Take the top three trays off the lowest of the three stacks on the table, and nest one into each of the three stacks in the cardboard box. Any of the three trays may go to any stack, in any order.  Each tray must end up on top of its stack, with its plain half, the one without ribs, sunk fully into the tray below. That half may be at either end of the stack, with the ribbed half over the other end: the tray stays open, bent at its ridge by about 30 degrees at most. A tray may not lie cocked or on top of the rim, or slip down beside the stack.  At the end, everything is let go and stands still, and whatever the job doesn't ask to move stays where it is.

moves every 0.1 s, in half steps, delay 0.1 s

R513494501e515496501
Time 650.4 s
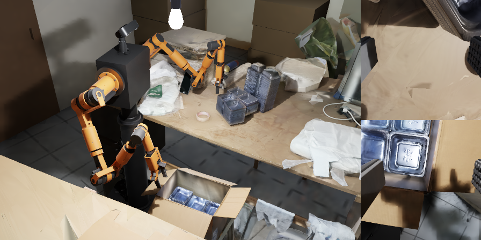C535 R480801541526596490465500406072e418783544 L569769719501600497463498407072e539751749

R545476506501502497500e553486503
R589450513502504495500e598468505
R617422520502504495500e631446508
R634394526502504493500e652422512
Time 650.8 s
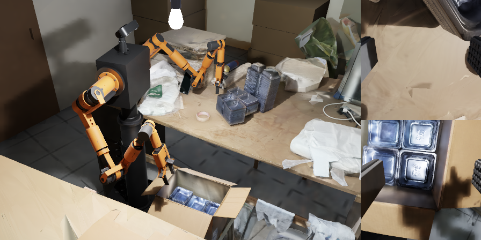C535 R500788543529595491461503408072e437773545 L569769719501600497463498407072e539751750

R632378531498504494500e650402518
R615370533493502494500e636392521
R595370530491502493500e613392521
R568394527492502497500e585408521
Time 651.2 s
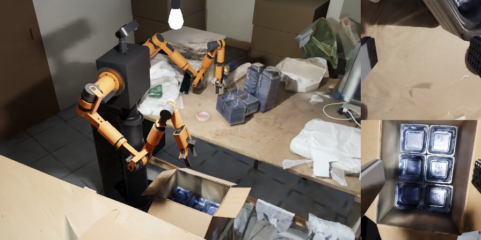C535 R522765549532594488459502409072e460758548 L569769719501600497463498407072e539751750

R539432517495502498500e550440513
R512472508e517476506
R500496504
hold
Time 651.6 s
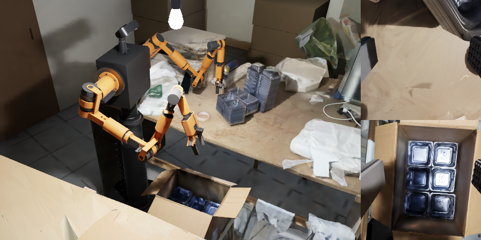C535 R527756551533593486458501409072e469748550 L569769719501600497463498407072e539751750

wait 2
L497494510
L493488520
L491486523
L491486523e509486540
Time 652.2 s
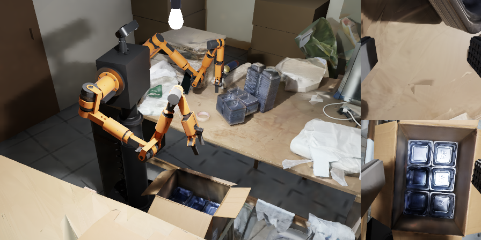C535 R527757551533593486458501409072e469748550 L568767721501600497463497407072e540750752

L491488523e510482550
L495492515
L495492515
L493488520e507484542
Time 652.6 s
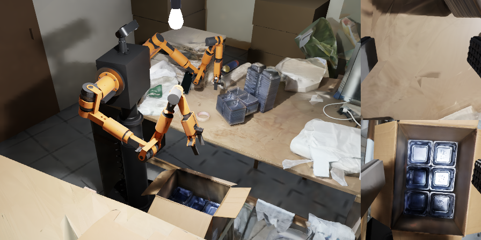C535 R527757551533593486458501409072e469748550 L566764726501600497463497407072e541747759

L491488521e510478554
L493488520
L494490517
L495492515e504480544
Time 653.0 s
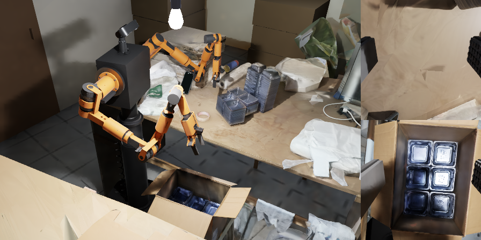C535 R527757551533593486458501409072e469748550 L564762729501600497463497407072e542745765

L496492512e506472555
L500500500
L500500500
L510498498
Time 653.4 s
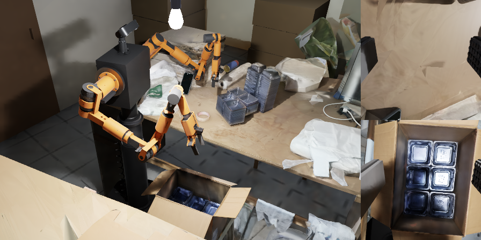C535 R527757551533593486458501409072e469748550 L563762730500600497462497407072e542743767

L505502496
hold
hold
hold
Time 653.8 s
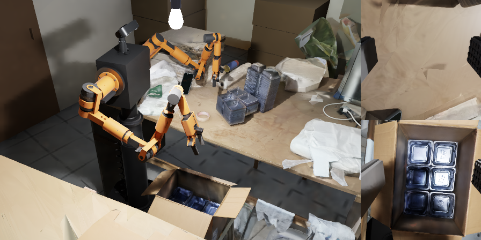C535 R527757551533593486458501409072e469748551 L564762730501600497463498407072e542743768

R508500503499498498500e501500502
R528502522499494496500e505500513
R555504550499488492500e511502528
R580506574499482487500e513502540
R599510603501478485500e516504552
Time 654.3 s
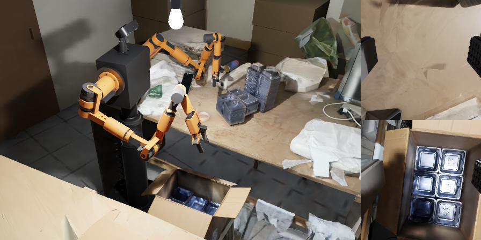C535 R538757560540591488466502406072e470749556 L564762730501600497463498407072e542743768

R607510628504476481500e516504560
R609510656507472480500e515504567
R604508678509470479500e513502574
R599506702510470477500e511502579
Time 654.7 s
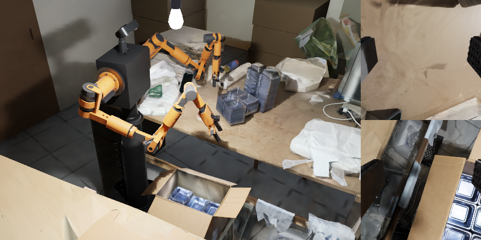C535 R561759592554584501486510401072e473749570 L564762730501600497463498407072e542743768

R586504713512472476500e507502581
R567502716515472477500e505500580
R549498717516474479500e501498577
R534494701516476481500e499496571
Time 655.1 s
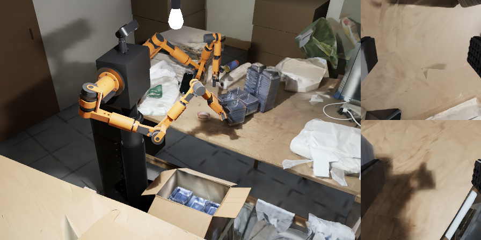C535 R577760638565573521509521403072e474749586 L564762730501600497463498407072e542743768

R518492688517478483500e495496566
R506492662514484486500e494496558
R501492630513486489500e494496547
R497490593510490492500e495498532
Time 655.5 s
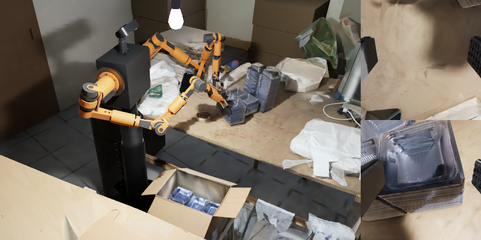C535 R579758673569562538525530408072e474749597 L564762730501600497463498407072e542743768

R497496555505494496500e496498519
R500500522e498500507
hold
hold
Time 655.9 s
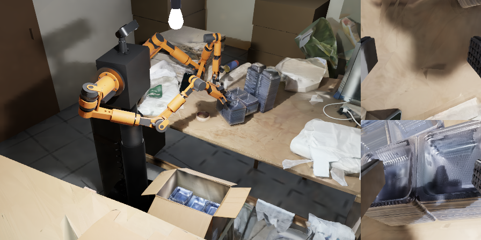C535 R579758680569560541527531409072e473748600 L564762730501600497463498407072e542743768

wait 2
R499500487498502501500e500502496
R502504448495506504500e502502482
R501508401490510508500e504504464
R499510357486516514500e507504450
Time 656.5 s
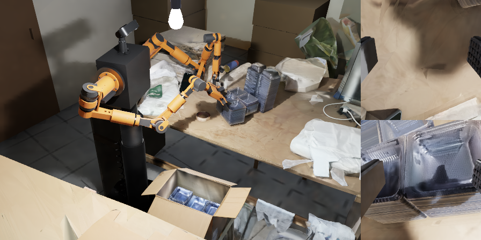C535 R579759669568563536523528407072e474749596 L564762730501600497463498407072e542743768

R491508324485520516500e507502440
R476506297483522517500e505504428
R460506288483524522500e501504425
R446502285485526523500e499500423
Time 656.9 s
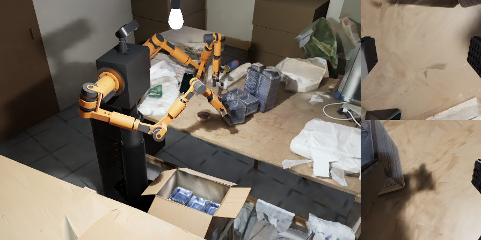C535 R574761628562576517504518402072e474749583 L564762730501600497463498407072e542743768

R434498298486526520500e495502425
R429496324490526519500e492500435
R431494357493522515500e494498445
R442494392494516513500e494498455
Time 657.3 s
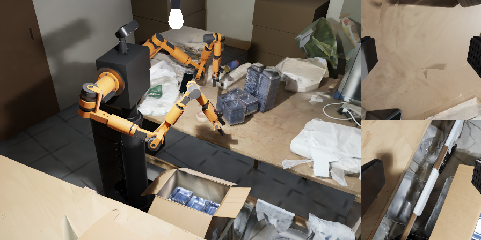C535 R559760590553585500484510402072e473749570 L564762730501600497463498407072e542743768

R465498441498510507500e497498475
R487500477e498500490
R499498496
hold
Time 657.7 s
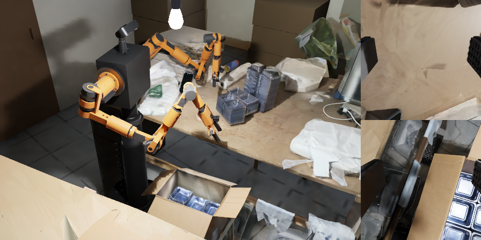C535 R555759582550587497480508402072e473749565 L564762730501600497463498407072e543743767

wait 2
L510500494500492500500e502496495
L538496475499476498500e509488479
L573492457498456494500e517478461
L602488446498442490500e521468447
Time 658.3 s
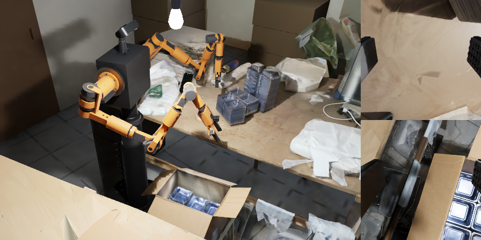C535 R554759582550587497480508402072e473749565 L572762725503600497481498402072e544740763

L619482448503432486500e523458438
L625478459506430481500e521452432
L620474473509438477500e517452438
L607474489512446476500e513454444
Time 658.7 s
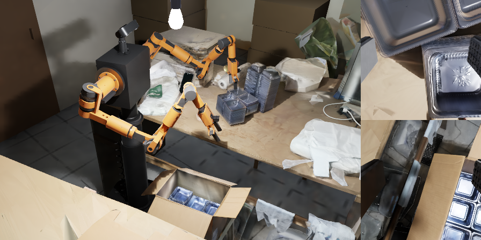C535 R554759582550587497480508402072e473749565 L599758717516598506531501405072e548732751

L582472496511458479500e509462456
L549480499506476487500e505476473
L519490499502492495500e502490489
L504498499
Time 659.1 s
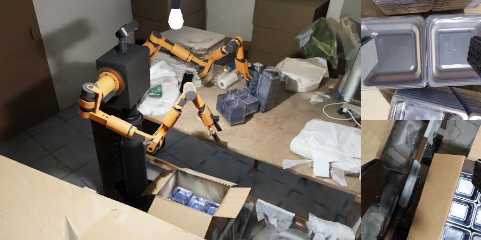C535 R554759582550587497480508402072e473749565 L610754716524596515550501413072e550727744

hold
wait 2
L500512500500498500495
L499524498500498500495
L499516498500498500495
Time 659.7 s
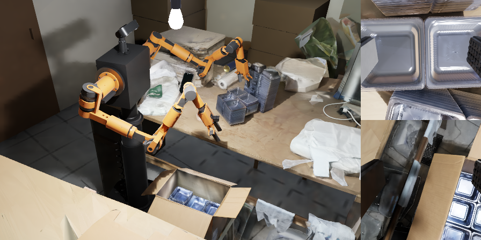C535 R554759582550587497480508402072e473749565 L610756716524596515551501414069e550727744

L499516498500498500493
L501524497500498500493
L501518497500498500493
L499518498500500500493
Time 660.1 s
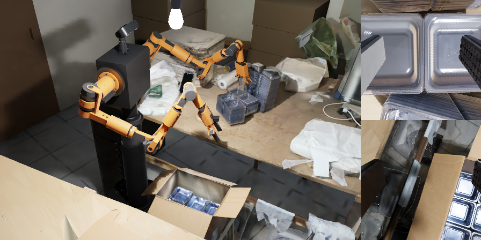C535 R554759582550587497480508402072e473749565 L610760715524596516552501414060e549731744

L499526498500498500493
L500518500500498500493
L500516500500498500493
L501524497500498500493
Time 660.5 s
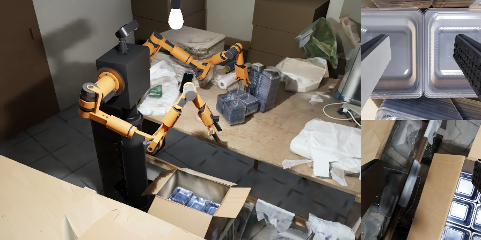C535 R554759582550587497480508402072e473749565 L610764715525596516553500415050e548733744

L499518498500500500493
L500518500500500500493
L500524500500500500494
L500518500
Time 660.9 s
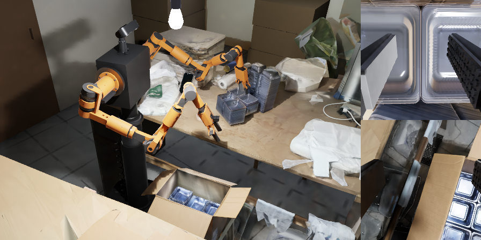C535 R554759582550587497480508402072e473749565 L610769714524596516553500415041e547735744

L500518500
L500524500e490520497
L500516500
L500512500
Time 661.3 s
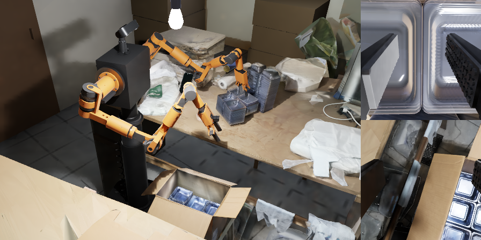C535 R554759582550587497480508402072e473749565 L610772715524596516553501415041e546738745

L500514500
L500512500
L500508500
L500504500500500500495
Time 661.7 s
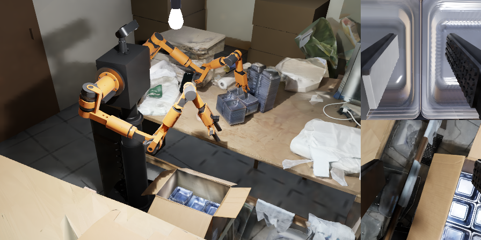C535 R554759582550587497480508402072e473749565 L610774715524596516553500415041e545740745

L500502500500500500495
L500500500500500500493
L500500500500500500493
L500500500500500500493
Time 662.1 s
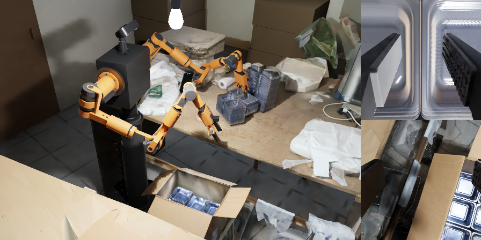C535 R554759582550587497480508402072e473749565 L610775715524596516553500415032e545740745

L500500500500500500493
L500500500500500500493
L500500500500500500493
L500500500500500500493
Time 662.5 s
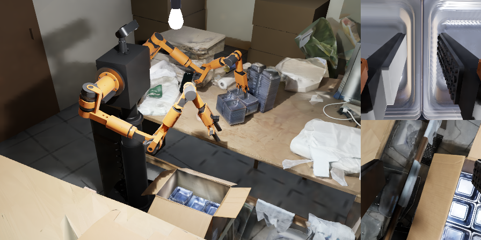C535 R554759582550587497480508402072e473749565 L610774715525596516553500415026e545740745

L500500500500500500495
L500500500500500500495
L498494501500500500506
L500486500
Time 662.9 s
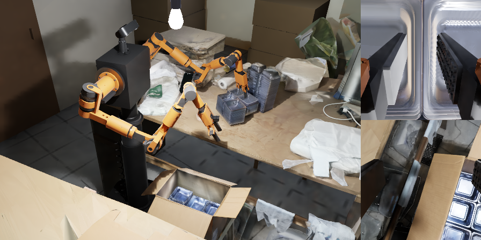C535 R554759582550587496480508402072e473749565 L611774715525596516553500415025e545739744

L500476500
L500468500
L499456498
L497446497
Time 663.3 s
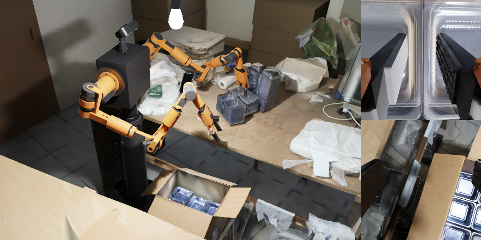C535 R554759582550587497480508402072e473749565 L610767715525596516554500416025e547735743

L489428494
L482414487
L478402483
L476398481
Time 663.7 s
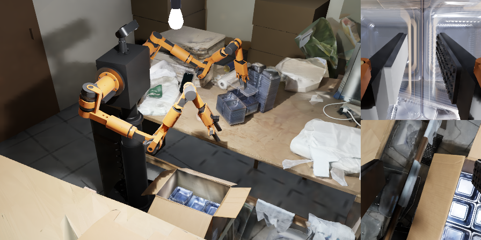C535 R554759582550587497480508402072e473749565 L607750713525596516553501415025e549726739

L485438489
L497484497
hold
hold
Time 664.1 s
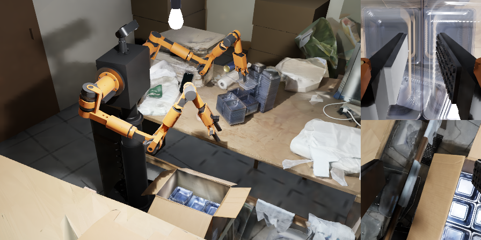C535 R554759582550587497480508402072e473749565 L605742711525596516553500415025e550720735

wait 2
L492506479e498502488
L468520429503504501500e489510459
L434538367503510501500e478518425
L402550328501512502500e465524402
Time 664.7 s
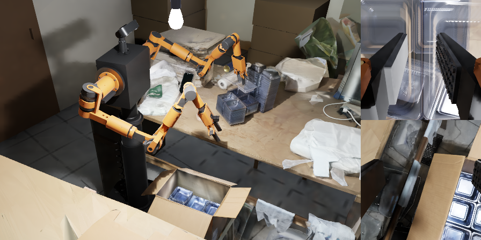C535 R554759582550587496480508402072e473749565 L598747696525595516552501414025e547722727

L373554309501514502500e453524387
L358546319500514500500e445518388
L356536341500516500500e442514398
L379522379498514501500e448508419
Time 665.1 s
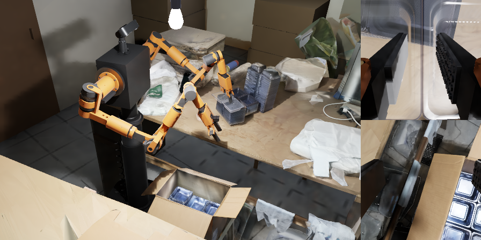C535 R554759582550587496480508402072e473749565 L567757656526596513542501409025e538726706

L424512429498508501500e467504453
L468504473e487500483
L494500496
hold
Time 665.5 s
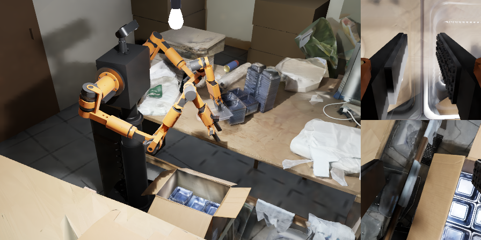C535 R554759582550587496480508402072e473749565 L560758650526596512540501408025e532729699

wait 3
L505540496e494528507
L517630494500498500500e481586522
L519694499e466626539
L509660507e466604534
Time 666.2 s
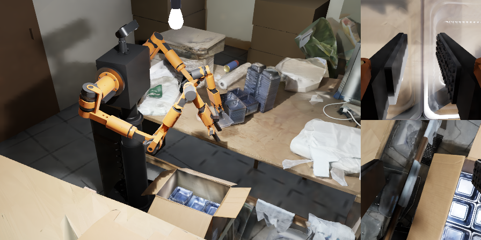C535 R554759582550587496480508402072e473749565 L563785649526596512541501409025e530739702

L500574506e483548517
L498516501
hold
hold
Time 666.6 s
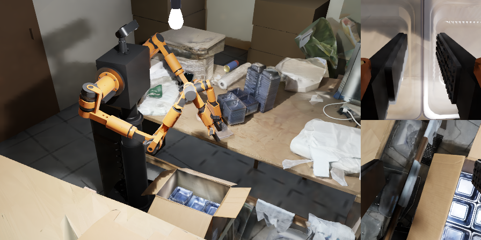C535 R554759582550587496480508402072e473749565 L563791650526596513542501409025e527748706

hold
L503510501499502498500
L503522501
L501522502
L501516502
L500510500
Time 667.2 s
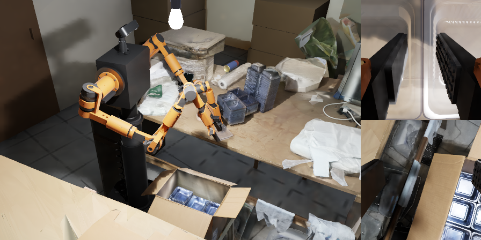C535 R554759582550587496480508402072e473749565 L563794649527596512540500409025e527749706

L500508500
L500504500500500500514e508494505
L500502500500500500511e508494505
L501500502500502500507
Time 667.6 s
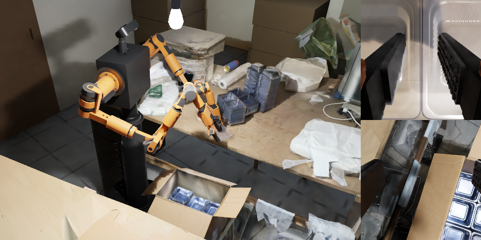C535 R554759582550587496480508402072e473749565 L563796649527596512540500408034e527749707

hold
hold
hold
L500488500500500500510
L500476500500500500510
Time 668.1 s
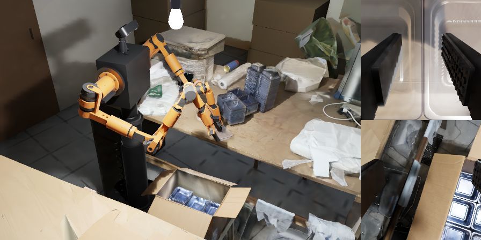C535 R554759582550587496480508402072e473749565 L563795650527596512540500408037e528748707

L500442500500500500535
L501408502500500500530
L505400507500500500520
L507402512500500500505
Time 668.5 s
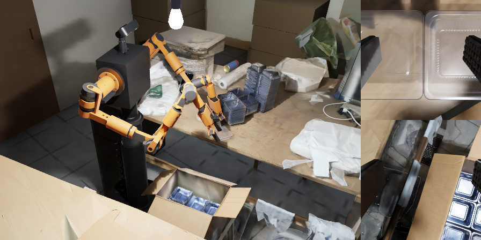C535 R554759582550587496480508402072e473749565 L564779651527596512541501409071e531740705

L514404525e537434507
L520406535499498498500e541432518
L527416549
L530424557
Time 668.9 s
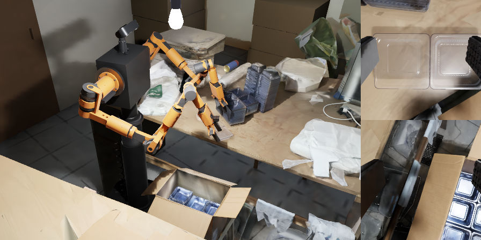C535 R554759582550587496480508402072e473749565 L567759657527596512541500409071e537729706

L519460533
L505490509
hold
hold
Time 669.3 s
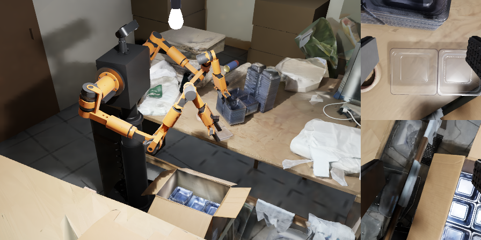C535 R554759582550587496480508402072e473749565 L570754662527595512542500409071e541725711

L522504517501498502500e507500512
L574512566500494504500e523506549
L628518627499488503500e538514593
L656516678500484500500e540514622
L651512706499484498500e534510628
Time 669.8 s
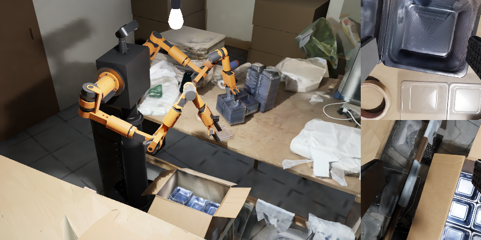C535 R554759582550587496480508402072e473749565 L593757686524596514547501412071e545727725

L622506697501484497500e523506616
L572500633501490497500e513500574
L526498552e504500528
L506500510
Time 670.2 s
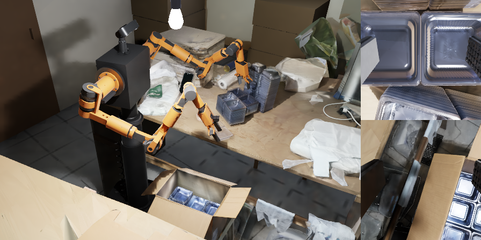C535 R554759582550587496480508402072e473749565 L610757715525596516553500415071e549728742

hold
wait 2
R506506517499494503500e504498509
R523518566498480505500e510492532
R540534628497464508500e516488565
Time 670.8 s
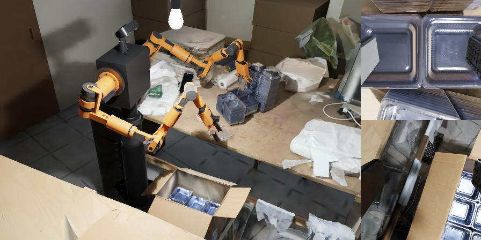C535 R556761588548588499486507401072e474748570 L610757715525596516553500415071e549728743

R544548676497454508500e519484589
R533558699495448508500e514482599
R518562703493448509500e509478603
R503556683494454507500e503478593
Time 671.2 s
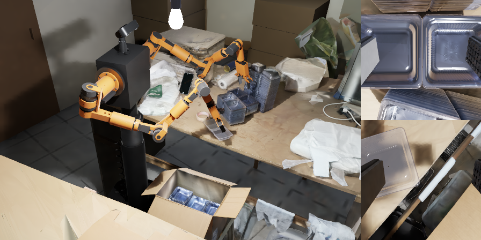C535 R564773628540591511522502403072e477745587 L610757715525596516553500415071e549728743

R494548648495464504500e499484575
R492528591496478501500e496490546
R495510536498492501500e499496520
R498500507
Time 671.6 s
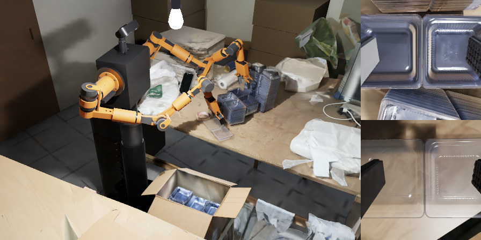C535 R563780649536592516540501408072e477742599 L610757715525596516553500415071e549728743

hold
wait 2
R502510499500500500495 L500510500500500500495
R502518499501500502495 L499522498500500500495
R500520500499500503493 L500528500503498501495
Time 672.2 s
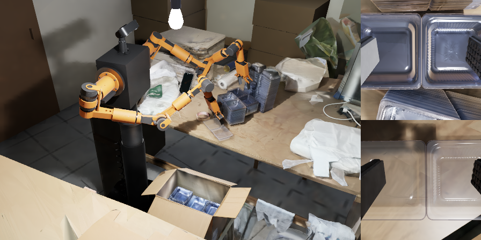C535 R563782649535592516539501408068e477742600 L610759714525596515553500415067e549730743

R500522500498500501493 L500528500503498501493
R500522500499500503493 L500526500500500500493
R501522502499500503493 L498526501500500500493
R501522502501498502493 L499526503500500500493
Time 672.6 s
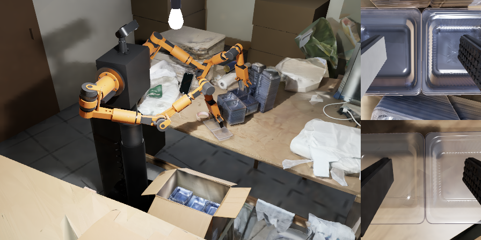C535 R563787648534593515539501408058e476743600 L610765714524596516553501415059e548733743

R500522500501498502493 L500526500500500500493
R500522500499500503493 L500526500500500500493
R501522502498500501493 L500528500500500500493
R501520502498500501493 L501526502500498500493
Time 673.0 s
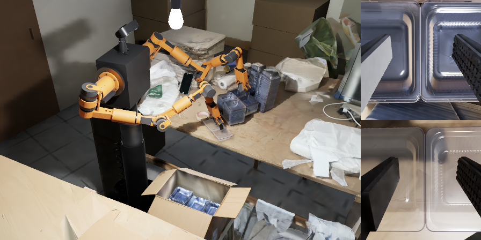C535 R563792649533593515540501408046e475744600 L610771714524596516553501415048e546737744

R500522500499500503494 L501528502500498500493
R500518500 L500522500500500500494
R500514500 L498516501500500500495
R500510500 L500510500
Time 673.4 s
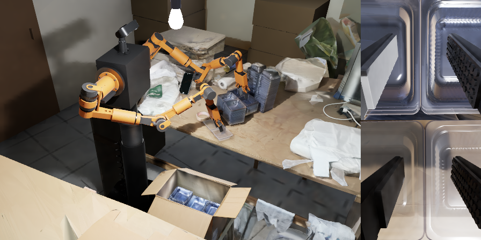C535 R563795649532594514540501408042e475745601 L610775714524596516553501415041e545739745

R500508500 L500508500
R500504500501500502495 L500504500500500500495
R500502500501500502495 L500502500500500500495
R500500500500500500493 L500500500500500500493
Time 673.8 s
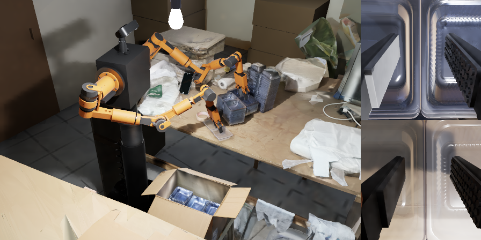C535 R563796648531594514540501408037e475745601 L610776714524596516553501415036e545740745

R500500500500500500493 L500500500500500500493
R500500500500500500493 L500500500500500500493
R500500500500500500493 L500500500500500500493
R500500500500500500493 L500500500500500500493
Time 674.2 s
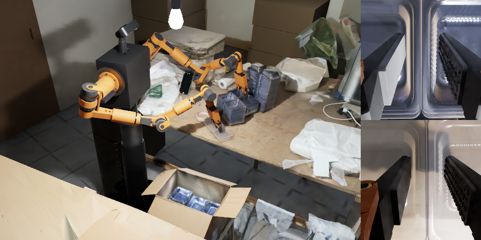C535 R563796649531594514540501408029e475745601 L610776714524596516553501415028e545740745

R500500500498500501493 L500500500500500500493
R500502500498500501493 L500500500500500500493
R499502498500500500495 L500500500500500500495
R497500499500500500495 L500500500500500500506
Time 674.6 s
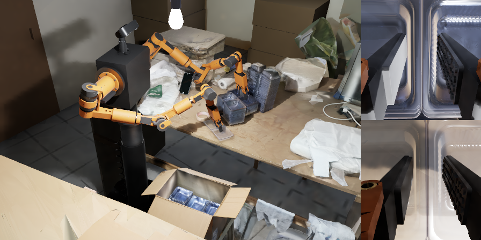C535 R564795649532594514540500408027e475744601 L610776714524596516553501415027e545740745

R498494501500500500506 L500492500
R500486500501500497500 L500486500
R500476500 L500476500
R500468500 L500468500
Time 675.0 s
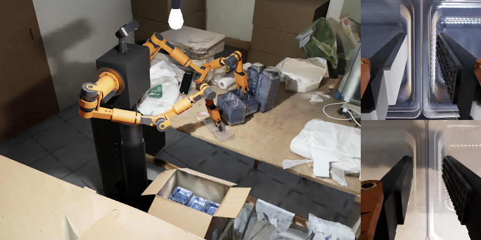C535 R563794649532594514540500409027e475744601 L610774714524596516553501415025e546738744

R501460497 L499452498
R499458498501500497500 L497440497
R499468498 L497450497
R499482498 L496466495
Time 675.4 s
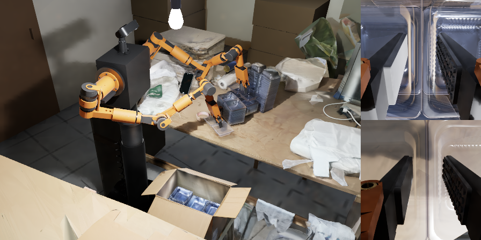C535 R563786649533593515541500409027e477742600 L610763714525595516554501416025e548733743

R499486496 L494472496
R499486496 L494472496
R499486496 L495472498
R499486496501500497500 L494472496
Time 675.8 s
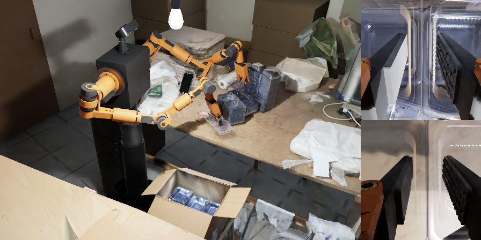C535 R563783648533593515541500409027e477741600 L609758714524596517553501415025e549729741

R500486496 L494474496
R499492498 L497486497
R499494498 L497486499e499498485
R499492496 L495482498e498494484
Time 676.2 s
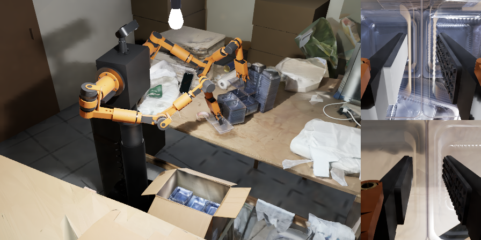C535 R563781648534593515541500409027e477741599 L608753713524596516553501415025e549726740

R498490494 L494482496
R499490496 L497482497
R499492496 L497484497
R499494496 L497486497
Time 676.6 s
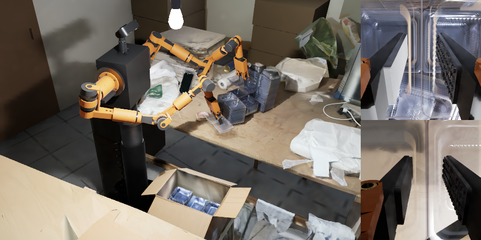C535 R562779647534593516541501409027e478741598 L607750712525596517553501415025e549725738

R499494496 L497488499
R499494496 L497488499
R499494498 L497490499
R499494498 L497490499
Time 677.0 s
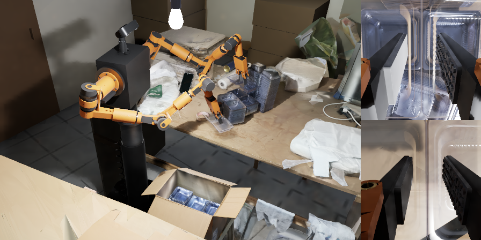C535 R562778646534593515540501408027e478740598 L607747712525596517553501415025e550723737

R499496498 L497492499
R499496498 L497492497e497500486
R499496498 L497492499e497500486
R499496498 L499494498
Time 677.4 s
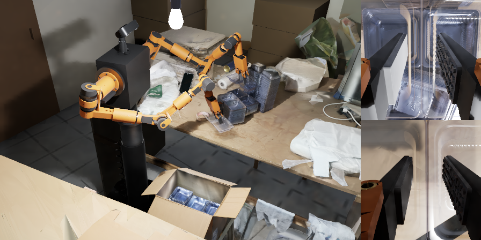C535 R562777645534593515540501408027e478740599 L606746711524596516553501415025e550722735

R499498498 L499494498
R499498498 L497494499
R499498498 L498496501
R499496498 L500496500
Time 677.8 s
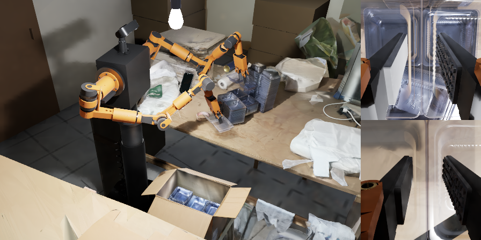C535 R562777645534593515540501408027e478740599 L606745711524596516553501415025e550722735

L499496498
L497494499
R499498498 L497494499
R499496498 L499496498
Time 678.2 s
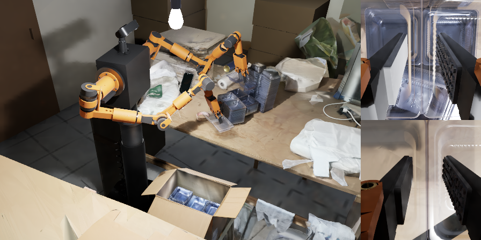C535 R562777645534593515540501408027e478740599 L605744711524596516553501415025e550721734

R499496498 L500496500
L498494501
R499498498 L498496501
hold
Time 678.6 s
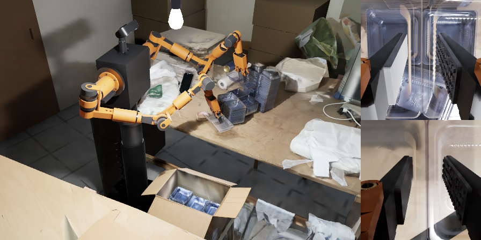C535 R562776645534593515540501408027e478740599 L605743711524596517554501416025e550721734

Le496502491
Le496502491
hold
hold
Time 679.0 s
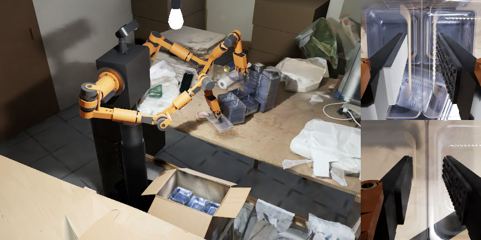C535 R562776645534593515540501408027e478741598 L605742711525596516553501415025e549721733

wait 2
R498500490502502499500e498508494
R497502465502510499500e493520481
R490508429503518501500e489532466
R482514396505526502500e481546451
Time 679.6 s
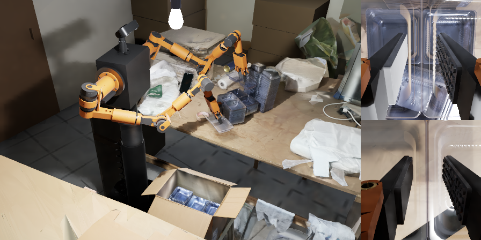C535 R560776634535592514532502405027e475746593 L605742711525596516553501415025e549721733

R469522364506534504500e473558440
R452528341504540505500e465564430
R435534324500544504500e454568423
R417540316498548505500e443572423
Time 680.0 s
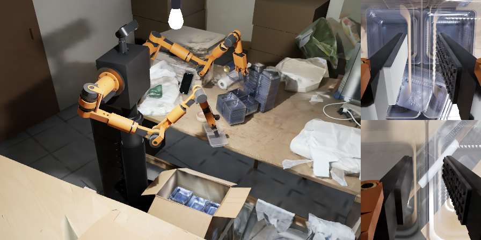C535 R551781605536593507506505400027e469757581 L605742711525596516553501415025e549721733

R400540316498550505500e435570424
R388538331495548504500e430564428
R381534344493546505500e426558434
R386526370493542505500e432546445
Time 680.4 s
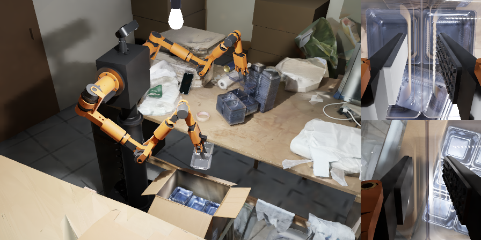C535 R528788568533594491471501404027e456770567 L605742711525596516553501415025e549721733

R398522395493536503500e437536453
R420516426494526502500e450528465
R452508458496514501500e471514479
R481504484e488506492
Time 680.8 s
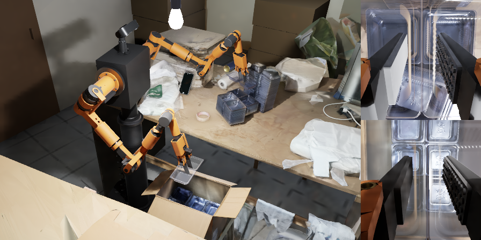C535 R511791552528594481452497412027e446776559 L605742711525596516553501415025e549721733

R497502497
hold
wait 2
R504506499e497502503
R518522495502502499500e493508509
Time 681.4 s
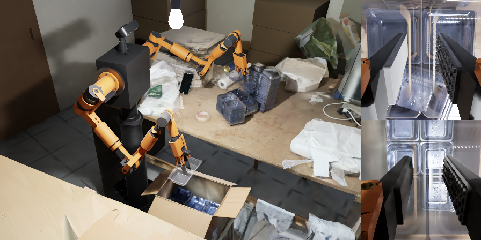C535 R512792551528594480451497413027e444777559 L605742711525596516553501415025e549721733

R531546492e483516517
R539570489e475522524
R542592486502502499500e469526531
R539610485e466528534
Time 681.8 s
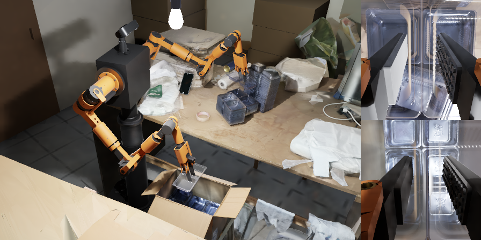C535 R519806548529594481450498414027e440781563 L605742711525596516553501415025e549721733

R531622486499502503500e465526537
R520632490e464526540
R510630494497498503500e463524538
R501624497495498504500e465520533
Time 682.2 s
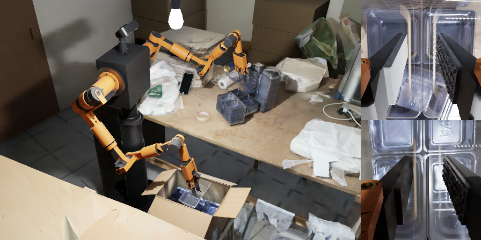C535 R524833546527594479449496414027e432786570 L605742711525596516553501415025e549721733

R494606502495498504500e468516529
R491582505e475512524
R491548505498498501500e484508515
R494518502e491504505
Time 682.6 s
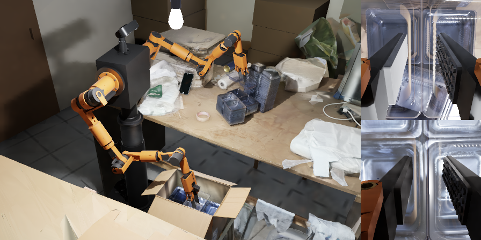C535 R522851546525594477451492413027e427788575 L605742711525596516553501415025e549721733

R498504501
hold
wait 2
R500510500503498501500
R500520500
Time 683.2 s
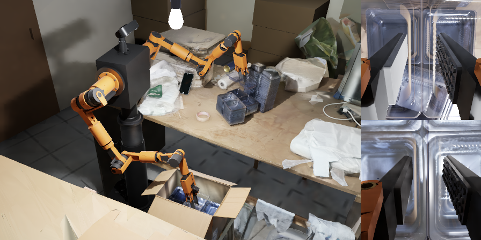C535 R523852547526594478452493413027e426789576 L605742711525596516553501415025e549721733

R500516500
R500514500
R498516501
R497516499
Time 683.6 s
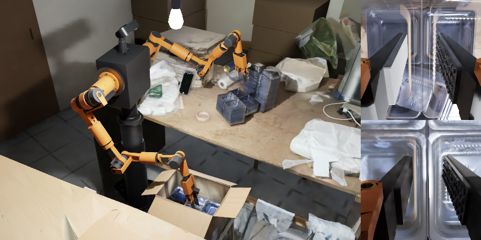C535 R523855547526594479452493413027e426789576 L605742711525596516553501415025e549721733

R497514499
R498514501
R500514500
R500512500
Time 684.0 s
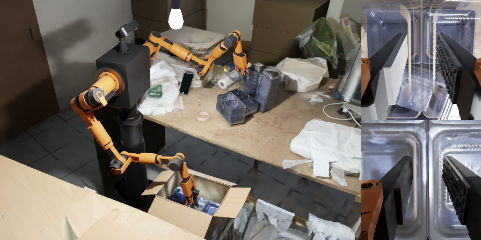C535 R523858546526594479452493412027e426789576 L605742711525596516553501415025e549721733

R500510500
R500510500
R500508500
R500508500
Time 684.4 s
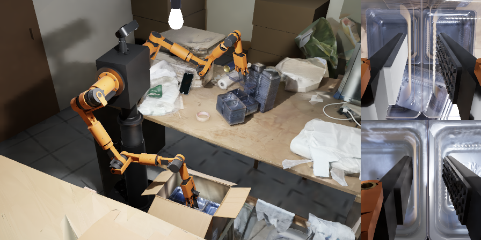C535 R523860546526594479452493412027e425789576 L605742711525596516553501415025e549721733

R500506500
R498506501
R500506500
R500506500
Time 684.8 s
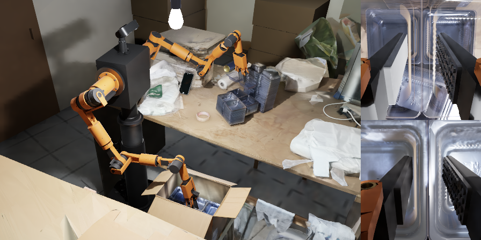C535 R523861546526594479452493412027e425789576 L605742711525596516553501415025e549721733

R498504501
R498504501
R498506501
R498506501
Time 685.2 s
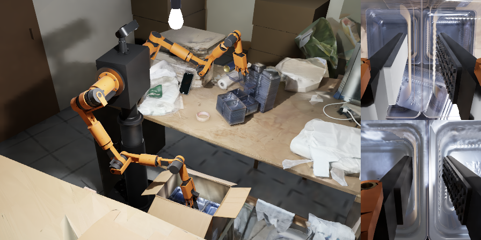C535 R523862546526594478452493412027e425789576 L605742711525596516553501415025e549721733

R498504501
R498504501
R496506501
R496506501
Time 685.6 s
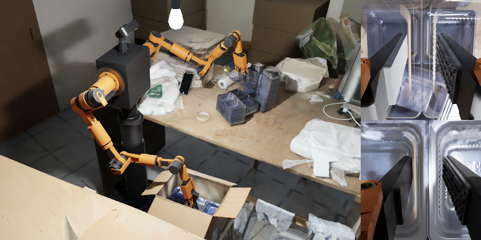C535 R523862546526594478452493412028e425789576 L605742711525596516553501415025e549721733

R496506501
R496506501
R499506503
R498504501500500500506
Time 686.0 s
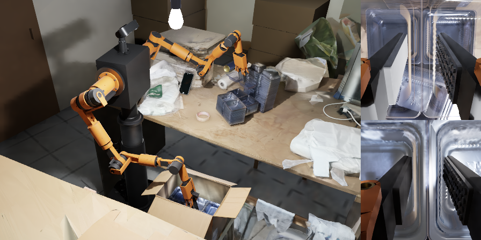C535 R523863546527594478452493412028e424790576 L605742711525596516553501415025e549721733

R496504501
R496504501
R496502501
R496502501
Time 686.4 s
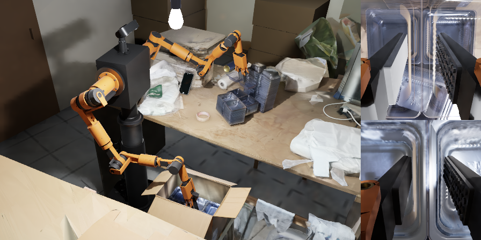C535 R523863546527594478452493412029e424790576 L605742711525596516553501415025e549721733

R498504501
hold
R498502501500502500514
R498502501501502502509
R496504501501500502505
hold
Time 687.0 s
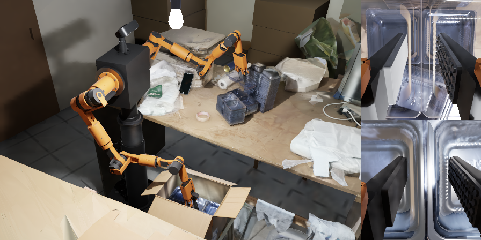C535 R522863546526594478451493413037e424790576 L605742711525596516553501415025e549721733

hold
hold
R504486499500500500509
R507474497500500500509
R504440499500500500534
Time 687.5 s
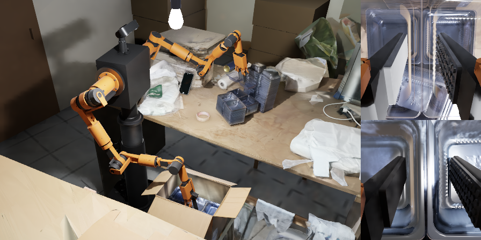C535 R522862546525594478451493413043e425789576 L605742711525596516553501415025e549721733

R502410499500500500530
R502400499500500500520
R500402500500500500505
R501404502501498497500
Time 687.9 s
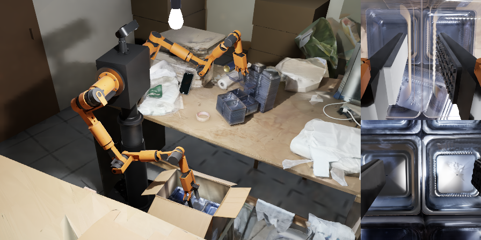C535 R522842546525594478452493413071e429788575 L605742711525596516553501415025e549721733

R501400504501496497500
R498402505500492496500
R498400507502490495500
R498402511502490495500
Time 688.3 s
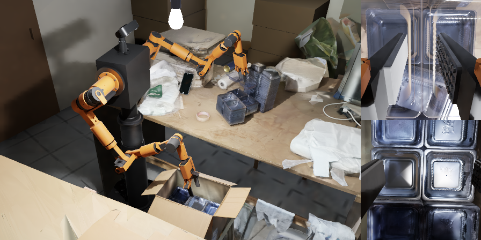C535 R521818549529594482457496410071e435784572 L605742711525596516553501415025e549721733

R496404512502490495500
R493402515502490495500
R492402518502490493500
R491404521502490495500
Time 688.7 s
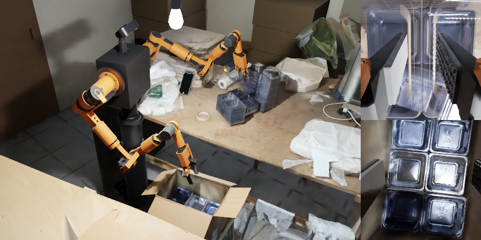C535 R520800552534593485464498407071e442780570 L605742711525596516553501415025e549721733

R491404521502490495500
R496442512500496496500
R501484504
hold
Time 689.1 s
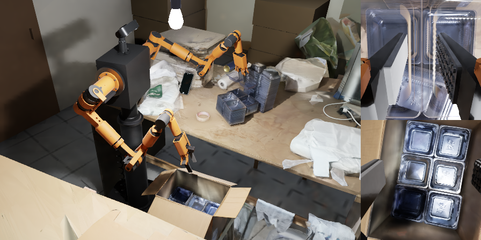C535 R519787554537592487467500405071e448776568 L605742711525596516553501415025e549721732

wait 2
L492504479e498500490
L472518427500504500500e490506463
L440536366503510501500e479514433
L406546326503512501500e466518412
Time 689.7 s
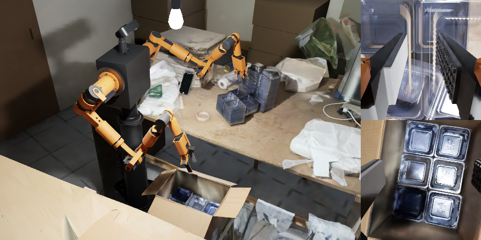C535 R519787554537592487467500405071e448776568 L599746696525595517552501414025e546722725

L379550311500514500500e456518401
L361550315498516501500e449518400
L358542342498514501500e448512409
L377528380498512501500e455506427
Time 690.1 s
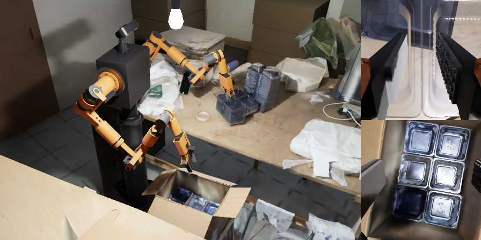C535 R519787554537592487467500405071e448776568 L571756659526595514544501410025e538725707

L422516431500508500500e470502456
L469506475e489500483
L494502496
hold
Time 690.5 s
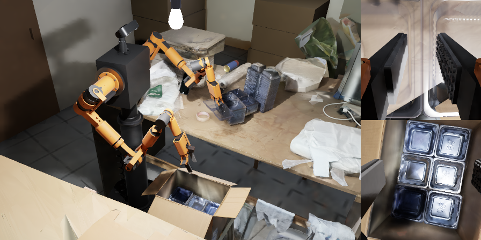C535 R519787554537592487467500405071e448776568 L561758650527595513540501408025e533729700

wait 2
L505540496e494528507
L513630495498498501500e479588523
L511692500e462628536
L500664506503500501500e461606532
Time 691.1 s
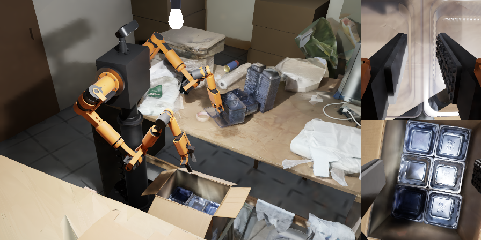C535 R519787554537592487467500405071e448776568 L563781649527596512541500409025e530737702

L497570503e482544513
L498514501
hold
hold
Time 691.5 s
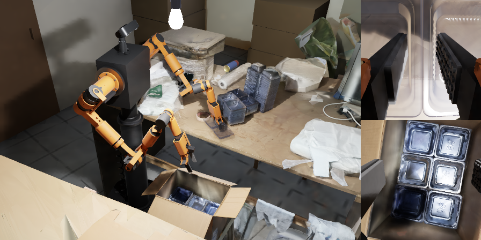C535 R519787554537592487467500405071e448776568 L563791650526596513541501409025e527748706

hold
L500512500498502501500
L501524502
L499518503
L500510500
L500510500
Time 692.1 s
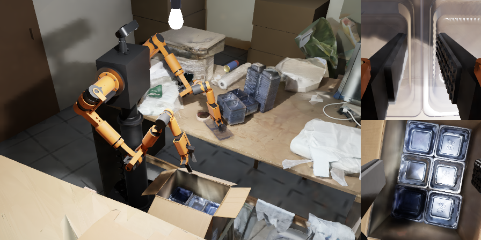C535 R519787554537592487467500405071e448776568 L563794649526596512540500408025e527749707

L500510500
L500508500e507496508
L500506500500500500514e509496507
L500502500500500500510
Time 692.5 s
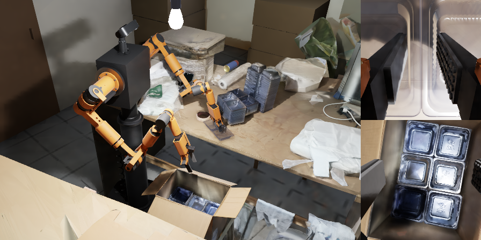C535 R519787554537592487467500405071e448776568 L563796649527596512540500408032e527749707

L498500501500500500507
hold
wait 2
L500488500500500500510
L500476500500500500510
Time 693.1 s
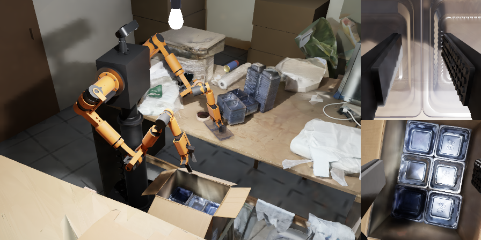C535 R519787554537592487467500405071e448776568 L563795649526596512540500408037e528748707

L500442500500500500535
L501414502500500500530
L504404505499500498520
L506404510499500498505e529436493
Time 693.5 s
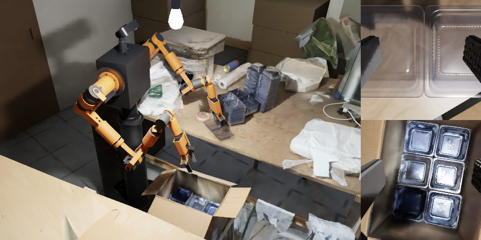C535 R519787554537592487467500405071e448776568 L563777650527596512540500409071e531739705

L511402517e534432500
L516404524
L515408528500498500500
L517408532
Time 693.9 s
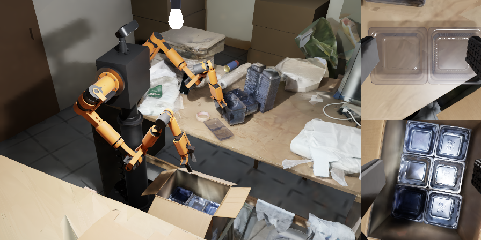C535 R519787554537592487467500405071e448776568 L565760655527596512541500409071e536728705

L521412539
L523416543e531436525
L514452525e520458518
L505488507
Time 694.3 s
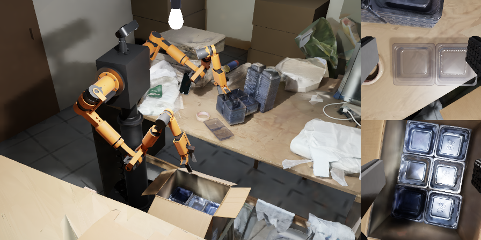C535 R519787554537592487467500405071e448776568 L570744662527596512541500409071e540718707

hold
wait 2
L521508516501496502500e505506513
L572528560497492503500e522522552
L630550622495488504500e535542598
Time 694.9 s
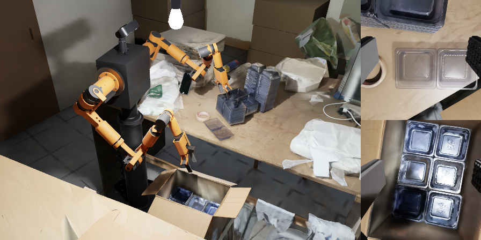C535 R519787554537592487467500405071e448776568 L576746667525596511543499410071e543719714

L658560677499486503500e535550626
L652558707501484497500e527546633
L624546701505484496500e516536620
L574526639506490498500e508518578
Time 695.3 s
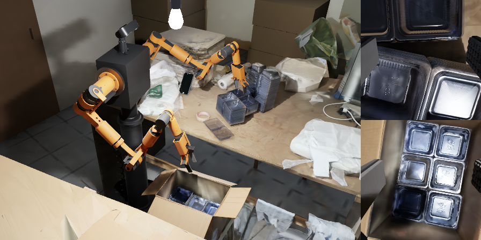C535 R519787554537592487467500405071e448776568 L607758708524596515551501414071e548727735

L527508558501494497500e502508533
L504502511
hold
hold
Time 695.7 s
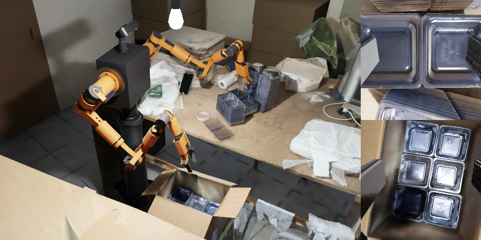C535 R519787554537592487467500405071e448776568 L611759715525596516553500415071e549729743

hold
R507500508502496499500e505498502
R534496534502488499500e517490511
R565492569504480499500e534478521
R591486604506472498500e547468533
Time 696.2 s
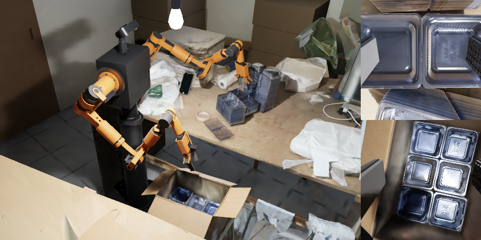C535 R526787561538592492475502403071e452773571 L611759715525596516553500415071e549729743

R604482632505464496500e555458543
R611476661503460497500e560450552
R603476681503458497500e561442558
R592476690501458497500e558438561
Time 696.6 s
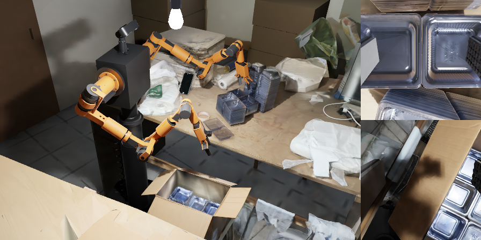C535 R548783594540591506504505400071e463763581 L611759715525596516553500415071e549729743

R574482688499460498500e551434562
R558484679497464499500e544436560
R540492660496468500500e535438557
R527496633495474498500e526448550
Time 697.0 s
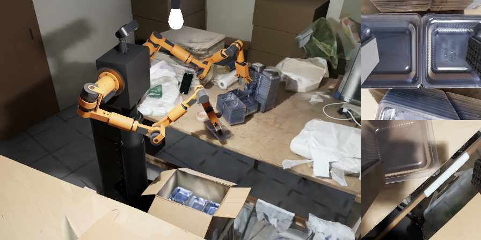C535 R561781632538591515530503405071e473751593 L611759715525596516553500415071e549729743

R518498604495482498500e520456542
R510502576496486500500e512466532
R505500541498492501500e507480519
R502498516e503492507
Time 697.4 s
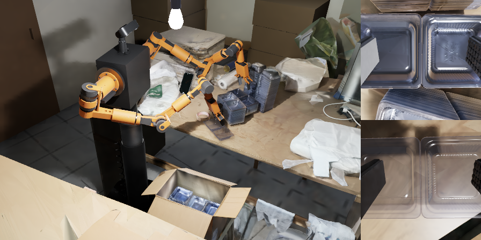C535 R564781649536592517540501408071e476743600 L611759715525596516553500415071e549729743

hold
hold
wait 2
R499510503500500500495 L500512500501500502495
R498518501498500501495 L500522500501500502495
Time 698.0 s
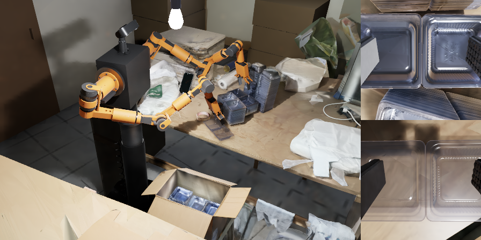C535 R564781649536592517540501408071e476743601 L611760715524596516553500415070e549730743

R498520501499500503495 L500526500500500500495
R500520500499500503493 L501526502500500500493
R500520500499500503493 L501528502500500500493
R500520500499500503493 L500528500500500500493
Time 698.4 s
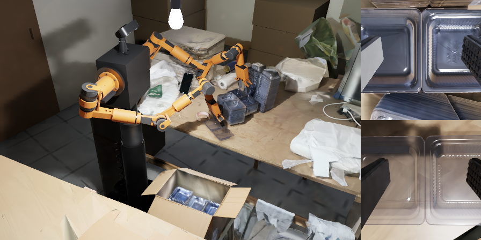C535 R564786649535592516540500408060e476743601 L611765714524596516553501415061e548733743

R500520500501500502493 L500526500500500500493
R501520502500500500493 L502526499500500500493
R501520502498500501493 L500526500500500500493
R500520500499500503493 L500526500500500500493
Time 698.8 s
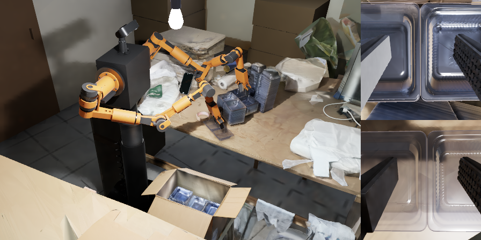C535 R564790649534593515540500408051e475744601 L611771714524596516553501415052e546737744

R499518498499500503493 L501526502500500500493
R500518500499500503493 L500528500500500500493
R500518500 L500522500500500500494
R500514500 L500516500500500500495
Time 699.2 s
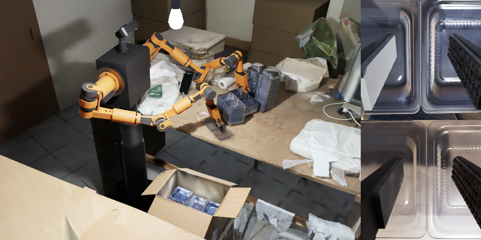C535 R564794649532593515540500409042e475745601 L611776714524596516553501415043e545740745

R500510500 L500510500
R500508500 L500508500
R500504500498500501495 L500504500500500500495
R500502500498500501495 L500502500500500500495
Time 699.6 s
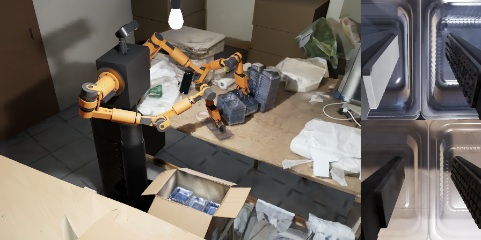C535 R564796649532594514541500409040e475745601 L611778714524596516553501415039e545741746

R500500500500500500493 L500500500500500500493
R500500500501500502493 L500500500500500500493
R500500500500500500493 L500500500500500500493
R500500500500500500493 L500500500500500500493
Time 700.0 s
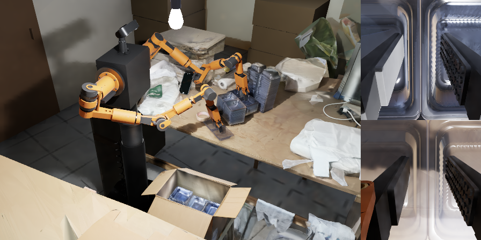C535 R564796649532594514541500409029e475744601 L611778714524596516553501415030e545741746

R499502498500500500493 L500500500500500500493
R500500500500500500493 L500500500500500500493
R500500500500500500493 L500500500500500500493
R500500500500500500495 L500500500500500500495
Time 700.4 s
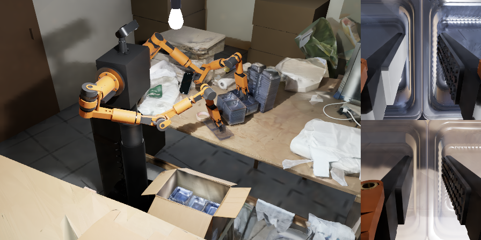C535 R564795650532594515541500409026e475744601 L611778714524596516553501415027e545741746

R500500500500500500495 L500500500500500500506
R500494500502500499506 L500492500
R499488498 L500486500
R500476500 L500476500
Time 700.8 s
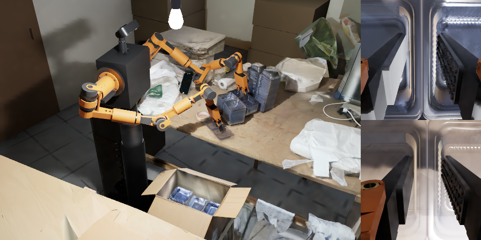C535 R564795650532593515541500409025e476744601 L611777714524596516553500415026e545740745

R498468501 L500468500
R500462500501500497500 L499448498
R499458498500500496500 L497432497
R499470498 L497446497
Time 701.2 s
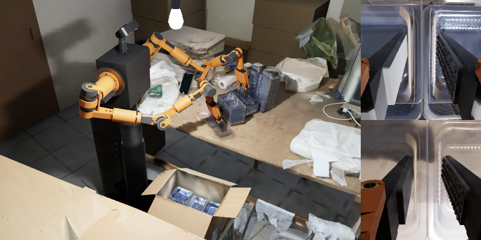C535 R564787650533593515541500409025e477742600 L611766715524596516553501415026e547735744

R499482498 L495466498
R499486496 L494472496
R499488496502500499500 L494472496
R499486496 L494472496
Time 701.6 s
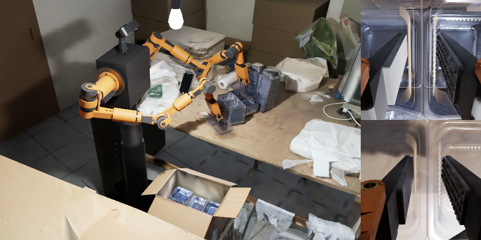C535 R564783649534593515541500409025e477741600 L610760714524596516553501415026e549730742

R499486496 L494472496
R499488498 L494472496
R499492498501500497500 L497482499
R499492496 L497484497
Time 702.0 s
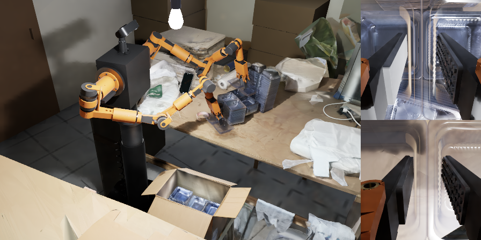C535 R563780649535592516541500409025e477741599 L609755713525596516553501415026e549727741

R499492496 L494480496e500494483
R499492496 L495480498e499494481
R499490496 L497482497
R499492496 L497484497
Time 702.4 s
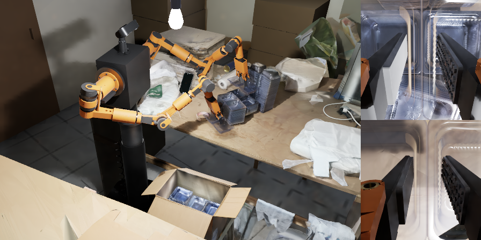C535 R563779648535592516541500409025e477741598 L608751713524596516553500415026e549726738

R499494496 L495486498
R499494496 L495486498
R499494496 L497488497
R499494498 L497490499
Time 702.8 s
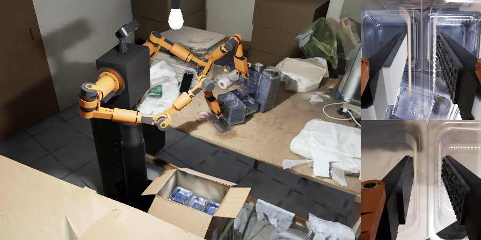C535 R563778647535592516541500409025e478741598 L607748712525596516553501415026e550724737

R499494498 L497490499
R499496498 L497490499
R499496498 L499492498
R499496498 L497494499
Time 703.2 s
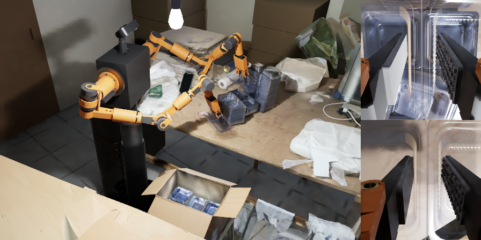C535 R563777646535592516540501409025e478741598 L607746712525596516553501415026e550722737

L497494499
R499498498 L497494499
R499496498 L499494498e497500486
L500494500e497502486
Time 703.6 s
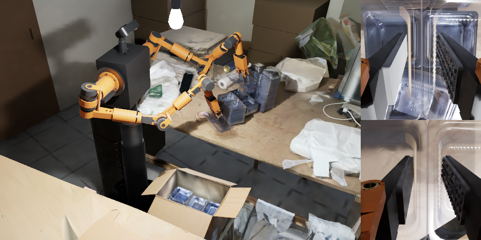C535 R562777646535592516540501409025e478741598 L606745712524596516553501415026e550722736

R499498498 L497496499
R499498498 L497496499
R499496498 L500494500
L500494500
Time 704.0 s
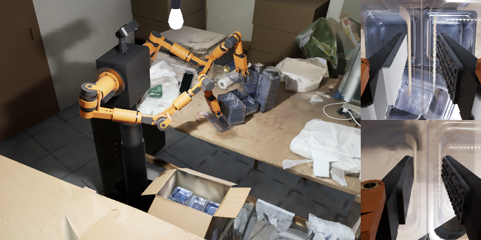C535 R562776646535592516540501409025e478740598 L606744712525596516553500415026e550722735

L497496499
R499498498 L497496499
L498496501
R500498500 L498494501
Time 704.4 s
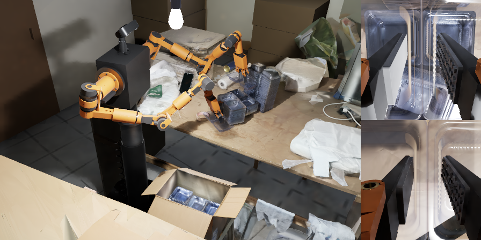C535 R562776646535592516541501409025e478740598 L606743711524596516553501415026e550721734

R500498500
hold
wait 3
R500502477500506500500e498510488
R498510417503520501500e491530460
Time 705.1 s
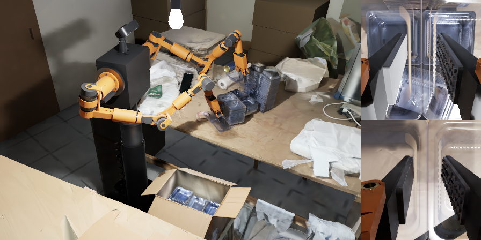C535 R562775641536592515538501407025e476744593 L606743712524596516553501415026e550721734

R492522338506538504500e480552426
R474538270505556507500e465570398
R444550224500568506500e447582379
R405556207498574505500e426586374
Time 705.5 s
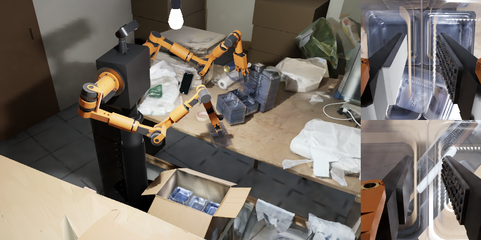C535 R556782599537593504502504400025e470754578 L606743712524596516553501415026e550721734

R378552215494574507500e415578378
R365542254491566505500e413562396
R378528315491552504500e424546420
R417516390493532503500e452526452
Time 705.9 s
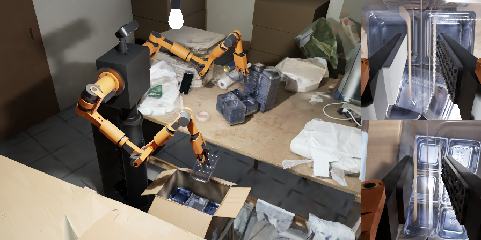C535 R530791547530594483455498411025e456767558 L606743712524596516553501415026e550721734

R467508457497512503500e480510482
R495502491
hold
hold
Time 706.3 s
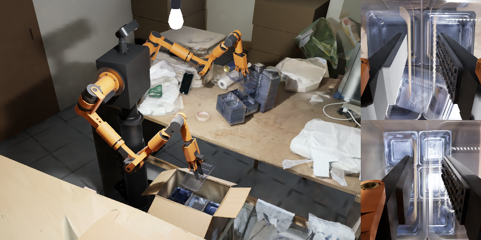C535 R526791542528594480450496413025e451770553 L606743712524596516553501415026e550721734

hold
R504506500e497504503
R518524495501502497500e494508507
R534548487e491512510
R545572483e489514515
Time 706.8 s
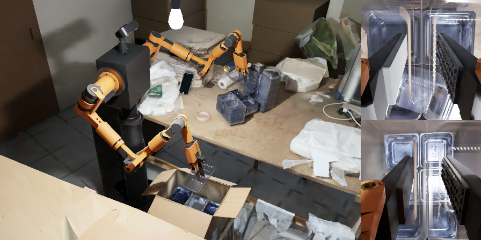C535 R530796541529594480449497414025e450771554 L606743712524596516553501415026e550721734

R550590481497502499500e488516519
R548606480e485520523
R542620480498502501500e483520524
R532628483496500501500e483518524
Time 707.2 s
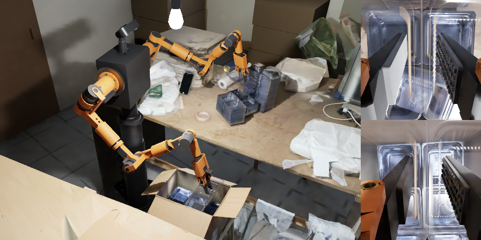C535 R542822535529593478448496415025e447775559 L606743712524596516553501415026e550721734

R524626489e481520524
R510620494496498501500e483518522
R503604497494498500500e484514519
R500578500e488512513
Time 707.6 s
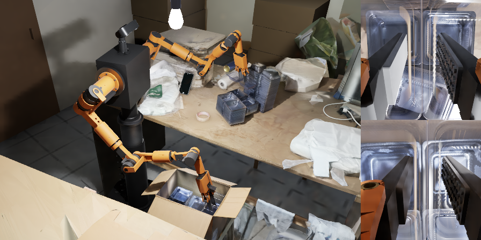C535 R544843534529592475449493414025e444778563 L606743712524596516553501415026e550721734

R498546501498498501500e495506508
R498516501e499502503
hold
hold
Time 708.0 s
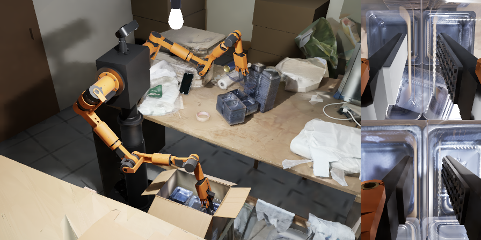C535 R543850534529592475450492414025e443779564 L606743712524596516553501415026e550721734

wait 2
R502510499
R501520497
R501512497
R502510499
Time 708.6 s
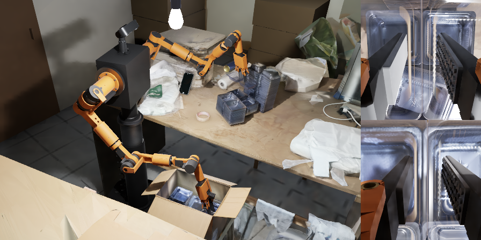C535 R544852534529592475450492414025e443779564 L606743712524596516553501415026e550721734

R502516499
R500516500
R503512501
R502512499
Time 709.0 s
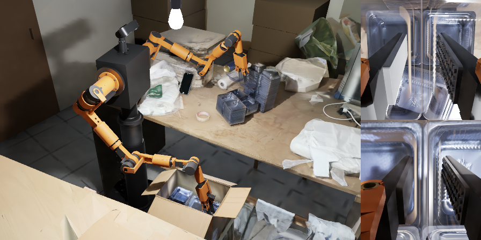C535 R544855534529592475450492414025e443779564 L606743712524596516553501415026e550721734

R502512499
R500510500
R500508500
R500508500
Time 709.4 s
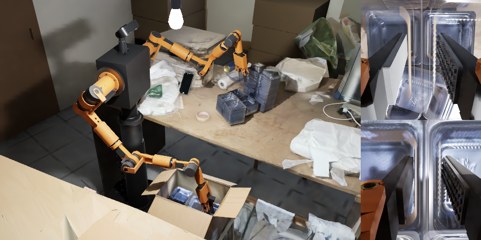C535 R544857534529592475450492414025e443779564 L606743712524596516553501415026e550721734

R500508500
R501508502
R500506500
R500506500
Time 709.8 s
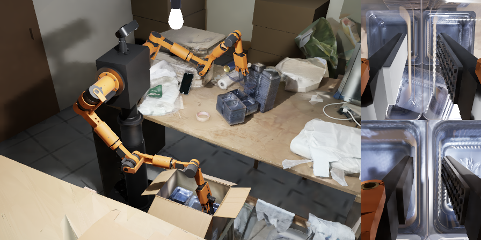C535 R544859534529592475450492414025e443779564 L606743712524596516553501415026e550721734

R500506500
hold
R500504500
R498506501
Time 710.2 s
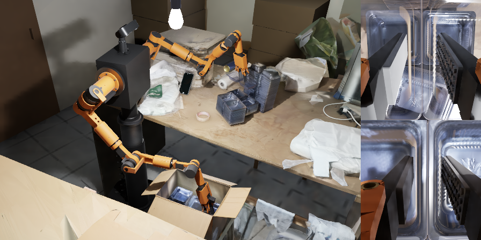C535 R545859534530592475450492414025e443779565 L606743712524596516553501415026e550721734

R498504501
R498504501
R498506501
R496506501
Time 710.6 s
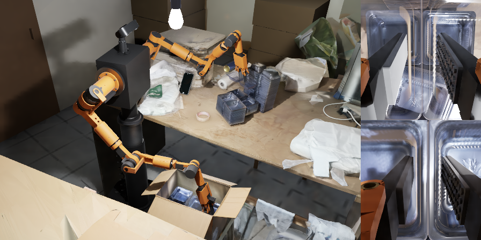C535 R545860534530592475450493414025e443779565 L606743712524596516553501415026e550721734

R496506501
R496506501
R496506501
R496506501
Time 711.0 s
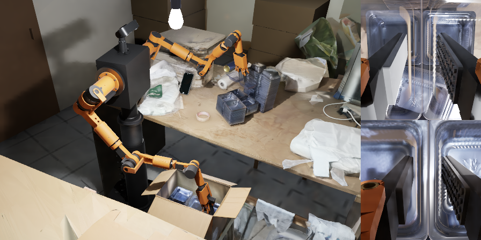C535 R545860534530592474450493414026e443779565 L606743712524596516553501415026e550721734

R496504501
R496504501
R496504501
R496504501
R498504501
hold
R496502500
R496502501
R496504501
R498504501
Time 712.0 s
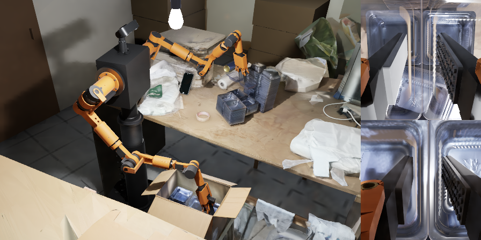C535 R545860534531592474450493414026e443779565 L606743712524596516553501415026e550721734

R498502501503500501514
R496502501503500501511
R496504501500500500508
hold
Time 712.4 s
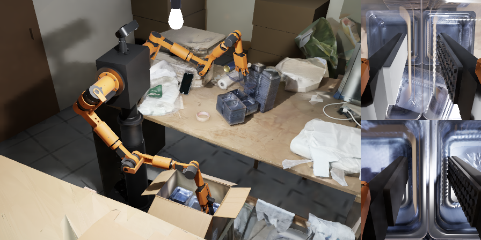C535 R544862535529592475450493414035e443779565 L606743712524596516553501415026e550721734

hold
hold
R504486499500500500510
R507472495500500500510
R505438496500500500535
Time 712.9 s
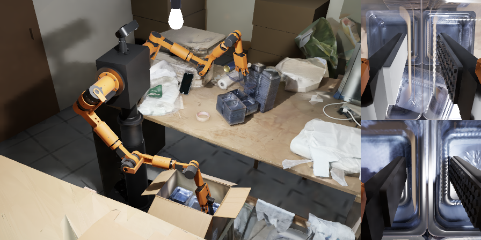C535 R544857535529592475450493414048e443779564 L606743712524596516553501415026e550721734

R502410499500500500530
R501402502500500500520
R497400503500500500505
R491402505502496499500
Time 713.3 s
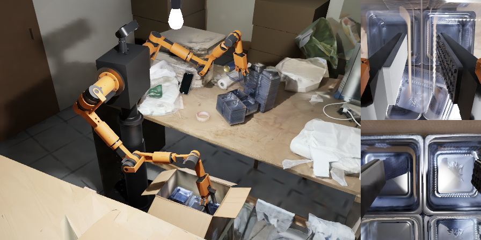C535 R544836535529593476451493413071e445778563 L606743712524596516553501415026e550721734

R490404508501494497500
R485402512503492497500
R480406520503490497500
R474408523503490497500
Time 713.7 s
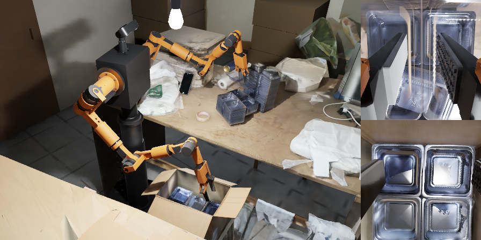C535 R541818538532592479455495411071e446776561 L606743712524596516553501415026e550721734

R471412526504488499500
R466414530503488497500
R464412535503488497500
R462416536503488497500
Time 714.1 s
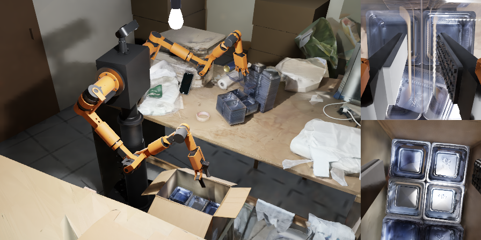C535 R533796545536592485465499406071e448774559 L606743712524596516553501415026e550721734

R461418538505488496500
R476454522504494499500
R495488504
hold
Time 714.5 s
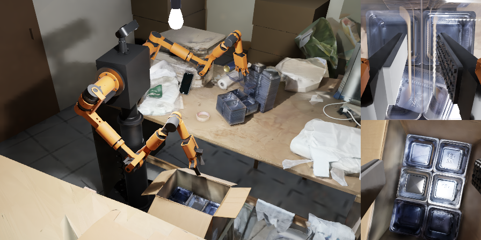C535 R529788549538592488468501405071e450772558 L606743712524596516553501415026e550721733

hold
L492506479e498502490
L470520428502504499500e490508463
L438538365503510501500e477516429
L406548326501512502500e466518406
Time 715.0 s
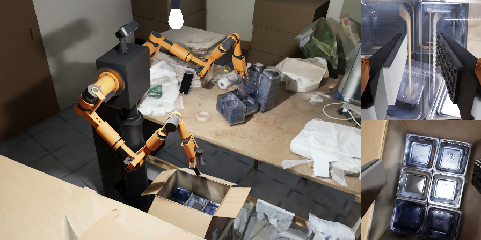C535 R529788549538592488468501405071e450772558 L599746697525595516551501414026e547722726

L376550310501514502500e456518397
L359548316500514500500e447516396
L355540339500514500500e445514406
L378528382498512501500e453508426
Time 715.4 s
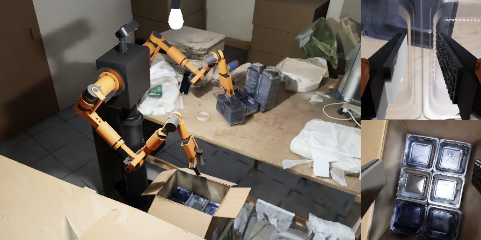C535 R529788549538592488468501405071e450772558 L568757655526596514543501410026e538725706

L422516429498508501500e468506456
L468506473e487502483
L494500496
hold
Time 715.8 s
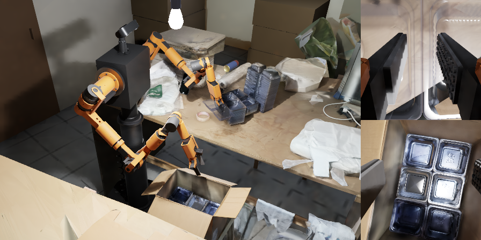C535 R529788549538592488468501405071e450772558 L561758649526596512540501408026e533728699

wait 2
L506542498e494530507
L513630495500498500500e478590521
L510694498e462628536
L500662504e463604533
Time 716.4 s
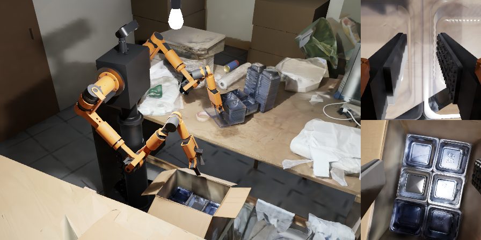C535 R529788549538592488468501405071e450772558 L563782648526596512541500409026e530738702

L498570505e482546515
L499516503
hold
hold
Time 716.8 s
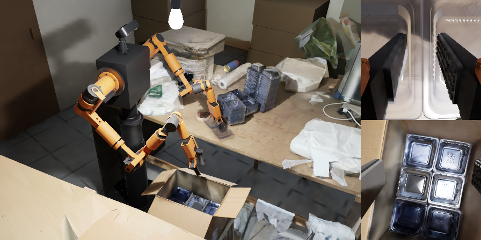C535 R529788549538592488468501405071e450772558 L563791650526596513542501409026e527748705

hold
L500510500499502498500
L500522500
L498522501
L500514500
L500510500
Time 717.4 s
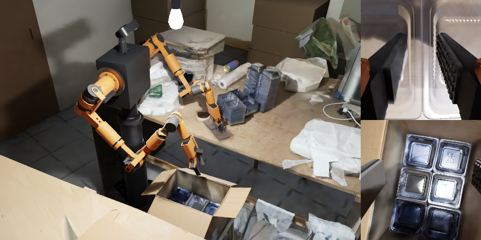C535 R529788549538592488468501405071e450772558 L562795649527596512540500409026e526749706

L500508500e509496507
L500504500500502500514e509494507
L500502500500502500510
L498502501500500500506
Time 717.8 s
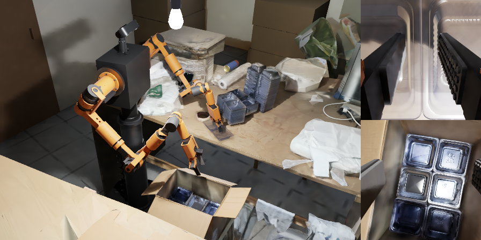C535 R529788549538592488468501405071e450772558 L563796649527596512540500408035e527749707

hold
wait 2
L500488500500500500509
L500476500500500500509
L501440502500500500535
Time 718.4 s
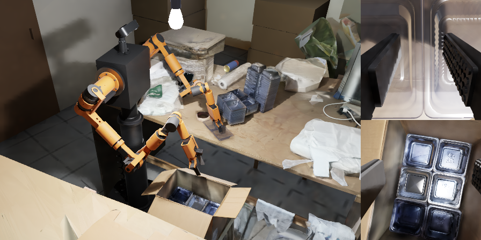C535 R529788549538592488468501405071e450772558 L563794649527595512540500408041e528747706

L501408502500500500530
L505398507500502500521
L508398514500504500505e533434498
L513400527500506500500e539436513
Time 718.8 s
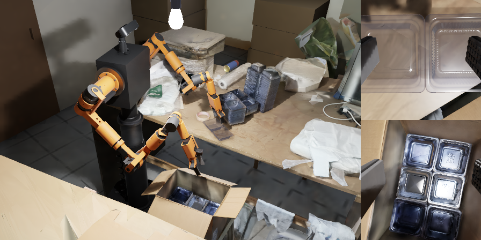C535 R529788549538592488468501405071e450772558 L563773650527596511538500408070e532738705

L518406542499506498500
L521418554499506498500
L524426564500508500500
L515460539
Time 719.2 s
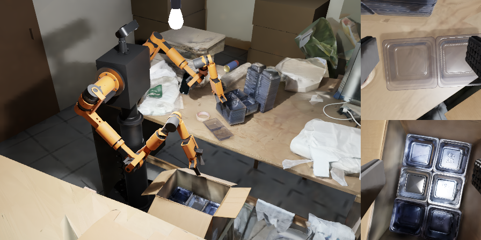C535 R529788549538592488468501405071e450772558 L567755662528596510533500406070e538729708

L504490509e511488511
Le507492506
hold
hold
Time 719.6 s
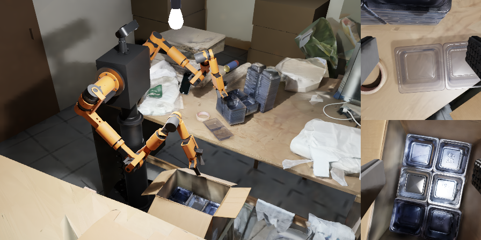C535 R529788549538592488468501405071e450772558 L568754663528596510533500406070e541727712

hold
L508500521501502502500e508502516
L526502574499506509500e525510561
L546498637499512513500e539518614
L551490678499516513500e541516647
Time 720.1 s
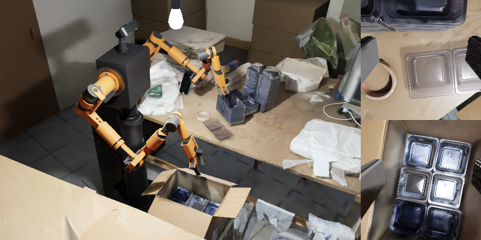C535 R529788549538592488468501405071e450772558 L573753678523597508527501404070e544728724

L544480689497518508500e533510659
L529474667496516501500e517504639
L514480610500510500500e506500590
L506492543e502498533
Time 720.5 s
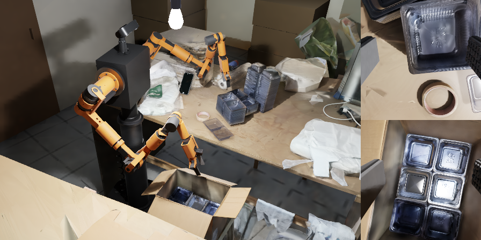C535 R529788549538592488468501405071e450772558 L580749712520598504516501401070e549729748

L501500508
hold
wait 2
R512500515500496500500e507498506
R543498556502486499500e524488525
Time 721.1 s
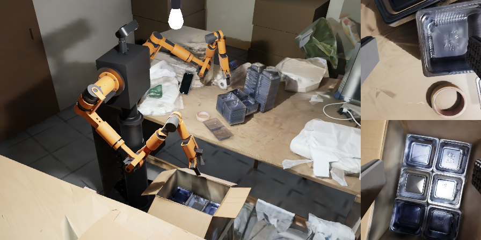C535 R529788550537592489469501405071e452771560 L580749712520598504516501401070e550729752

R579492611506472498500e546474547
R605486663507462497500e564460566
R609480702506456498500e572446582
R604474732504450499500e572434594
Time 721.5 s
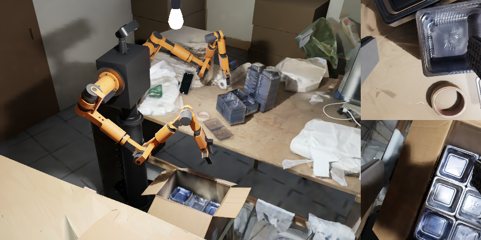C535 R549786582540592503495505400071e462763572 L580749712520598504516501401070e550729752

R582476736502450499500e563430598
R559474734497454497500e551428600
R536482713494458496500e538432593
R518488677493464498500e526440580
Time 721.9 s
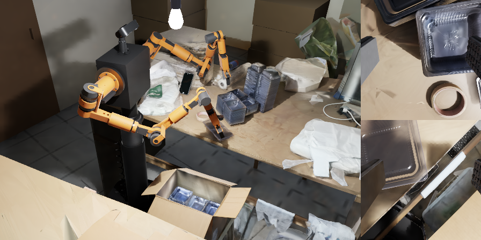C535 R563782631538591515530504405071e473750590 L580749712520598504516501401070e550729752

R506494628493476498500e517452562
R503496576495486498500e507472536
R500498528497494499500e503490514
R500500504
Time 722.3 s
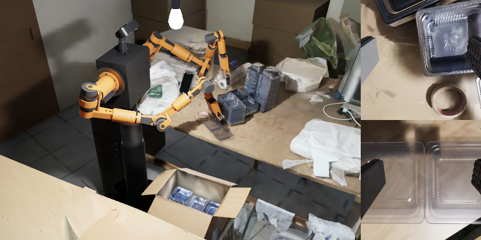C535 R564781649536592516541500409071e476743600 L580749712520598504516501401070e550729752

hold
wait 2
R500510500501500502495
R501520502501500502495
R503522503501500502495
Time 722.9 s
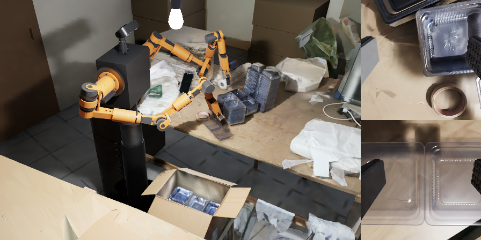C535 R564783649536592517541501409068e476743601 L580749712520598504516501401070e550729752

R503522503499500503493
R503522501499500503493
R501524502501500502493
R501524502500500500493
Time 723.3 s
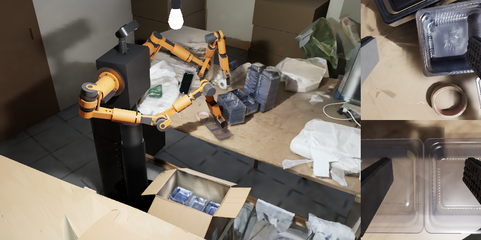C535 R565788649535592516541501409059e476743601 L580749712520598504516501401070e550729752

R503524501498500501493
R503524501499500503493
R501524502501500502493
R498518501501500502493
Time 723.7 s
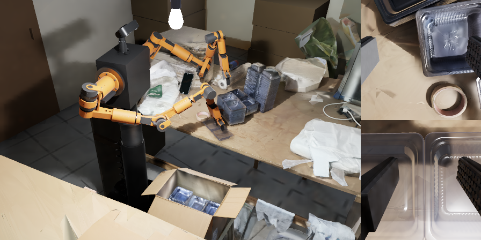C535 R565793649534593516541501409049e475744601 L580749712520598504516501401070e550729752

R498516501499500503493
R500512500
R500508500
R500504500500500500493
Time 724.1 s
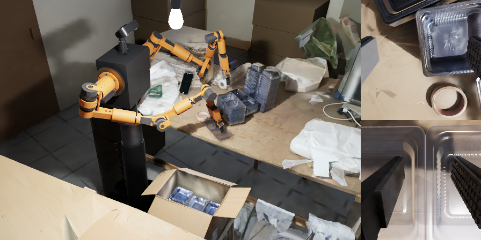C535 R565795649533593515541501409042e475745601 L580749712520598504516501401070e550729752

R500500500500500500495
R500500500500500500493
R501500502500500500493
R500500500500500500495
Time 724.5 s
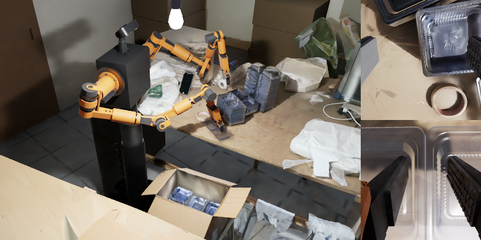C535 R565796649533593515541501409031e475745601 L580749712520598504516501401070e550729752

R500500500500500500493
R500500500500500500493
R500500500500500500495
R500500500500500500493
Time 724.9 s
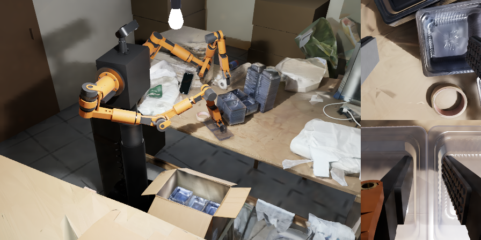C535 R565795650533593516541501409026e475745601 L580749712520598504516501401070e550729752

R500500500500500500495
R500502500500500500495
R500494500500500500506
R500488500502500499500
R500476500
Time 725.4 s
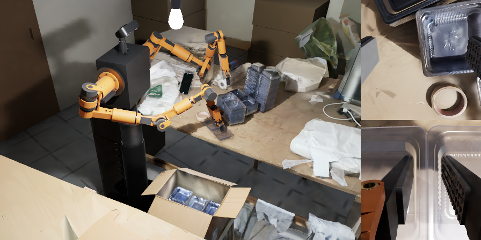C535 R565794650533593516541501409026e475744601 L580749712520598504516501401070e550729752

R500468500
R500454496501500497500
R498446494500500496500
R494438483
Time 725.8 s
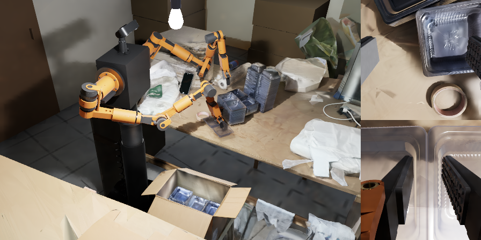C535 R564784649534592517542501409026e477742600 L580749712520598504516501401070e550729752

R489432472
R494460479
R498490494e501502491
hold
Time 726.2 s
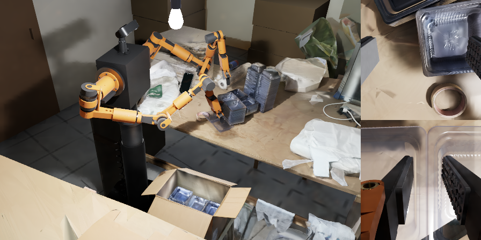C535 R564776646535592517541501409026e478740599 L580749712520598504516501401070e550729752

hold
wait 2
R498500494502502499500e496508495
R495502476502506499500e495516487
R488504453503510501500e491526478
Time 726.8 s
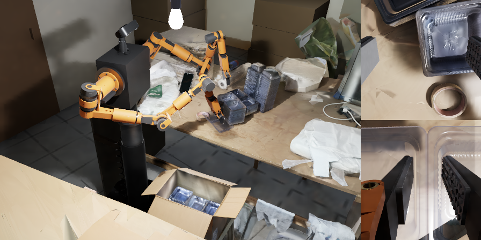C535 R562777642536592517539502408026e477743596 L580749712520598504516501401070e550729752

R480506431503518501500e486536469
R471510406503524503500e480546458
R461516386503528503500e473554451
R450520374501532504500e465560447
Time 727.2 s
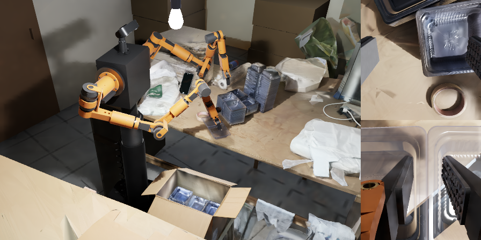C535 R557778625537592513524504403026e473751589 L580749712520598504516501401070e550729752

R433526363501536504500e458562445
R418530353500540504500e447566441
R406532354498542505500e443564440
R395532358497542503500e437562443
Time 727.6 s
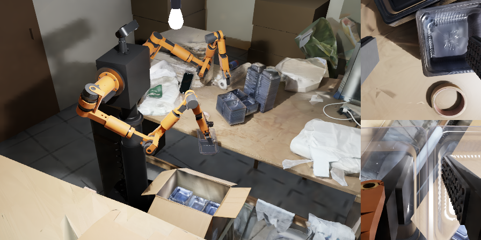C535 R540783595536593502495504400026e463764577 L580749712520598504516501401070e550729752

R388530369495540504500e433558448
R384528382495540504500e434550450
R388524397494538502500e435544454
R398520417494532502500e442536465
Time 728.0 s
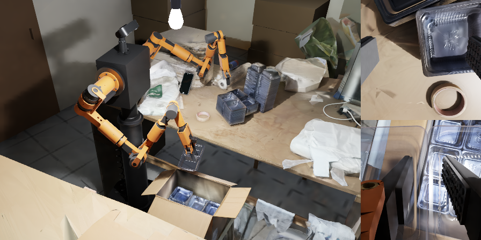C535 R516789569533594488466500406026e450775567 L580749712520598504516501401070e550729752

R413516435494524502500e451526472
R433512453494518502500e464518478
R462506474496512501500e480510486
R486502492e494502496
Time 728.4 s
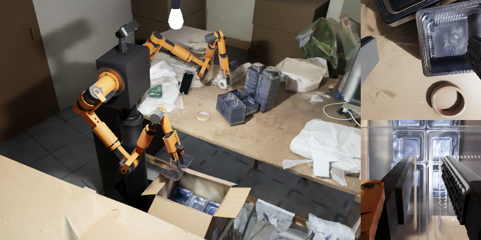C535 R502791559529594481452497412026e442779562 L580749712520598504516501401070e550729752

hold
hold
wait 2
R504508499e496504500
R509528496e482512503
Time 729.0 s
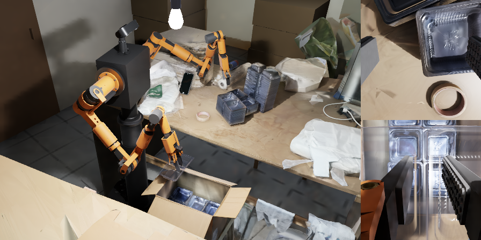C535 R502792558529593480452497412026e439781562 L580749712520598504516501401070e550729752

R514554492e464522505
R514580492499502503500e448530509
R512600493e436534512
R507618497497500503500e424536514
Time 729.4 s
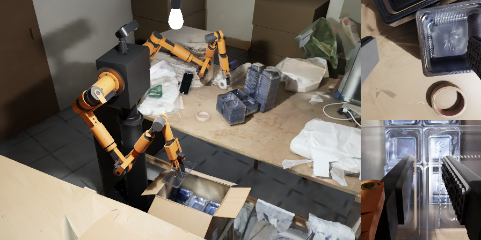C535 R505807557529594479451496413026e430786563 L580749712520598504516501401070e550729752

R497630499e420534514
R488630502e418530514
R479622506499500503500e424524514
R476604509e439516513
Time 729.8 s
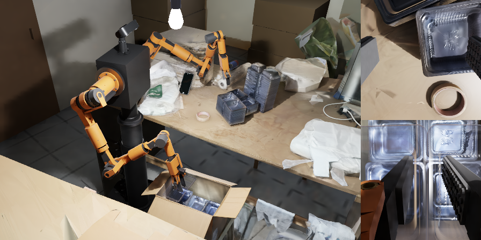C535 R504834557527594478451494413026e415791566 L580749712520598504516501401070e550729752

R479580508499498503500e452512508
R484548504e472506504
R493518503e486502503
hold
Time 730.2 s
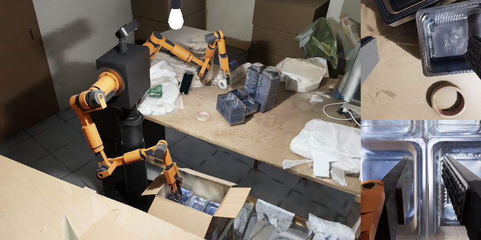C535 R500846558526594478452493413026e407793568 L580749712520598504516501401070e550729752

hold
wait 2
R500510500
R502520499
R500514500
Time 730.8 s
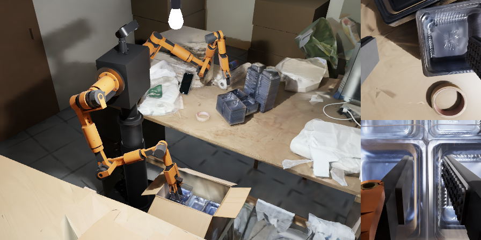C535 R501848558526594478452493413026e406794568 L580749712520598504516501401070e550729752

R500512500
R500516500
R498516501
R498516501
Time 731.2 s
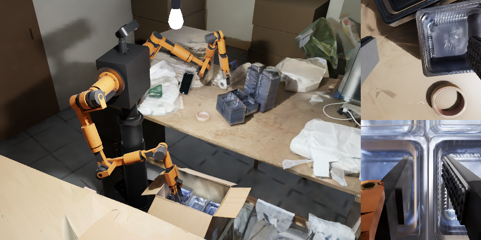C535 R501850558526594478452493413026e405794568 L580749712520598504516501401070e550729752

R499514498
R499512498
R500510500
R500510500
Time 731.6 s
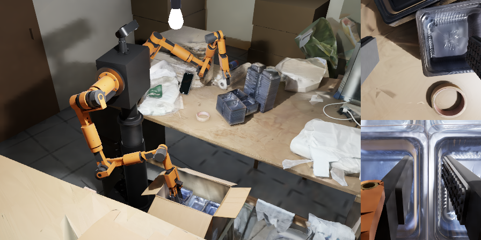C535 R501853558526594478452493413026e405794568 L580749712520598504516501401070e550729752

R500510500
R500510500
R500508500
R500506500
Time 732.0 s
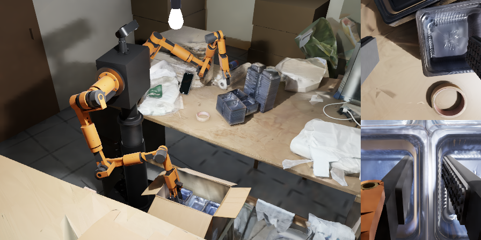C535 R501855558526594478452493413026e404794568 L580749712520598504516501401070e550729752

R500506500
R500506500
R498504501
R498504501
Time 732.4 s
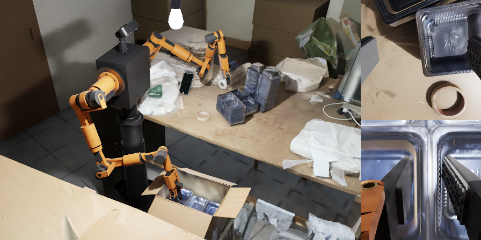C535 R501856558526594478452493413026e404794568 L580749712520598504516501401070e550729752

R500506500
R500506500
R498504501
R498504501
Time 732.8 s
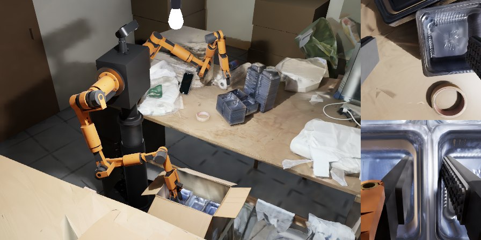C535 R501857558527594478452493413026e404794569 L580749712520598504516501401070e550729752

R498506501
R496506501
R496506501
R496506501
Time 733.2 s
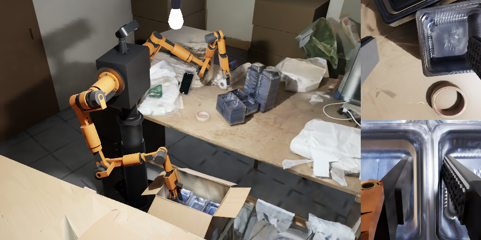C535 R501857558527594477452493413026e403794569 L580749712520598504516501401070e550729752

R496506501
R496504501
R496504501
R498504501
R498504501500500500506
R496504501
R496504501
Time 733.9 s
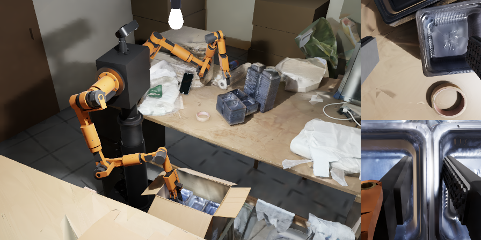C535 R501857558528593477452493413027e403794569 L580749712520598504516501401070e550729752

hold
hold
R498502501501500502514
R498502501500500500510
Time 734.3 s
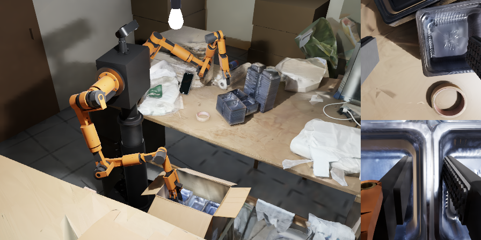C535 R501858558527594477452493413030e403794569 L580749712520598504516501401070e550729752

R498504501500500500506
hold
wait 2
R502486499500500500509
R505472496500500500509
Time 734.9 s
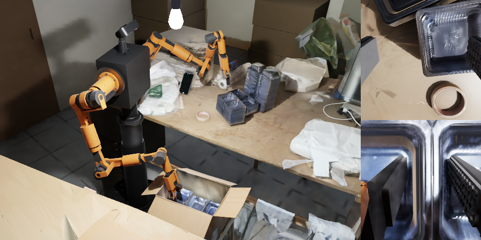C535 R500857559526594478451493413041e404794568 L580749712520598504516501401070e550729752

R505434496500500500534
R504400499500500500530
R506388498500500500520
R507390497500500500505
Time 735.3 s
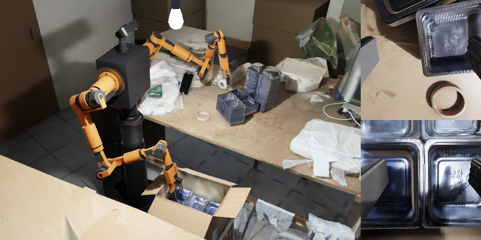C535 R500840558526594477451492413071e410793567 L580749712520598504516501401070e550729752

R513388495501500497500
R518386491503500497500
R524388489506500498500
R527390487505500496500
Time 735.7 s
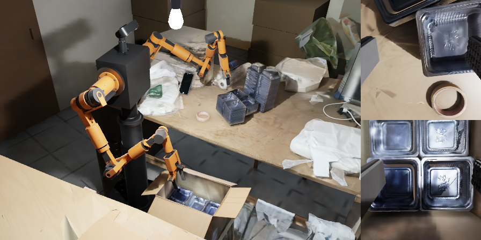C535 R503816556527594480451495413071e424787563 L580749712520598504516501401070e550729752

R533390485505500496500
R536394482
R541392478503500497500
R542396480505500496500
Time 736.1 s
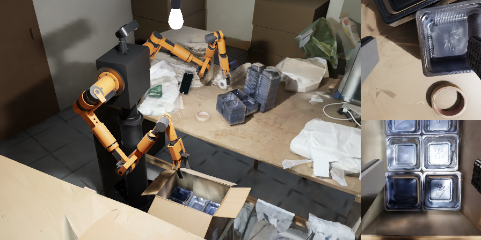C535 R511793552529594483452499413071e441778559 L580749712520598504516501401070e550729752

R525440488
R507484497
hold
hold
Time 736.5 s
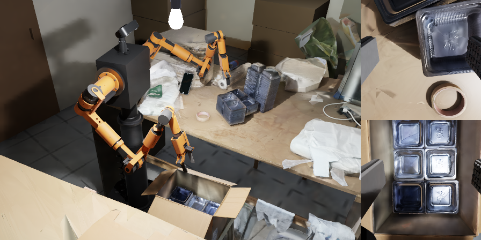C535 R514785551530594484451501413071e450772556 L580749712520598504516501401070e550729752

hold
hold
hold
hold
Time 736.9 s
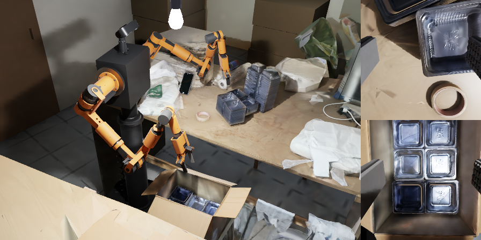C535 R514785551530594484451501413071e450772556 L580749712520598504516501401070e550729752

hold
hold
hold
hold
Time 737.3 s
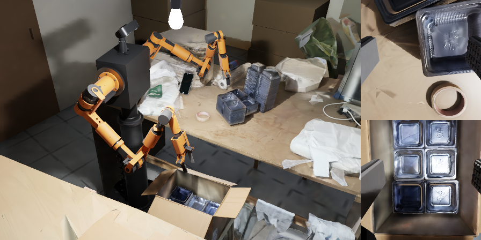C535 R514785551530594484451501413071e450772556 L580749712520598504516501401070e550729752

hold
hold
hold
hold
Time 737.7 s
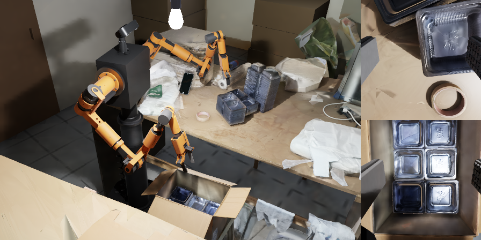C535 R514785551530594484451501413071e450772556 L580749712520598504516501401070e550729752

done
